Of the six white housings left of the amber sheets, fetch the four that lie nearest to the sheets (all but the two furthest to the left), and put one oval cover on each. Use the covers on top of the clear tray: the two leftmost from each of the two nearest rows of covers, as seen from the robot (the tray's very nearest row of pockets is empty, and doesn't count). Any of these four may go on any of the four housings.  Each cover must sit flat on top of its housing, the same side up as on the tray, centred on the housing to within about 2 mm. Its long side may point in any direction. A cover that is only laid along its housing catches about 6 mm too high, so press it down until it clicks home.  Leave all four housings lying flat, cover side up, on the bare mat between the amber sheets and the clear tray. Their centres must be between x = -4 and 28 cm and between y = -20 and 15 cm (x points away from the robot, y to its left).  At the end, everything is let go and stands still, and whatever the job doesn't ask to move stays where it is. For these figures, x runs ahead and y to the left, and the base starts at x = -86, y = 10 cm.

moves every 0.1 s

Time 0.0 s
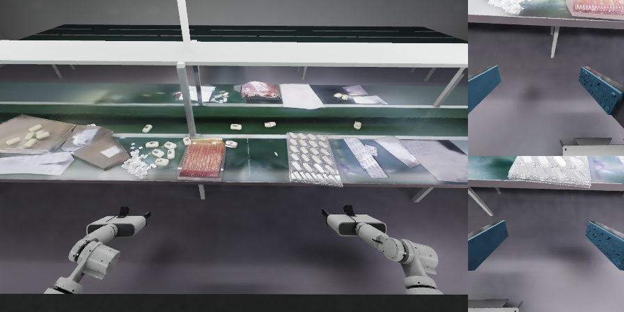C543 R613698368501566575600497500094e612646238 L400699365499568573600500501094e398646239 E500543

R497500490494498499491 L511500495493494498488 B500500498
R495502480488495497491 L521500489485487497488
R490503462483493497487 L540498482480483497483
R486500448481493497489 L555496476477481496487
R484500441479492496486 L546495482480483496483e539486543
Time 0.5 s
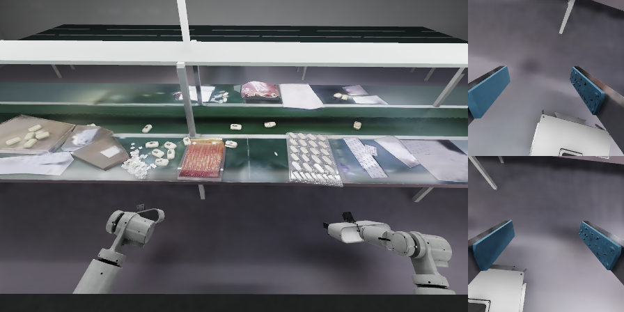C543 R606698349497584555599497511075e618644240 L419698358488588546596497529069e420644253 E500543

R484499439478491495489 L528497487483485497487e514486543
R484500439477491496486 L512499494491493499494
R491501430475489493490e593436563 L501499498
R495499436477490493487e541456549 Le483503504
R493497445481491494489 Le477504505
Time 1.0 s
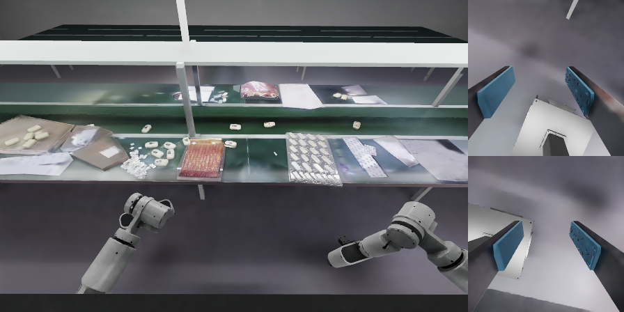C543 R595698315496599515596500529053e651625259 L425697355487593534592499539060e421641263 E500543

R495499460484494495486 L498502499
R497499476486495497489 L498501499
R501500489493497498495 Le484502504
R504500499 Le483501505
R505501501
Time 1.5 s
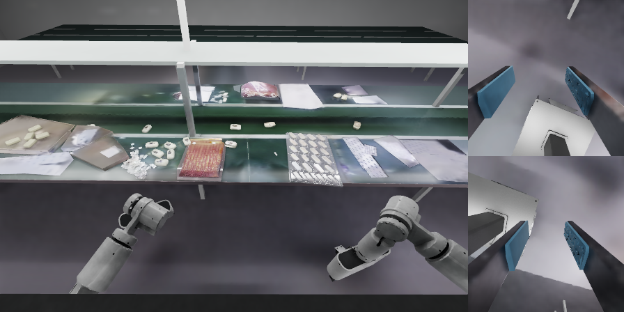C543 R592697305497600499594503534042e648624265 L424697355486593534592500539060e417641264 E500543

R505501501
R505501501
R505501501
R504501500
R502501500
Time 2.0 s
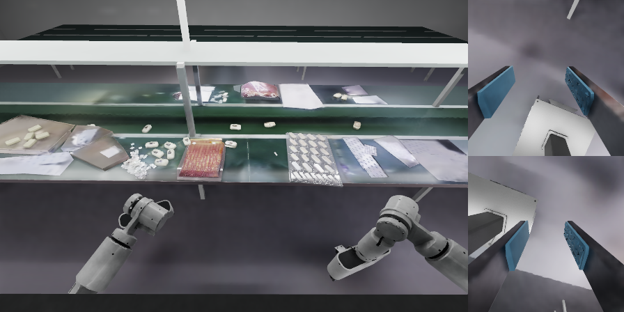C543 R592697305498600499594502535041e648624266 L424697355486593534592500539060e416641265 E500543

hold
B505500500
B510500500
B515500500
B518500500
B519500500
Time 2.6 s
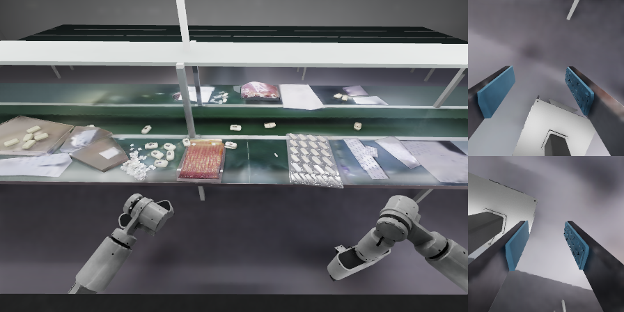C543 R588694306498600499594502534042e644620266 L420694357486593534592500538060e412638266 E500543

B519500500
B519500500
B518500500
B518500500
B518500500
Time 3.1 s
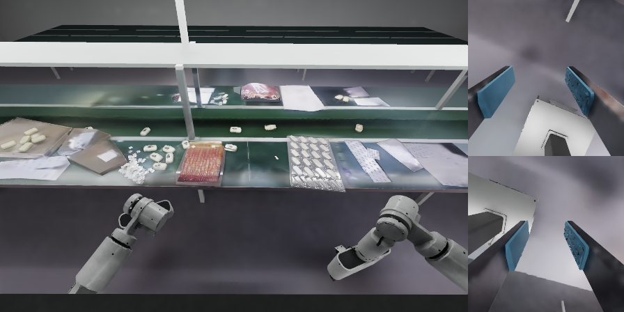C543 R590695308498600499594502534042e645621268 L421695358486593534592500539060e413638267 E500543

B519500500
B519500500
B519500500
B519500500
B519500500
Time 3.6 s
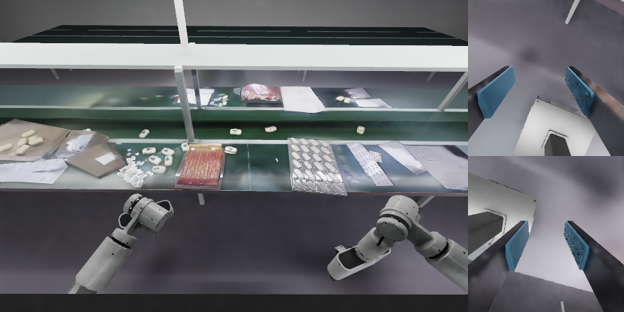C543 R589692307498600499594502534042e644619267 L421692359486593534593500538060e412636268 E500543

B519500500
B519500500
B519500500
B519500500
B518500500
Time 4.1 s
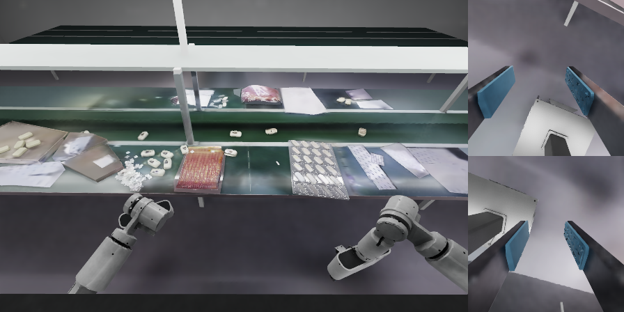C543 R588692307498600499594502534041e644619267 L420692357486593534592500539060e412636267 E500543

B518500500
B518500500
B519500500
B519500500
B519500500
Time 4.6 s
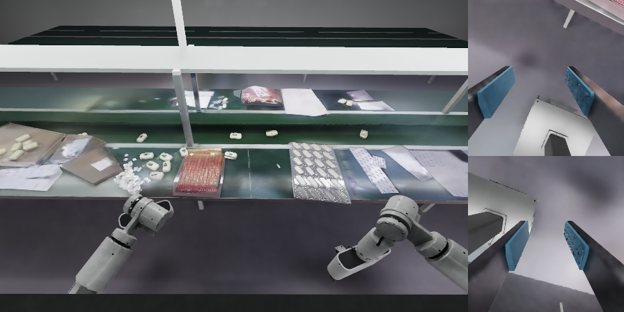C543 R591692306498600499594502535041e646618267 L422692356486593534592500539060e414635266 E500543

B519500500
B519500500
B519500500
B519500500
B519500500
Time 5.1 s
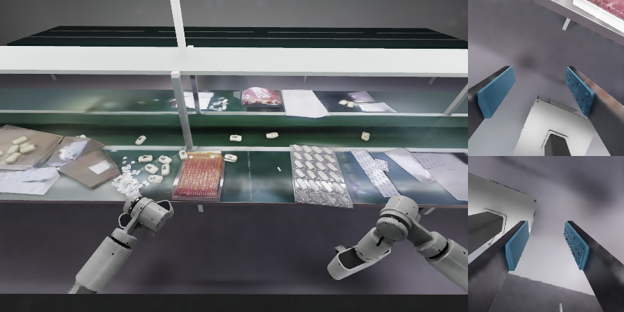C543 R593695305498600499593502535041e649621266 L424695353486593534592500540060e417639262 E500543

B519500500
B518500500
B518500500
B518500500
B519500500
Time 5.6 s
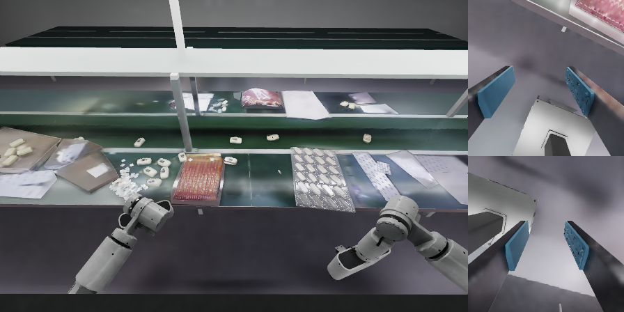C544 R588699305498600499594502535041e644625266 L419699354486593534592500539060e411642264 E500543

B519500500
B519500500
B519500500
B519500500
B519500500
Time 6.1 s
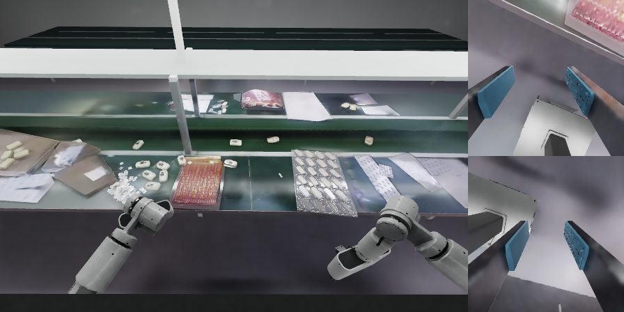C543 R589691308498600499594502535041e645618269 L420691357486593534592500539060e413635266 E500543

B519500500
B519500500
B519499500
B519499500
B518499500
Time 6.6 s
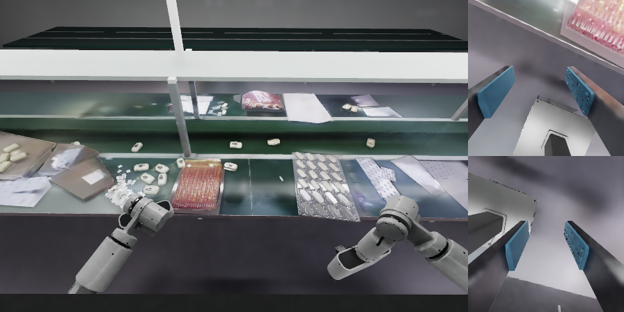C543 R590692307498600499594502535041e646618267 L421692356486593534592500539060e413636266 E500543

B518500500
B518500500
B519499500
B519499500
B519499500
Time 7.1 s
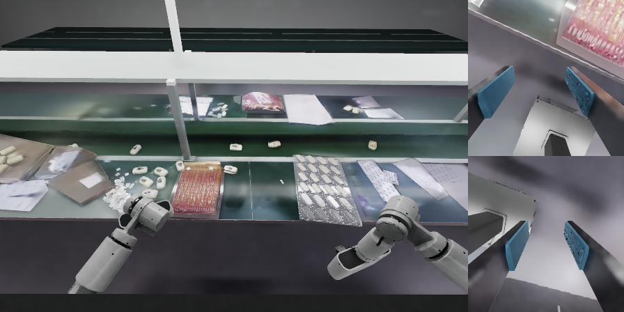C543 R588693306498600499594502534041e644620267 L420693356486593534592500539060e412637266 E500543

B519499500
B519499500
B519499500
B519499500
B519499500
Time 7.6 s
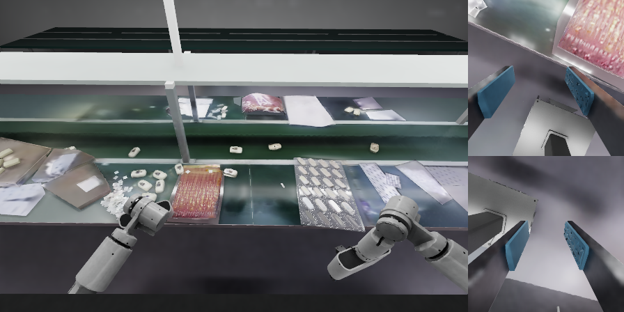C543 R590692309498600499594502534041e646619269 L422692359486593534592500539060e414636269 E500543

B519499500
B519499500
B518499500
B518499500
B518499500
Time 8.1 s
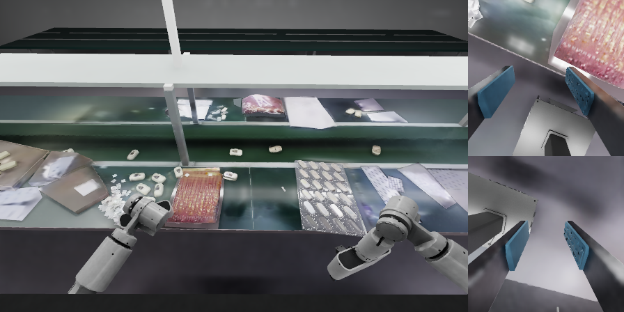C543 R591693308498600499593502535041e647620269 L422693356486593534592500540060e415637266 E500543

B519499500
B519499500
B519499500
B519499500
B519499500
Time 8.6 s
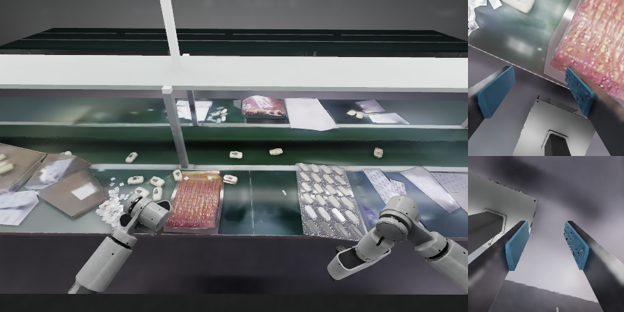C543 R587691306498600499594502534041e643618266 L419691356486593534592500538060e411635265 E500543

B519499500
B519499500
B519499500
B519499500
B518499500
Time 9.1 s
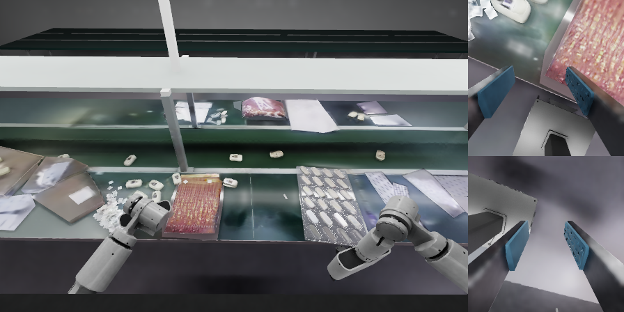C543 R590694306498600499594502535041e646620267 L421694355486593534592500539060e414638265 E500543

B518499500
B518499500
B519499500
B519499500
B519499500
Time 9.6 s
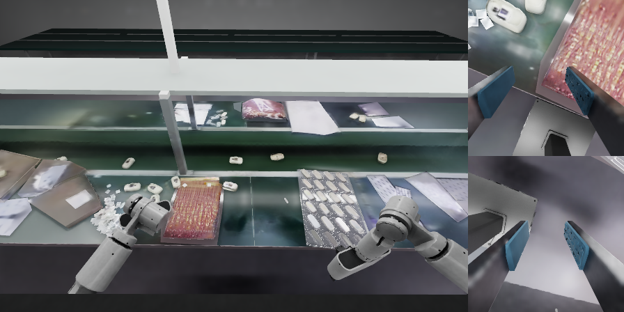C543 R593689306498600499594502535041e649616267 L424690354486593534592500539060e417633264 E500543

B519499500
B519499500
B519499500
B519499500
B519499500
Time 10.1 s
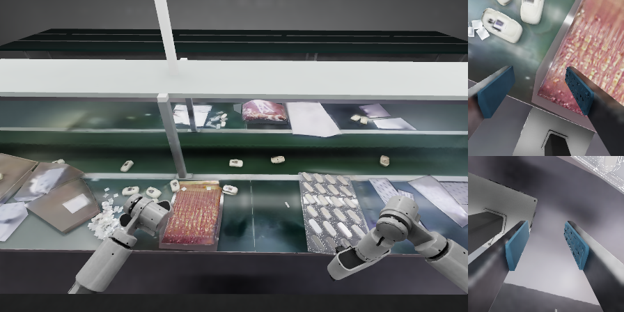C543 R585692307498600499594502534041e641618267 L417692358486593534592500538060e409636268 E500543

B519499500
B518499500
B518499500
B518499500
B519499500
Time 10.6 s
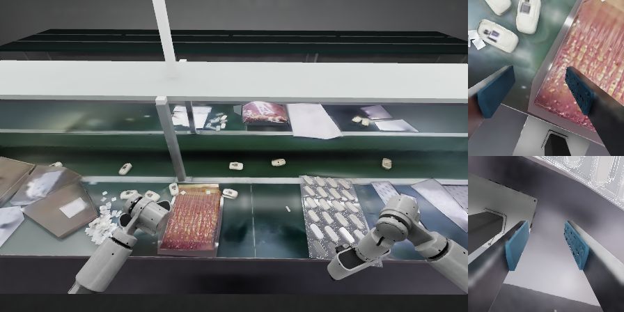C543 R590688306498600499594502534041e646615266 L422688356486593534592500539060e414632266 E500543

B519499500
B519499500
B519499500
B519499500
B519499500
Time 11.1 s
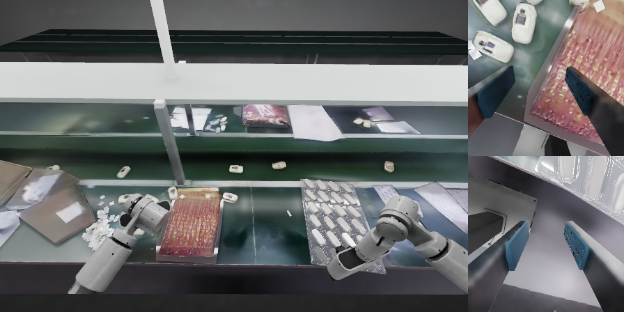C543 R588692305498600499594502534041e643618266 L420692356486593534592500538060e411636265 E500543

B519499500
B519499500
B519499500
B519499500
B518499500
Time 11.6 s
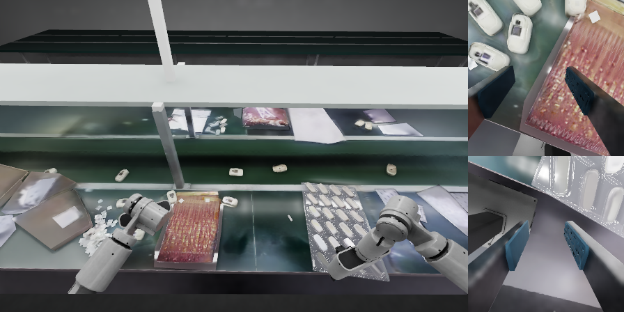C544 R589696304498600499594502535041e645622265 L420696353486593534592500539060e413640262 E500543

B518499500
B518499500
B519499500
B519499500
B519499500
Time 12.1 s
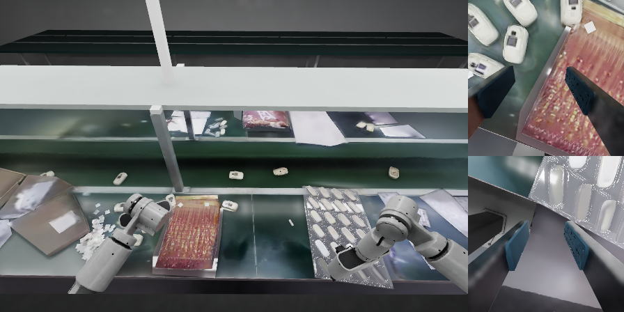C543 R590693306498600499594502534041e645619267 L421693356486593534592500539060e413637266 E500543

B519499500
B519499500
B519499500
B519499500
B519499500
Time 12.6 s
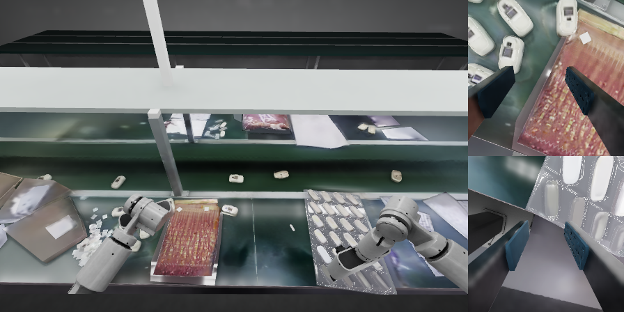C543 R586690308498600499593502535041e642616269 L417690356486593534592500540060e410634266 E500543

B518499500
B518499500
B518499500
B519499500
B519499500
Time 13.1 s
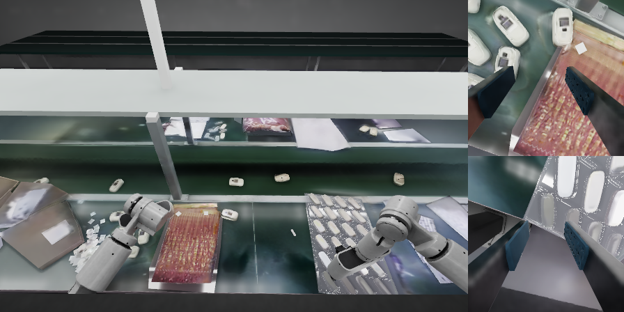C543 R587697306498600499594502535041e643623266 L418697355486593534592500539060e410641265 E500543

B519499500
B519499500
B519499500
B519499500
B519499500
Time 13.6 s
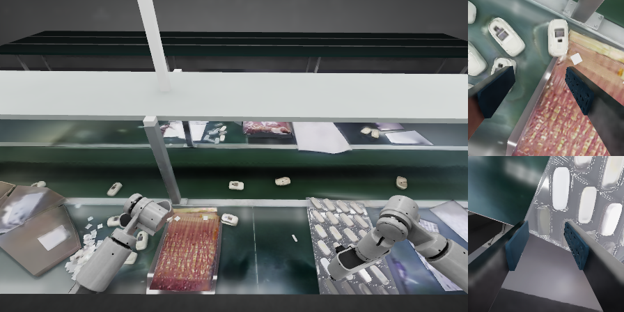C543 R589694306498600499594502535041e645620267 L421694356486593534592500539060e413638265 E500543

B519499500
B519499500
B519499500
B518499500
B518499500
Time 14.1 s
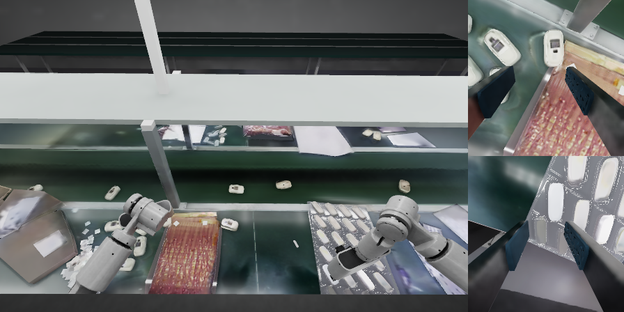C543 R593691307498600499593502536041e649618269 L424691354485593534591500540060e417635263 E500543

B518499500
B519499500
B519499500
B519499500
B514499500
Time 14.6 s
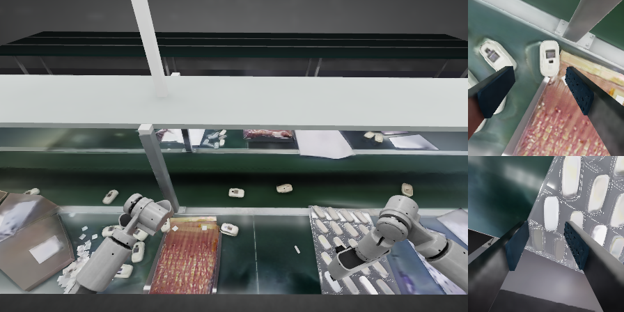C543 R592692308498600499594502534041e648619268 L424693358486593534592500538060e416636268 E500543

B509499500
hold
hold
hold
hold
R503510499 L500510505
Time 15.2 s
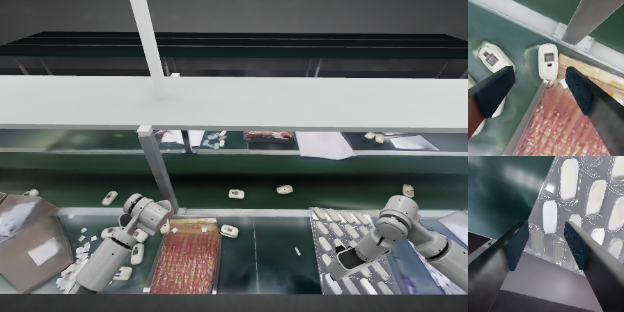C542 R587690311498600499594502534041e642616270 L418690361486593534592500538060e410633271 E500543

R505519498 L501519511
R506523497499499500500 L501525514500499500500
R506524498499498500500 L501527516e486495517
R503518498e504498498 L501527513500499500500e484494518
R501512499e504497500 L500524512
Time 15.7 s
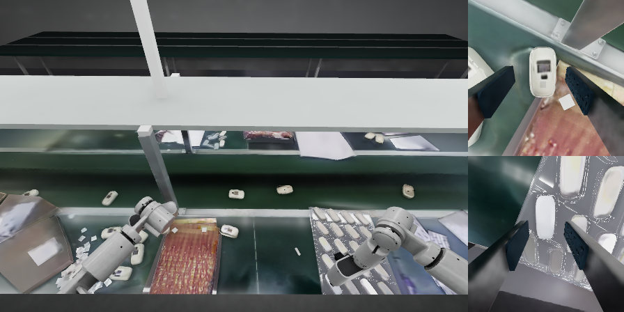C542 R589701309499600498593502536041e643617267 L419704368486593534592500540060e406631277 E500543

R501506500 L500519507500500500495
L499516502500500501495
L500510501
L500506500e491498506
L500502500500500500495e490498506
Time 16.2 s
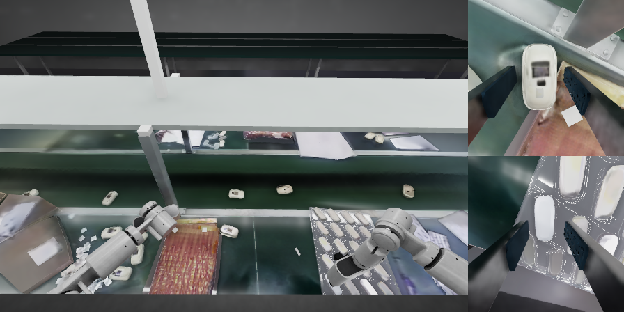C542 R590702309499600498593502536041e643616268 L419710369485593534591500540055e404630279 E500543

Re504496503 L500500500500500500495
Re504496503 L501500501500500500493
L500501500500500500493
L500500500500500500493
L500500500500500500493
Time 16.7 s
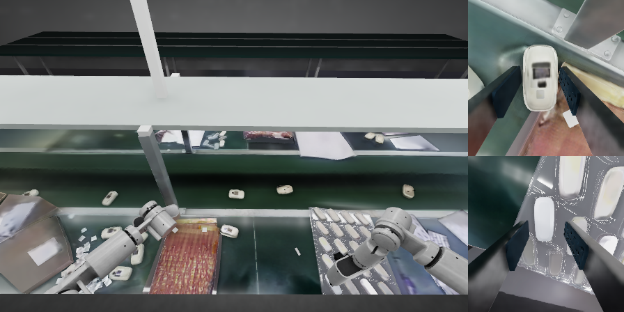C542 R590702310499600499593502536041e644616268 L419710370485593534591500540044e403630280 E500543

L500500500500500500493
L500500500500500500493
L500500500500500500495
L500500500500500500495
L500490500500500500507
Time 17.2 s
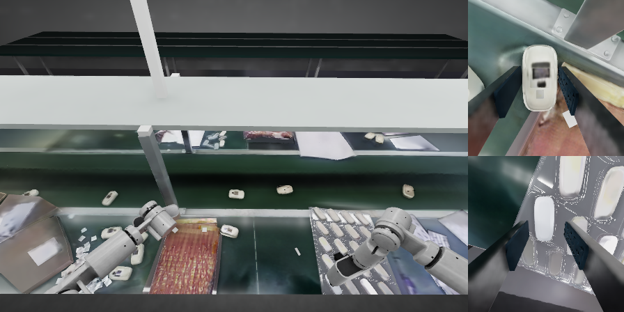C542 R590702310499600499593502536041e644615268 L419709369485593534591500541042e403630279 E500543

L500479500
L518473491500507500500
L536470480500514500500
L548482473500523499500e494507487
Re504494504 L555495470500530499500e489507488
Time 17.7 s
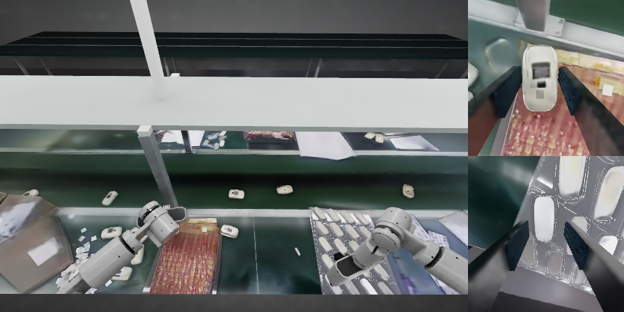C542 R590702310499600499593502536041e644615269 L436697361495593537599500514042e402632275 E500543

Re505494505 L557500468500535500500
L557502467499538500500
L557501468499540500500
L557500468500541500500
L556500467500540500500e506499504
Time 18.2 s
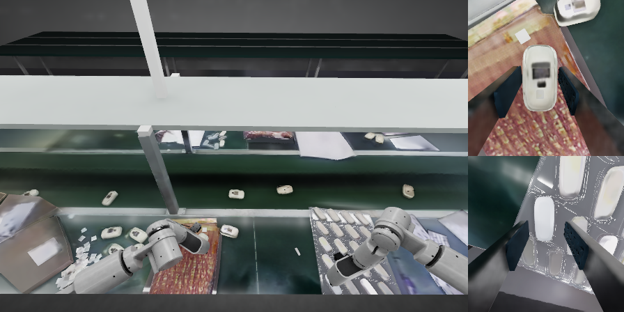C542 R590702310499600499593502536041e645614270 L466698343520593530581501441043e399633275 E500543

L556500468500541500500e515498505
Re504494505 L558500469500538499500
Re505493505 L557501467499535499500
L555504469500532500500e535494506
L554508470500528500500e543495498
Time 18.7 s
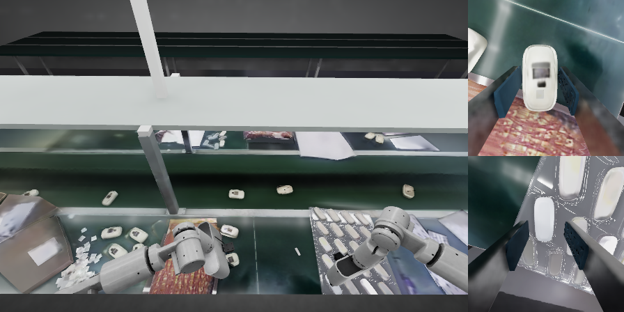C542 R590702310499600499593502536041e646612271 L497699325535593510525501403043e410630280 E500543

L539510478499516500500
L524509487500507500500
L512504494500503499500
Re503495503 L503501499e505502494
Re503496503 Le504502494
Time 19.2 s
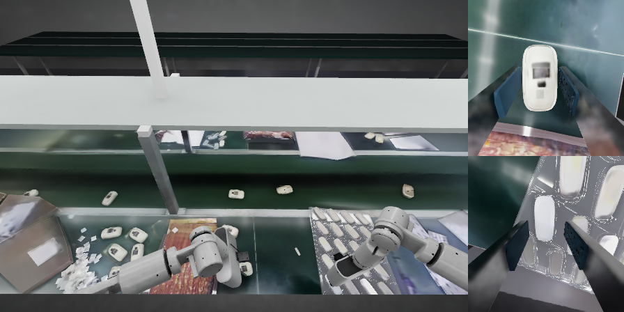C542 R590702309499600498593502536041e646612272 L506702321537593505513501401042e419628279 E500543

hold
hold
hold
hold
hold
hold
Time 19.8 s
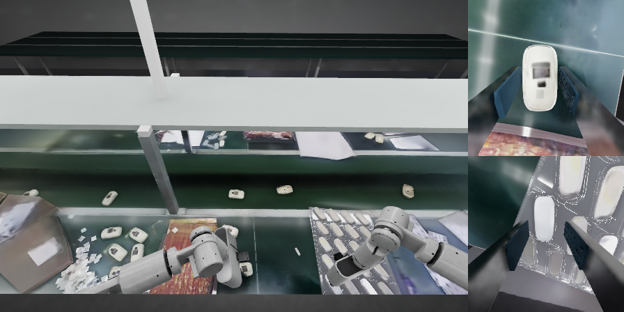C542 R590702310499600499593502536041e646612272 L507702320537593505514500401042e420629278 E500543

R499506499 L500504500
R499511499 L500509500
R499514499501500500495 L500512500
R498515499501500501495 L501513500e507502492
R499513499 L501512500e508502491
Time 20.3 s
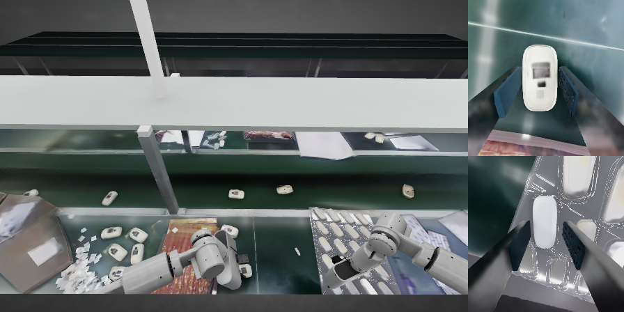C542 R589708309498600499593502536037e645613271 L506707320536593505513500401042e421629277 E500543

R500511500 L501510499
R500508500 L500506500
R500504500 L500503500
R500502500500499500495 L500502500500500500514
R500501500500499500495 L500500500500500500510
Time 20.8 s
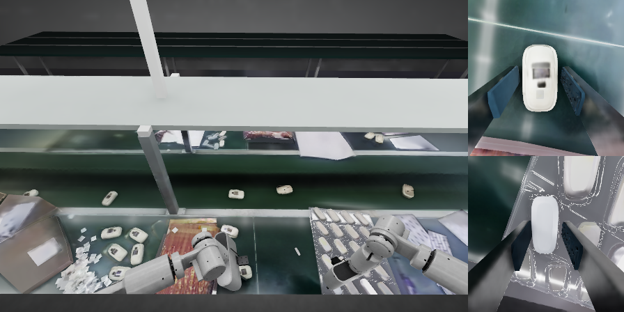C542 R590710310498600499593502536034e644614270 L506710320536593505513500401052e422629276 E500543

R499500499500500500493
R500500499500500500493
R499500499500500500493
R499500500500500500493e500498504
R499501500500500500493e500498504
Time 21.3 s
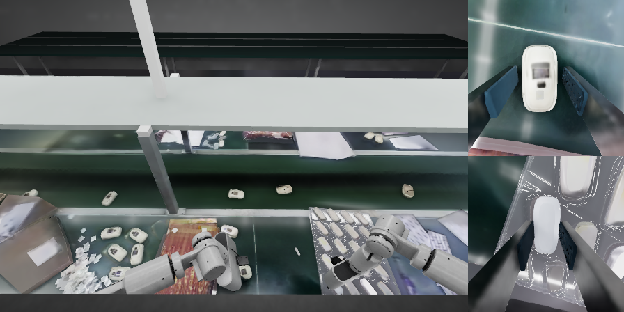C542 R590710310499600500593501536028e645613271 L506710320536593505513500401053e422629276 E500543

R499500500500500500495
R499500499500500500507
R499490499 L500493500
R498479500 L501485500
R473477504499491500500 L487476505500497500500
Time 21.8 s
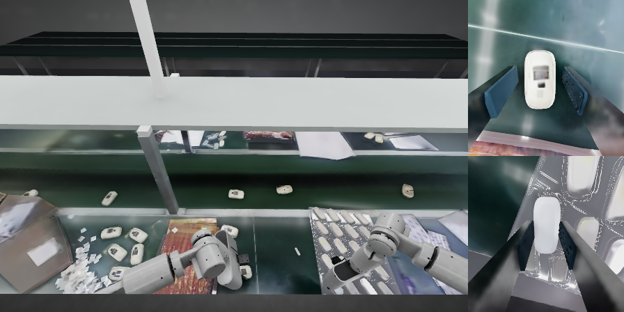C542 R588706308498600499593502536028e645612271 L507706320537593505514500401053e422629276 E500543

R452478508500484500500 L474470509500494500500
R439487509500477501500 L460481513500484500500
R433496510500471501500 L450493517500475500500
R431498510500468501500 L446499518501469501500
R432497510500465500500 L446501517500465501500
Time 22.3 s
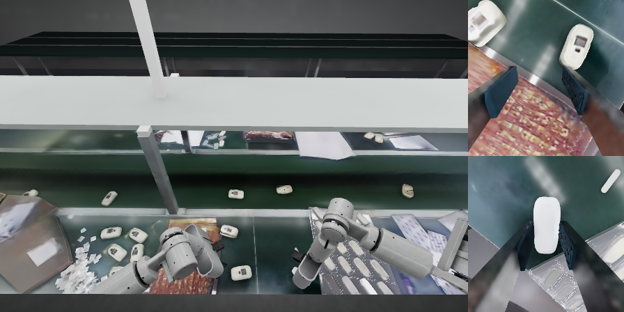C542 R555700314499600498561502579028e618616288 L483697329531593520554500416053e410635266 E500543

R433498510501464500500 L446501518500462500505
R432497509501465501500 L446502517500459500505
R432498509500467500500 L446502516500456501507
R433498510500468500500 L447501517500455501505e504501490
R443501506500474501500e442491502 L446500517500455501500e502500501
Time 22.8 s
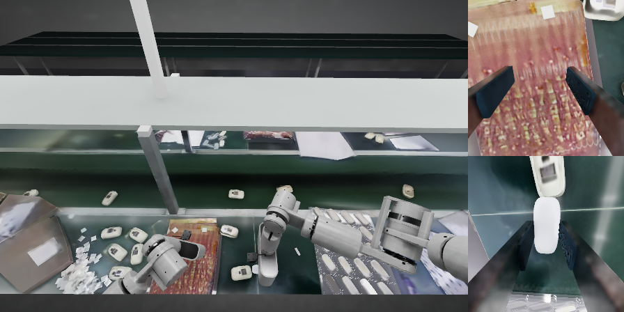C542 R520700319500600499501501600028e586612298 L453698339506593536599499485062e412638254 E500543

R454504503500478501500e452493496 L445500518500455501500
R472506500500488500500 L445501517500456500500
R487507499 L448500517501457500500e506495520
R494504499 L446500517500459501500e497494530
L447498518500463501500
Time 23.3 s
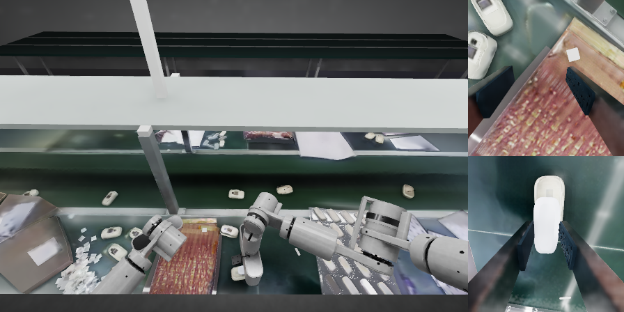C542 R510703319500600499486501599028e573610297 L426699347480593530582500557062e416635261 E500543

L446499518500466500500
L448499518500470500500
L450499517500478500500e473492532
L453499517500486500500e464494527
L465500511500494500500
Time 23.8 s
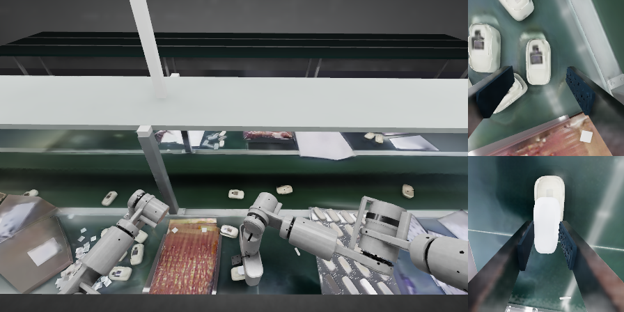C542 R510703319500600499486501599028e573610297 L397699356467593516544501590062e408630278 E500543

L478499508
L491500503
L498500501
Le495500501
Le495500501
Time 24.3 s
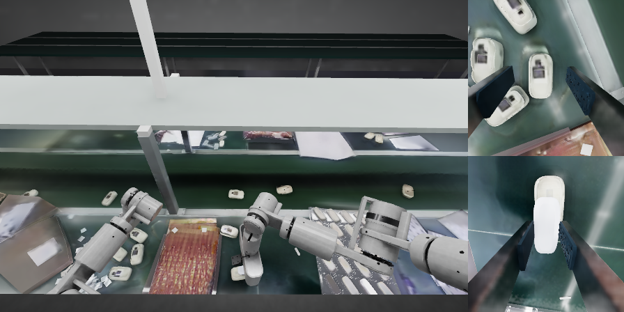C542 R510703319500600499486501599028e573610297 L393699358468593516544500590062e405630279 E500543

hold
hold
hold
R495504501500498500500 L500506500
R489508501 L500511500
R487507500500497500500 L500515499
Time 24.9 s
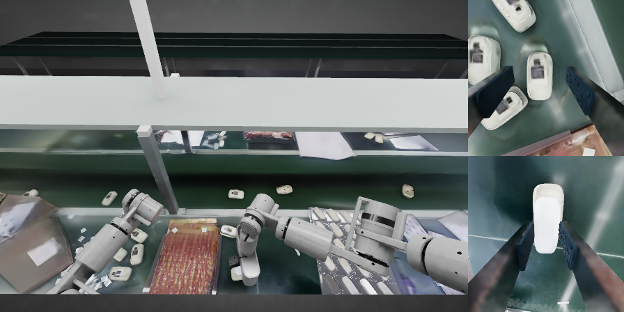C542 R508704320500600499484501599028e570609296 L393701358468593516544500590062e404630279 E500543

R489507500500496500500 L500517499
R494507500 L500516499e490500501
R497507500 L500515500e489500502
R499507500 L499512500500501500495
R499506500 L500510500500501500495
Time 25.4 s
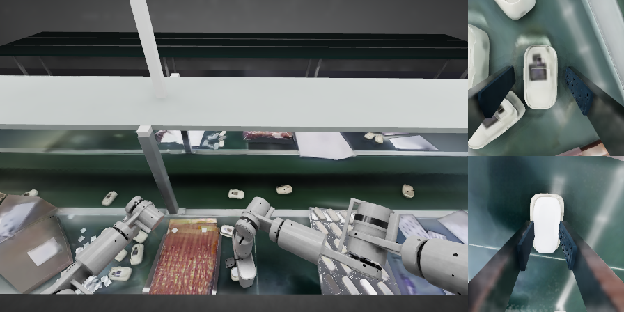C542 R505708320500600499481501598028e565608294 L392709358468593516544500590059e401630279 E500543

R500505500 L500507500500500500494
R500505500 L499504500500500500495
R500503500500500500514 L499502500500500500493
R500500500500501500513 L500500499500500500493
R500500500500501500506 L500500500500500500493
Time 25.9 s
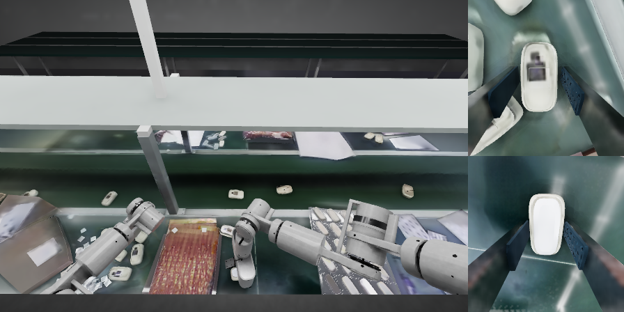C542 R504710320500600499482501598041e565608294 L393711358468593516545500590048e401630279 E500543

L500500500500500500493e495499502
L500500500500500500493
L499501499500500500493
L500500500500500500495
L501500501500500500495
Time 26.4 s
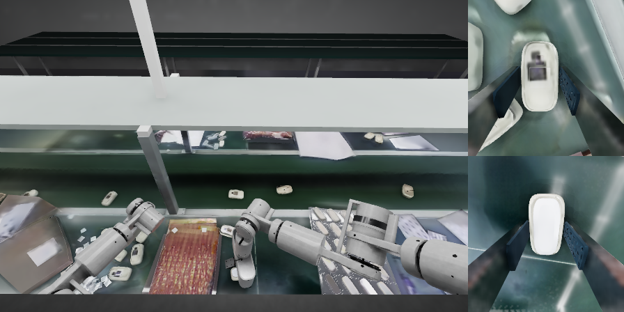C542 R504710320500600499482501598041e566609294 L393711358468593516545500590044e400630279 E500543

R500490500 L500492499500500500507
R500481500 L500483500
R521477497500503500500e532512503 L513475494500503500500
R544476494500508500500e554519504 L526468487500505500500
R556486493500515500500 L539481480500514501500
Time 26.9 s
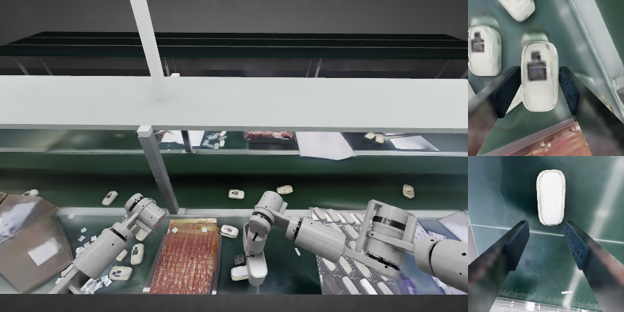C542 R512700319499600499488500599041e577612296 L397700355468593517548500588044e402631277 E500543

R565498493500520499500 L551494477500524500500e499511475
R565501492500523499500 L554499474500530500500e492511475
R566500493500526500500 L553502473499533500500
R566500492500528500500 L553502473499536500500
R566500492500529499500 L554502473500539500500
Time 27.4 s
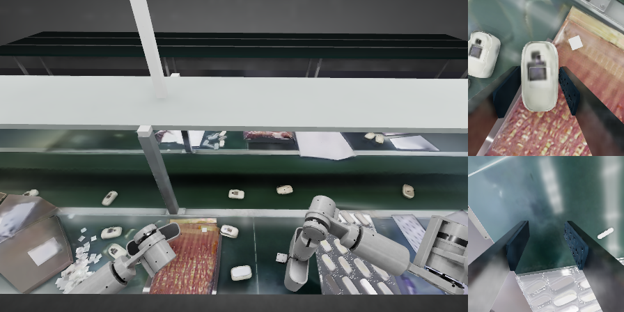C542 R549698314499600499539501592041e613618288 L429698341485593534592501540044e398637263 E500543

R565500492500530499500e554504470 L554501474500541500500
R564500491500531500500e552500468 L554501473500542500500
R565500490500529500500 L554501473500543500500e494502490
R564500491499527500500 L553502473499543500500e501502492
R566500492499525499500 L553502472499542500500
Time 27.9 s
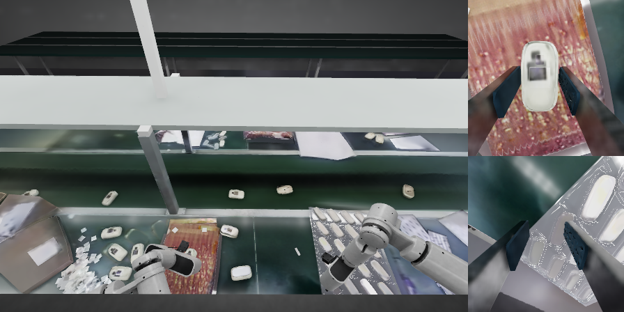C542 R583698309498600499582502557041e641615272 L458699327514593534591501459044e393637260 E500543

R564500491500523499500 L553500473500542499500
R554503492500519499500 L552501474499540499500e511498511
R545505493500514499500 L553501473499538500500e523499508
R524508496500507500500 L554502473500534500500
R506511499 L553503473500532500500
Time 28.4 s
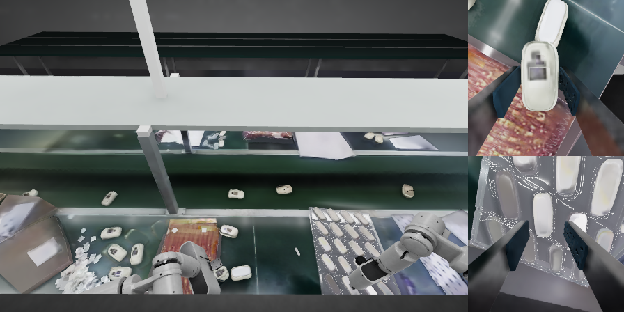C542 R605701307499600500594501534041e656607262 L487699313533593516540501408044e400635268 E500543

R500507500 L550506475499527500500e536496507
Re502495505 L548510475499523500500e541498497
Re503493507 L534510481499513500500
L521505489
L509503495e513502486
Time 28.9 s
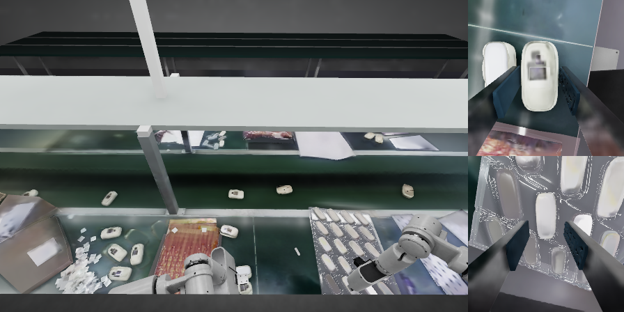C542 R604702306498600499594502534041e656606263 L506703304536593506513501401044e414634270 E500543

L502501499e507503487
L500501498
hold
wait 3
R500505501 L500505500
R500511502500499500500 L500510499
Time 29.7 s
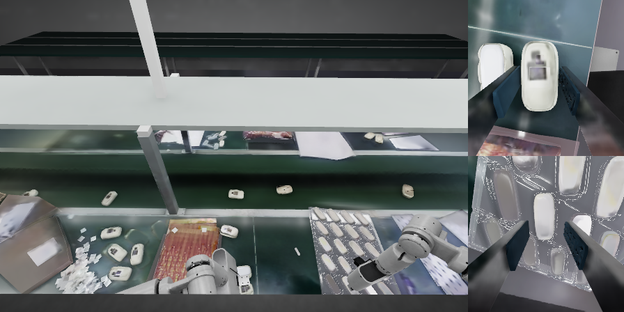C542 R605703307498600499594502534041e656606263 L506704303536593505513500401044e417634266 E500543

R499514502500498500495 L500512500e507503483
R498514502500499500495 L500513500e510503480
R499513501 L501512498
R500511500 L500510499
R500507500 L500506500
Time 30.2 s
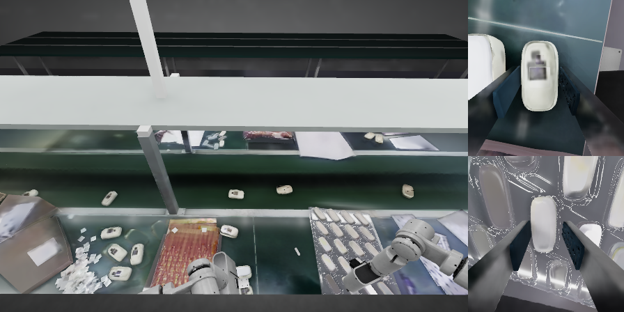C542 R605710308498600499594502535037e654609263 L506710303536593505514500401044e419635261 E500543

R499504500 L500504500e505501491
R499502499500499500495e500498504 L500502500500500500514e504501491
R500501499500499500495e501497504 L501500499500500499510
R500500501500500500493
R499500500500500500493
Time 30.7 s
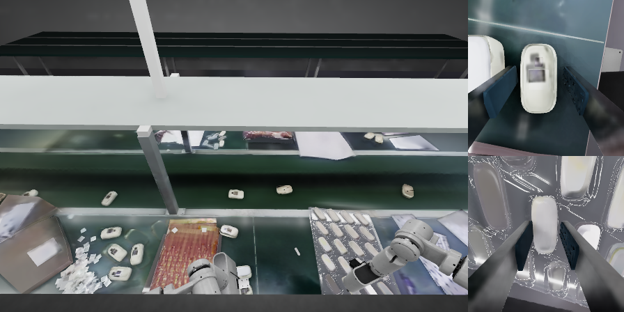C542 R605710308499600500593501536030e654609263 L506711303537593505513501401054e420635259 E500543

R500501500500500500493
R499501500500500500493
R498500499500500500493
R499501497499500500495
R500500499499500500495
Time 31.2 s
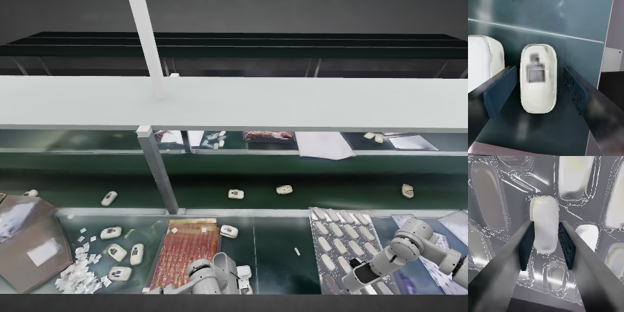C542 R606710308500600500593500536027e653609264 L506711303537593505513501401054e420635259 E500543

R498489500500500501507 L500490500
R497478499 L500480500
R474477498500494500500 L482472507501495500500
R451479499500488499500 L464466512502490499500
R438488498500481500500 L451480516504483497500
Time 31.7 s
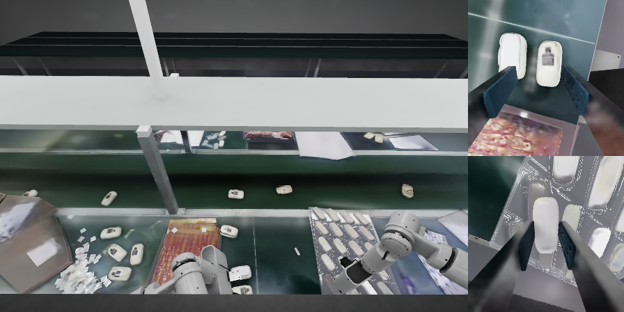C542 R591701306499600498588502547027e647611270 L497698307538592512524503403054e414637254 E500543

R434496498500477501500 L442495520506477496500e465510456
R431498498500473501500 L437500521507473496500e469506447
R432498498500470500500 L437501520507470495500
R430498498500469501500 L438501517507468495504
R432498498501468501500 L437501519508467495500
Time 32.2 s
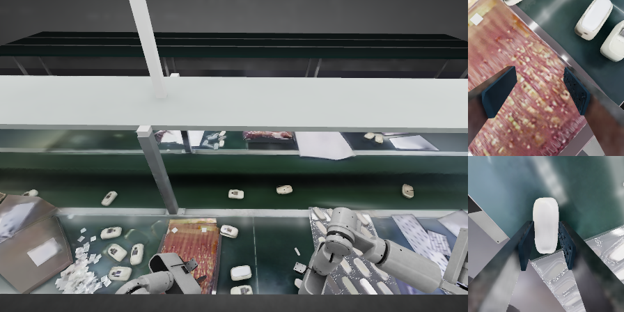C542 R555700304499600498550502587027e620620283 L463697319530585543573509432056e401639228 E500543

R432498498501468501500 L438501518508466495500
R432498497500469500500 L437502518508465495500
R431498497500472500500 L437501519508467495500e508490472
R433498497500474500500 L436501519508469496500e507494485
R442501497500478501500 L439500520507472496500
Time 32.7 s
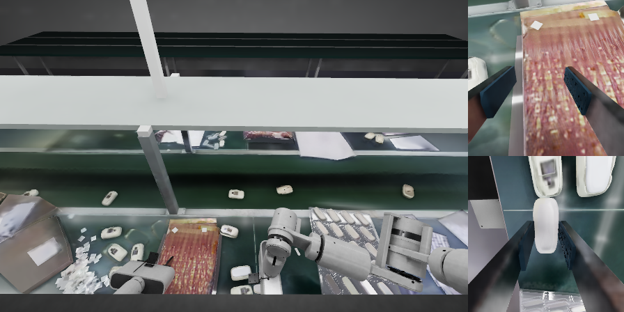C542 R520700303500600498497502600027e589618291 L428698330503574567599505490057e404634211 E500543

R453505497500482501500 L437500519506473496500
R472506498500491500500 L440499519505479497500e493503509
R487507498 L442500519504485498500e474507515
R495505499 L456500514502493499500
L473500509
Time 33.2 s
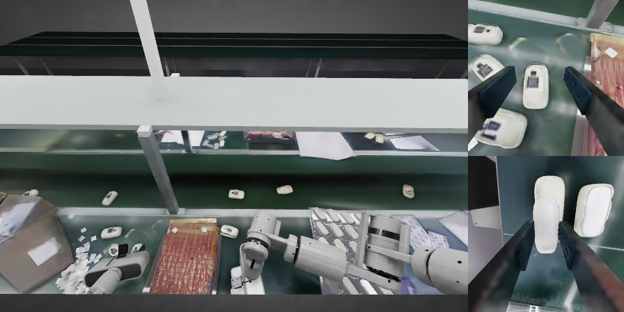C542 R510702303500600499486501599027e577616291 L400698338486570570598500520057e401635214 E500543

L488500504
L497499501
hold
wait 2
R494503500 L501506500
R488507501500501500500 L501512500
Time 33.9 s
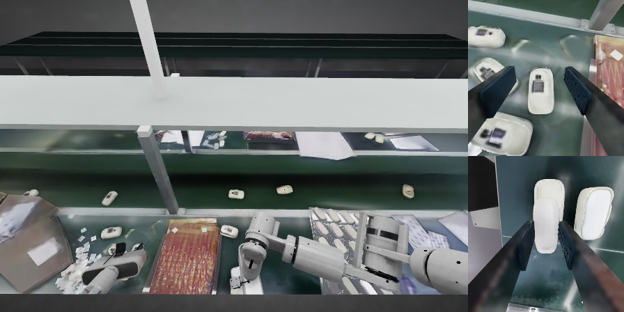C542 R509703303500600499486501599027e576616291 L398698339486570570598500519057e398635215 E500543

R488507501 L501515500
R490507500500502500500 L501516501
R494507500 L501516501500501501500e494501504
R498507500 L501515500e492501504
R500507500 L500512500500501500496
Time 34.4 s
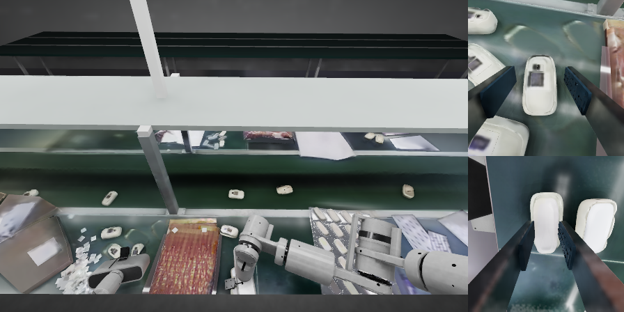C542 R505707303500600499488501599027e571616289 L399708339486570570598500519057e398636217 E500543

R500507500 L500510501
R499506500 L500506500
R500505500 L500503500
R500502500500500500514 L500502500500499500495
R500500500500500500514 L500500500500499500495
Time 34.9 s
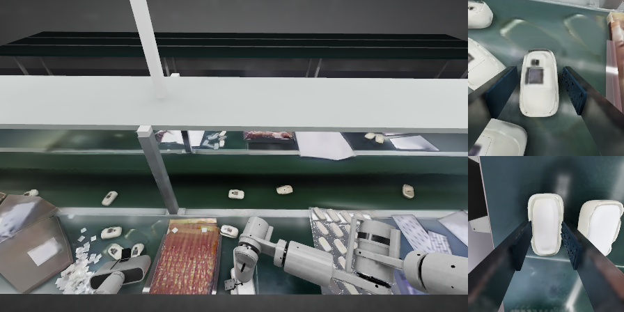C542 R504710303500600499488501599037e570616288 L399710339487570570598500519051e398636217 E500543

R500500500500500500507 L500500500500500500493e495500501
L500500500500500500493e495500501
L500500500500500500493
L500500500500500500493
L500500500500500500493
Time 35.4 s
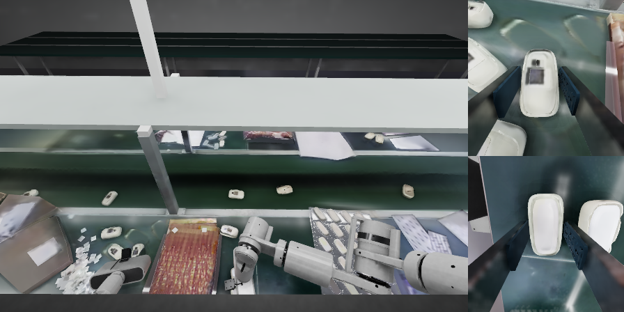C542 R504710303500600499488501599040e570616288 L399710339486570570598500519043e398636218 E500543

L500500500500500500495
L500500500500500500495
R500490500 L500489500500500500507
R501480500 L500479500
R523477507500505500500e526505505 L521472498500503500500
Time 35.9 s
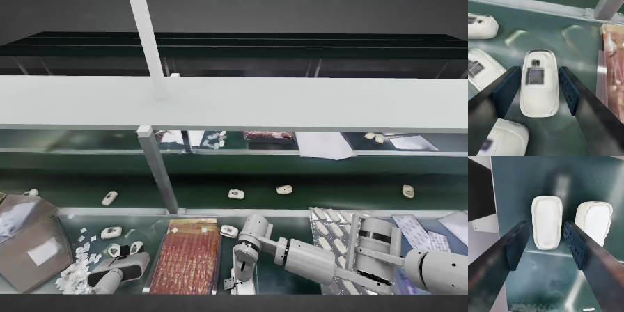C542 R505704303500600499489501599040e573616289 L400704340487570570598501518043e396636217 E500543

R544476513500511500500e545508507 L541470495500506500500
R555486517501518500500 L554484493500512500500
R562497517500522500500 L563497492500518500500
R563498518500526500500 L566500492500522500500e483502507
R564499518500529499500 L566499492500524499500e477504515
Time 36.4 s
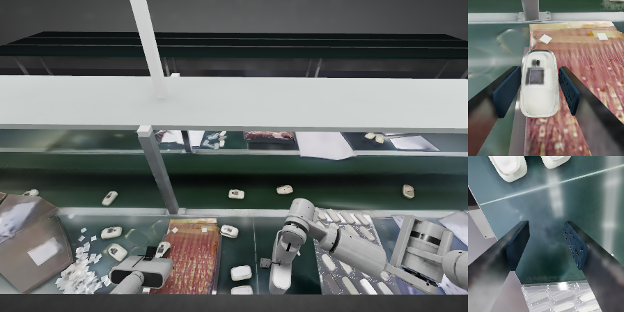C542 R536698312499600499529501596040e601619290 L432698336509570571599500487043e395636218 E500543

R563500517500530499500 L565500492500526500500
R565500517500531500500 L565500492500528500500
R565500518500530500500 L565500492500529500500
R564500517500529499500e540499482 L565500492500530500500
R563499517500527499500e537497481 L565500493500530500500
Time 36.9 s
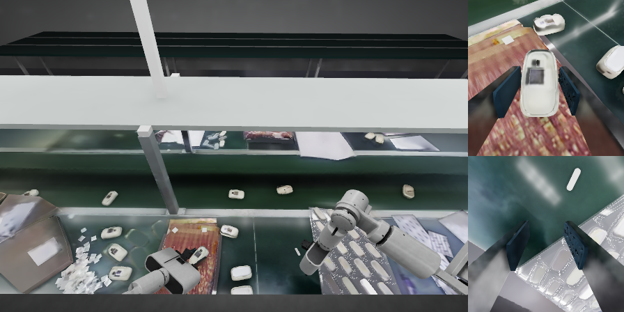C542 R570698322499600499576501565040e625619282 L469698331545570556577501437043e383638239 E500543

R562499517500526500500 L565499492500530500500
R555502514500521500500 L565499492499528499500
R545505512500517500500 L565499493499527499500e520492559
R525508506500509500500 L564499493500526500500e533490552
R506511501 L565501491499523499500
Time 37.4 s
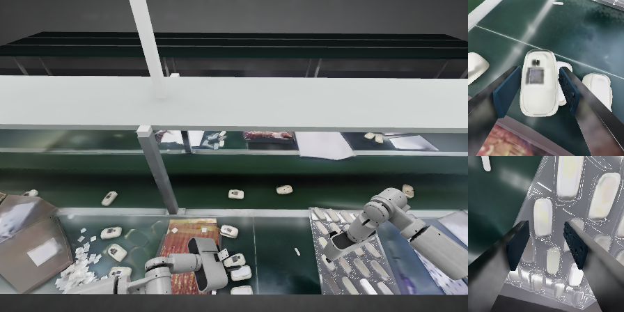C542 R592700328499600500592501539040e637616277 L504699326566571525534501406043e390633271 E500543

R499507500 L564504493500520499500
L561510494499517500500
L545508496499509500500e550492508
L529506496499502499500e535499494
L516502497
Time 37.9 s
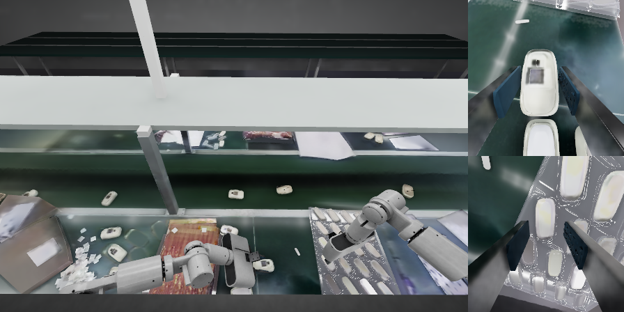C542 R591701328498600499592502539040e637616276 L528702323570570511514501401043e413628282 E500543

L503501499
hold
hold
R500506499500501500500 L500505500
R500511499 L499510500
R499514499499501499495 L499512499
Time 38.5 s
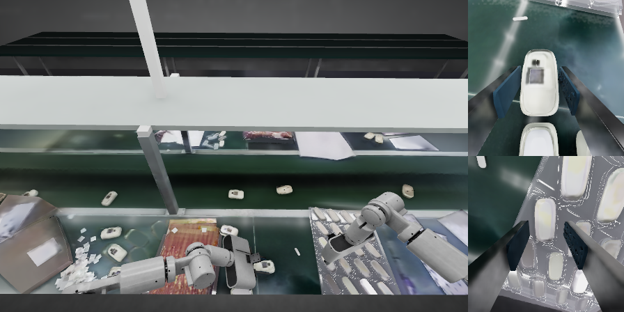C542 R591704328499600499593502538039e636617276 L528705323571570511514501401043e415628281 E500543

R499515499499501499495 L499513500e512504487
R499513499 L500512500e514505484
R500511500 L501510498
R499507500 L500506498
R499504500 L500503500
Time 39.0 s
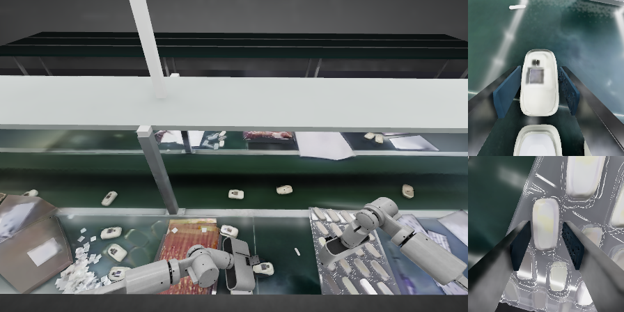C542 R591710328499600499593501537036e634619275 L528710323571570511514501401043e418629277 E500543

R500502500500501501495 L500502500500500500514e506501494
R500501500500500500495 L500501500500500501510e505502494
R500501500500500500493
R500500500500500500493
R500500500500500500493
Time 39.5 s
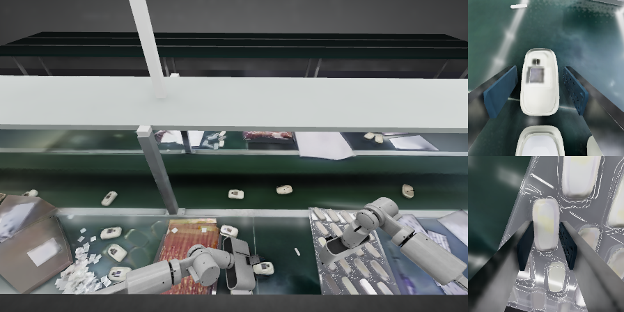C542 R592710328500600499593501537028e634619275 L528710324570570511515501401054e420630276 E500543

R499500500500500500493
R499500500500500500495
R499501499500500500495
R499491500500500500507 L500490500
R499481500 L500480500
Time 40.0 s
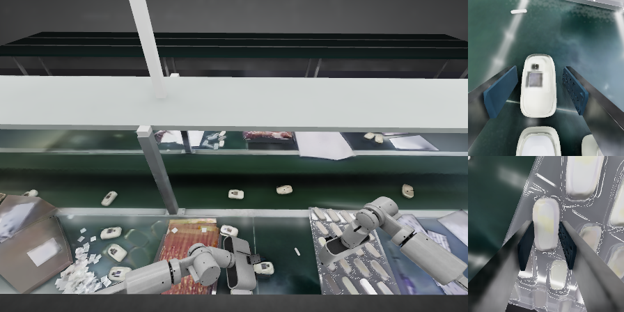C542 R591708327499600499593501537028e633619276 L529706324571570511515501401054e418630275 E500543

R479478498500488500500 L482472499
R458477497500477500500 L463468499
R444485496500470501500 L449480499500502500500e456511485
R439495496500464501500 L439494498500503501500e454508485
R436497496500461501500 L436500497500502502500
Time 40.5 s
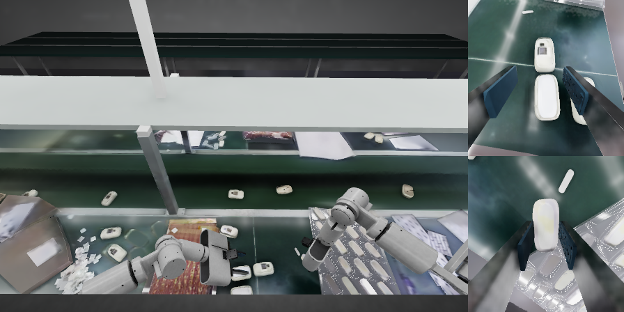C542 R566700325499600498561502579028e621618285 L505696323570571509511501401054e397634270 E500543

R436497496501460500500e453502518 L437500499500502502500
R437498496501461500500e451500516 L436502499499502503505
R435498496500462501500 L436502499500503503505
R451502497500467500500 L436502498500503503506
R463504497500472500500 L435501498499503503500
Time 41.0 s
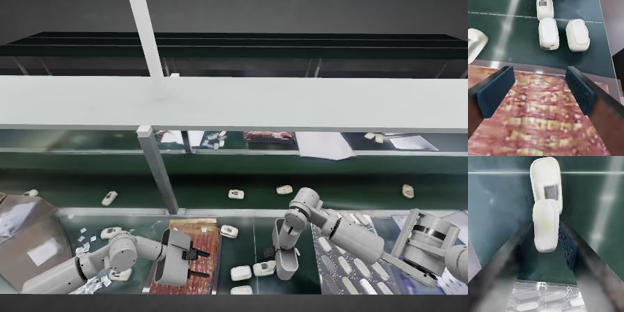C542 R536701323500600499495501600028e598617293 L470697322567574505506501400061e369629269 E500543

R477506498500484500500 L436501498500503503500
R489507499500495500500 L436501498500503502500e459480495
R495504499 L436501499499503502500
L437501498499503503500
L436500499500503503500
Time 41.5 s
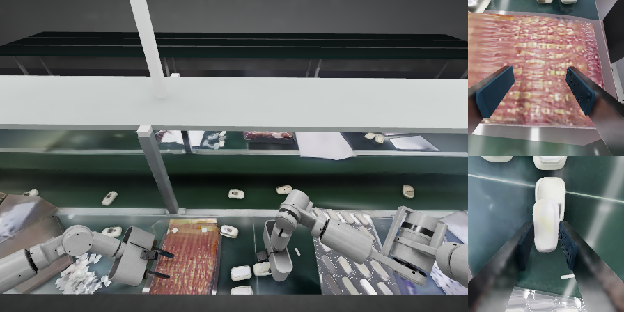C542 R531703322500600499485501599028e593616294 L436697321564577501499502400062e348617267 E500543

L436500499499502502500
L436500499499502502500
L436501498500502502500
L438500499
L440500498499500501500
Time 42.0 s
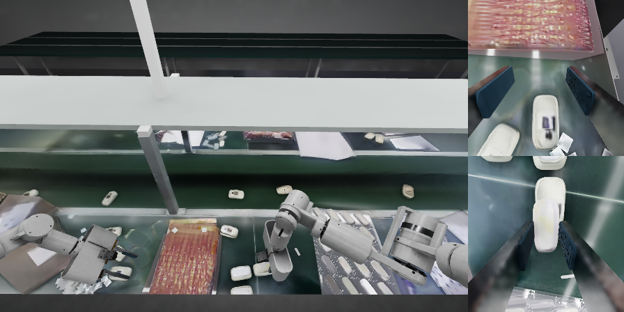C542 R531703322500600499485501599028e593616294 L401697321562579498495502400062e335606264 E500543

L457500499
L473500500e498498496
L487500500e500502496
L497500501
hold
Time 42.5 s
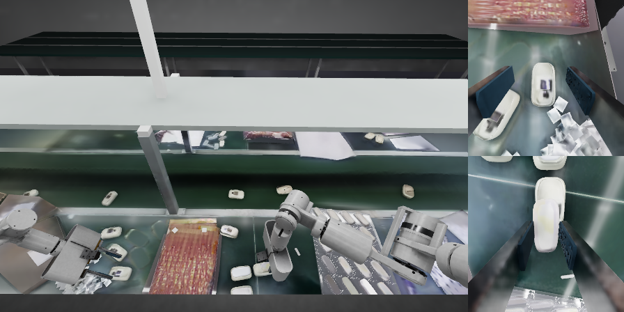C542 R531703322500600499485501599028e593616294 L390697321561579498495501400062e333604263 E500543

hold
hold
R495504501 L501506499
R489507502500501500500 L501512498
R488507502 L501515499
R490507501500501501500 L502516498
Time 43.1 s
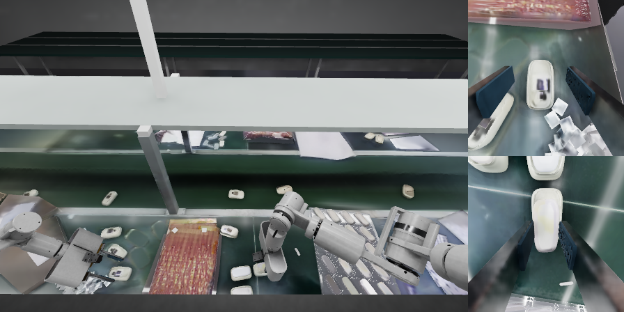C542 R528705323500600499486501599028e589616294 L391702320561579498495501400062e335606263 E500543

R494507500 L501516498
R498508500 L501515499
R499507500 L501513500500501500495
R500507500 L501510500500501500495
R500506500 L500506500500500500494
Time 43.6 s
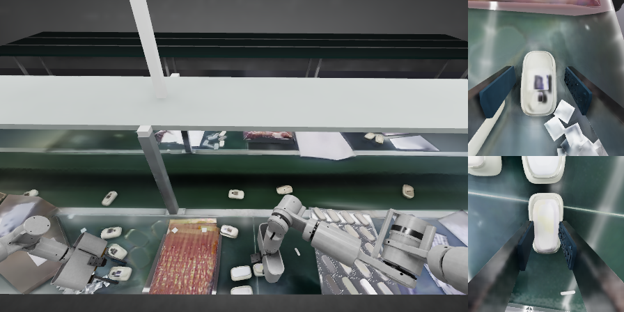C542 R527709323500600499487501599028e587617293 L391709319561579497495501400057e339610265 E500543

R500504500 L500504500500500500495
R500502500500500500514 L500502500500500500493
R500501500500500500513 L500500501500500500493
R500500500500500500506 L500500500500500500493
L500500500500500500493
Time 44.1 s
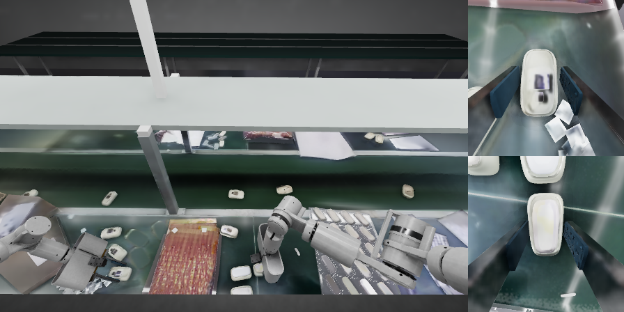C542 R526710323500600499487501599041e587617293 L391710320561579498495501400047e340610265 E500543

L500500500500500500493
L500500500500500500493
L500501500500500500495
L500500501500500500495
R500489500 L500490500500500500507
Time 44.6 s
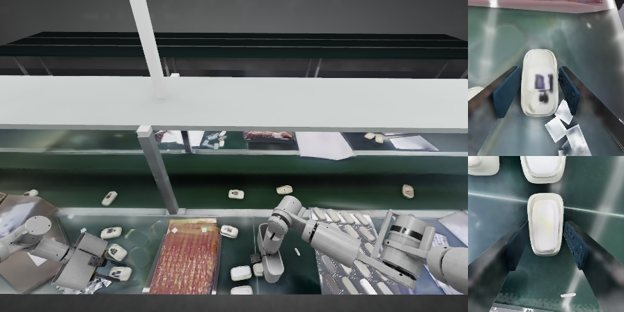C542 R526709323500600499487501599041e589617293 L391709320561579497495501400043e339610265 E500543

R500478500 L500480500
R526476501500508499500 L519473499
R550477502500516499500 L537469496
R561487502500523500500 L552481494501500500500e503507490
R567496502500529500500 L558496494501498500500e515520493
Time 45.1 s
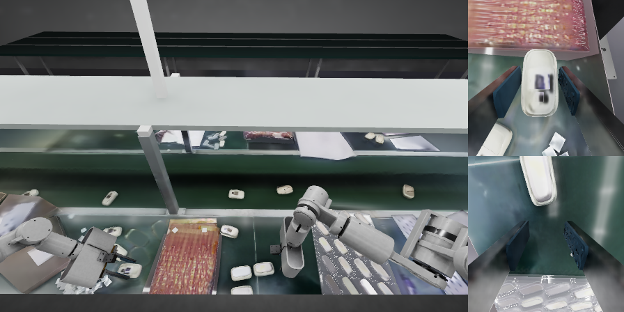C542 R546699324499600499515501599041e607617292 L408698318561579498496501400043e337609261 E500543

R568499501500533500500 L561501494
R571500502500535499500e550505472 L563500495500498500500
R570499501500535499500e546503471 L563500495500497500500
R568499501500536500500 L563500495501498500500
R568499500500534500500 L562501495501498500500
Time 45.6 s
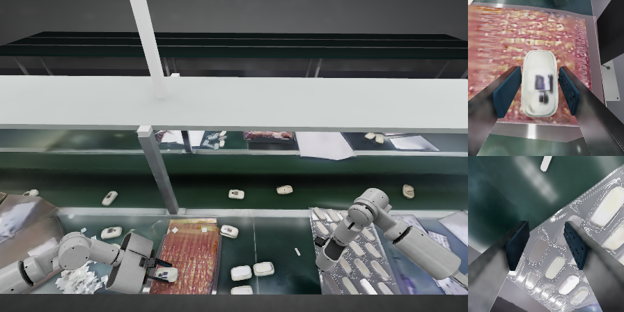C542 R583698325499600499573501568041e632618278 L443698315561579501502500400043e352622261 E500543

R568499500500532500500 L563500495501497500500
R561502500500527499500 L563500495501497500500
R550504500500523499500 L564500495500497500500
R527508501500512500500 L564499495500497500500
R507512500 L563499495501497500500
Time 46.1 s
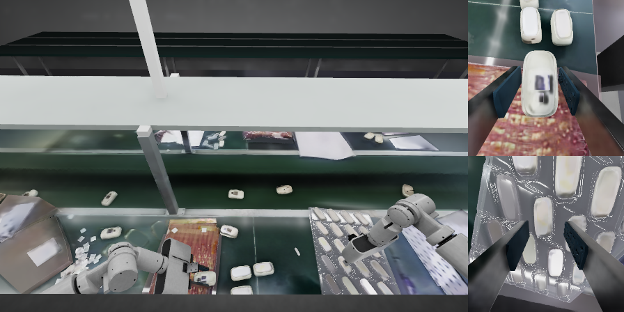C542 R607700325499600500594501534041e646614269 L477698312561579505508501400043e379635260 E500543

R500507499 L563499495
L563500495500498500500
L564500495500497500500
L564501494500497500500e561500492
L561507494e558495494
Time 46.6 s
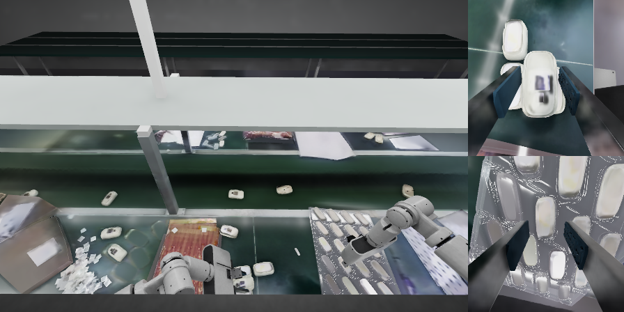C542 R607702325499600500594501534041e646614269 L511700308560580508512501401043e409637258 E500543

L560510494500498499500
L543509496
L527507497
L513502500
L503500500
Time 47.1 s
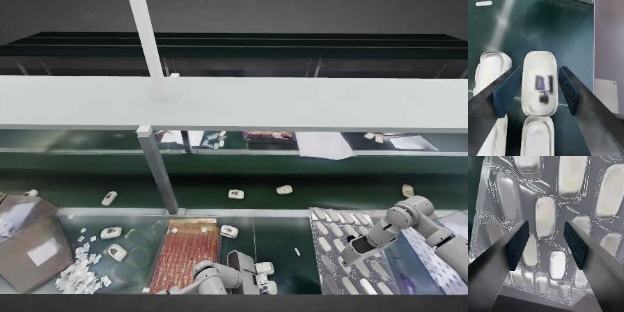C542 R607702325499600500594501534041e646614269 L528703306560579508514500401043e425634257 E500543

hold
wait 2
R499506500 L500505500
R499511501 L501510500
R499513501499501500495 L501512501
R499514501499501500495 L501512501
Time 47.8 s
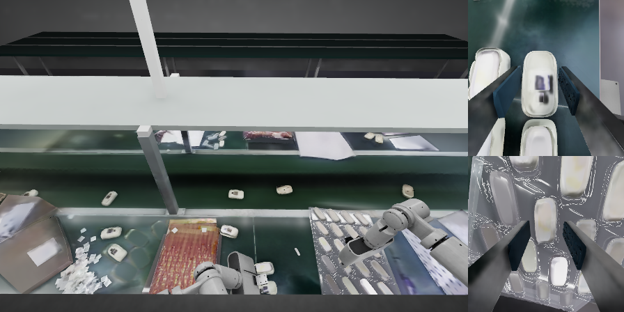C542 R606706325499600499594502534038e644616269 L528707306560579509514501401043e425634258 E500543

R499513500 L501511500
R499511500 L501509500e498499507
R500507500 L500505500e497499507
R500504500 L500503500
R500502500500500500495 L500502500500500501514
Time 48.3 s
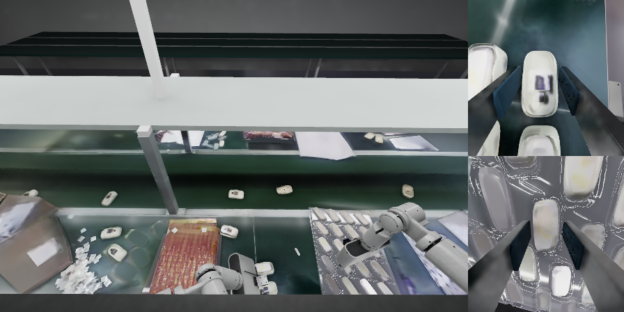C542 R606710326499600499594502533036e642617268 L529710307560579509514501401047e425634260 E500543

R500501500500500500495 L500501500500500500510
R500500500500500500493
R499500500500500500493
R500501500500500500493
R500500499500500500493
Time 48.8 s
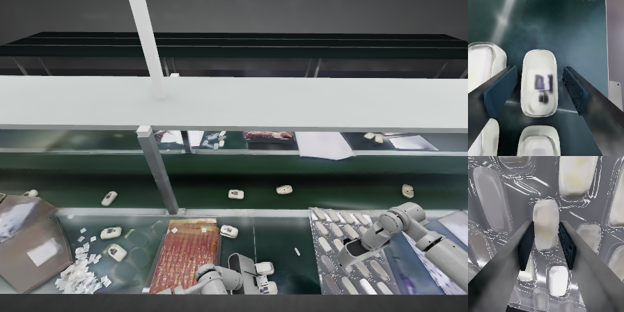C542 R607710326500600499594501533027e642617268 L529710307561579509514500401054e425634260 E500543

R499500499500500500493
R499501500500500500495
R499500500500500500507
R499490499 L500489500
R499480499 L500479500
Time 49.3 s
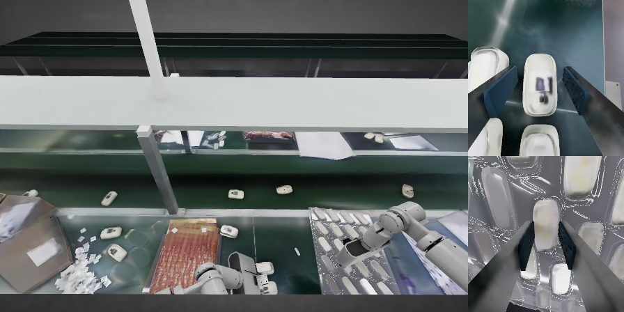C542 R606708325499600499594502534027e641617269 L529706307561579509514500401054e423634259 E500543

R477477494500492500500 L486466500
R455478489500484500500 L471457500
R443487487500476501500 L456466501
R439496485501470500500 L443479501
R438499483500467500500 L437485501500500499500
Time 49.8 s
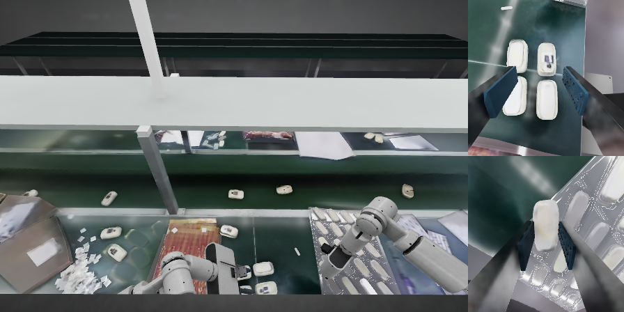C542 R580701318499600499573502569027e632620275 L508690307561578509514501401054e406637258 E500543

R437498485500465500500 L436488501
R437498484500464500500 L438487501500500499500e453501486
R437498484500463501500 L440487501e418483522
R435498484500465501500 L456493499500500499500
R437498484500468500500 L469496502
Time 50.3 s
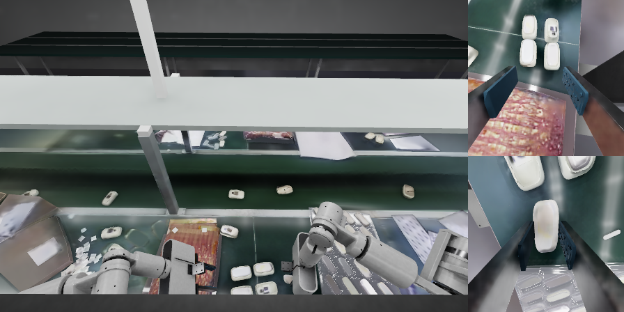C542 R547700309500600498513502599027e611622284 L480684308563577509514500401054e370630268 E500543

R448501488500472500500 L485496502
R461504491500477500500 L495499500
R475506495500488500500e478502498 L500500500e503502495
R488507498e488503494 Le503503494
R495504499
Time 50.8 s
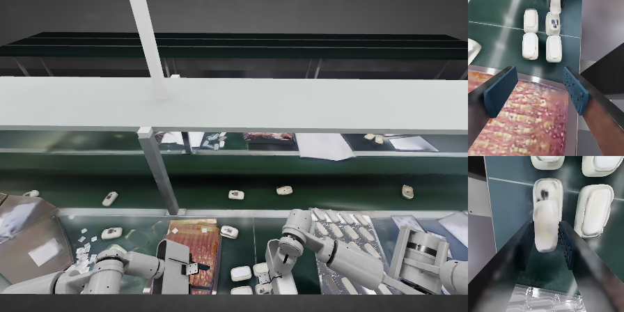C542 R531704306501600499486501599027e596623285 L476685308563577509514501401054e364627270 E500543

hold
hold
hold
R495503500
R490506500
R490506500500501501500
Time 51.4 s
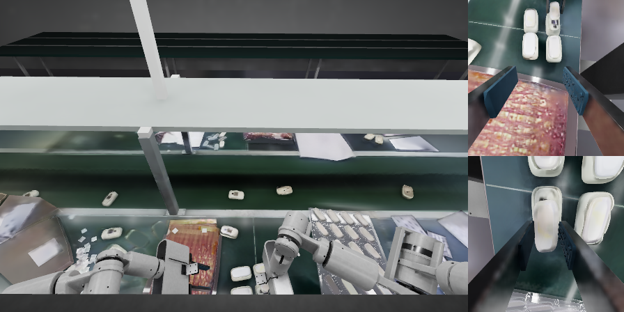C542 R529706306500600499486501599027e594623285 L476685308563577509514501401054e364627270 E500543

R491506500
R495507500
R498507500
R500507500
R499506500
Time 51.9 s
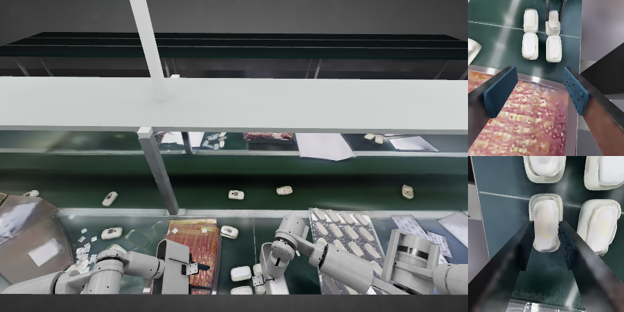C542 R527710306500600499487501599027e592624284 L476685308563577509514501401054e364627270 E500543

R500504500
R500503500
R500502500500501500514
R500500500500501500514
R500500500500500500507
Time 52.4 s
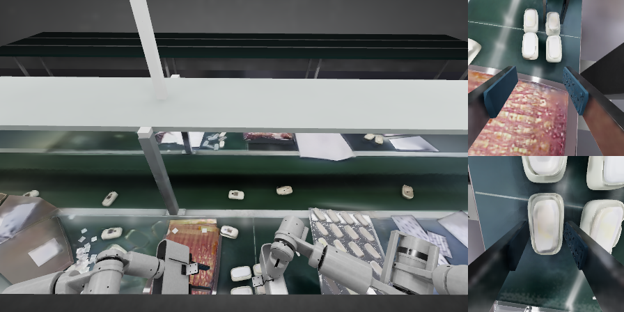C542 R527711306500600499487501599041e591624283 L476685308563577509514501401054e364627270 E500543

hold
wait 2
R500489500
R500479500
R506463506
R511449512
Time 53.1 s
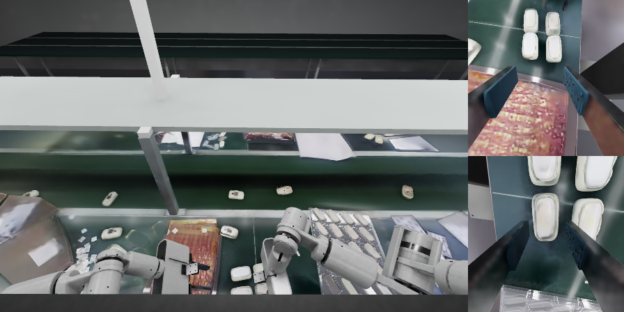C542 R528699307499600499487501599041e593622286 L476685308563577509514501401054e364627270 E500543

R512460513
R512477512
R507489507
R501497501
hold
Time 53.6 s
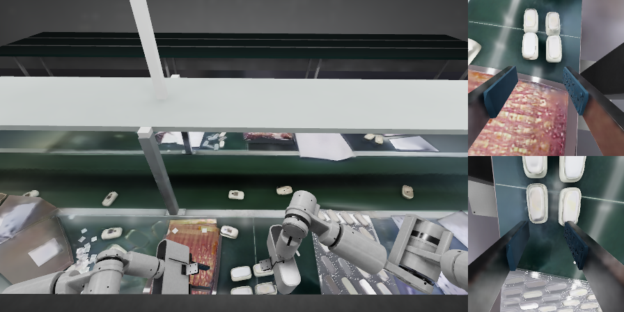C542 R531690311499600499487501599041e596619291 L476685308563577509514501401054e364627270 E500543

hold
hold
hold
hold
hold
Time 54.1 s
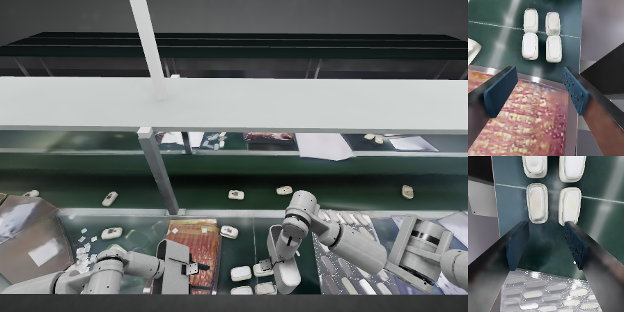C542 R531690311499600499487501599041e596619291 L476685308563577509514501401054e364627270 E500543

hold
hold
hold
hold
hold
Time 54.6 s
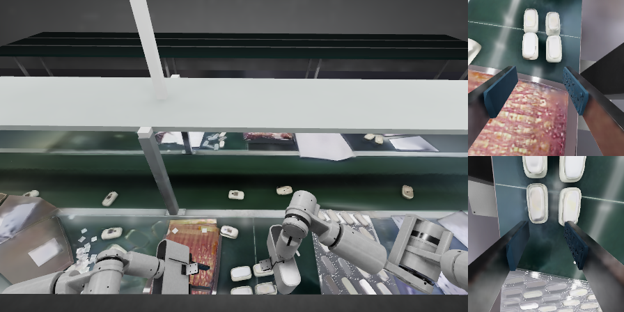C542 R531690311499600499487501599041e596619291 L476685308563577509514501401054e364627270 E500543

done
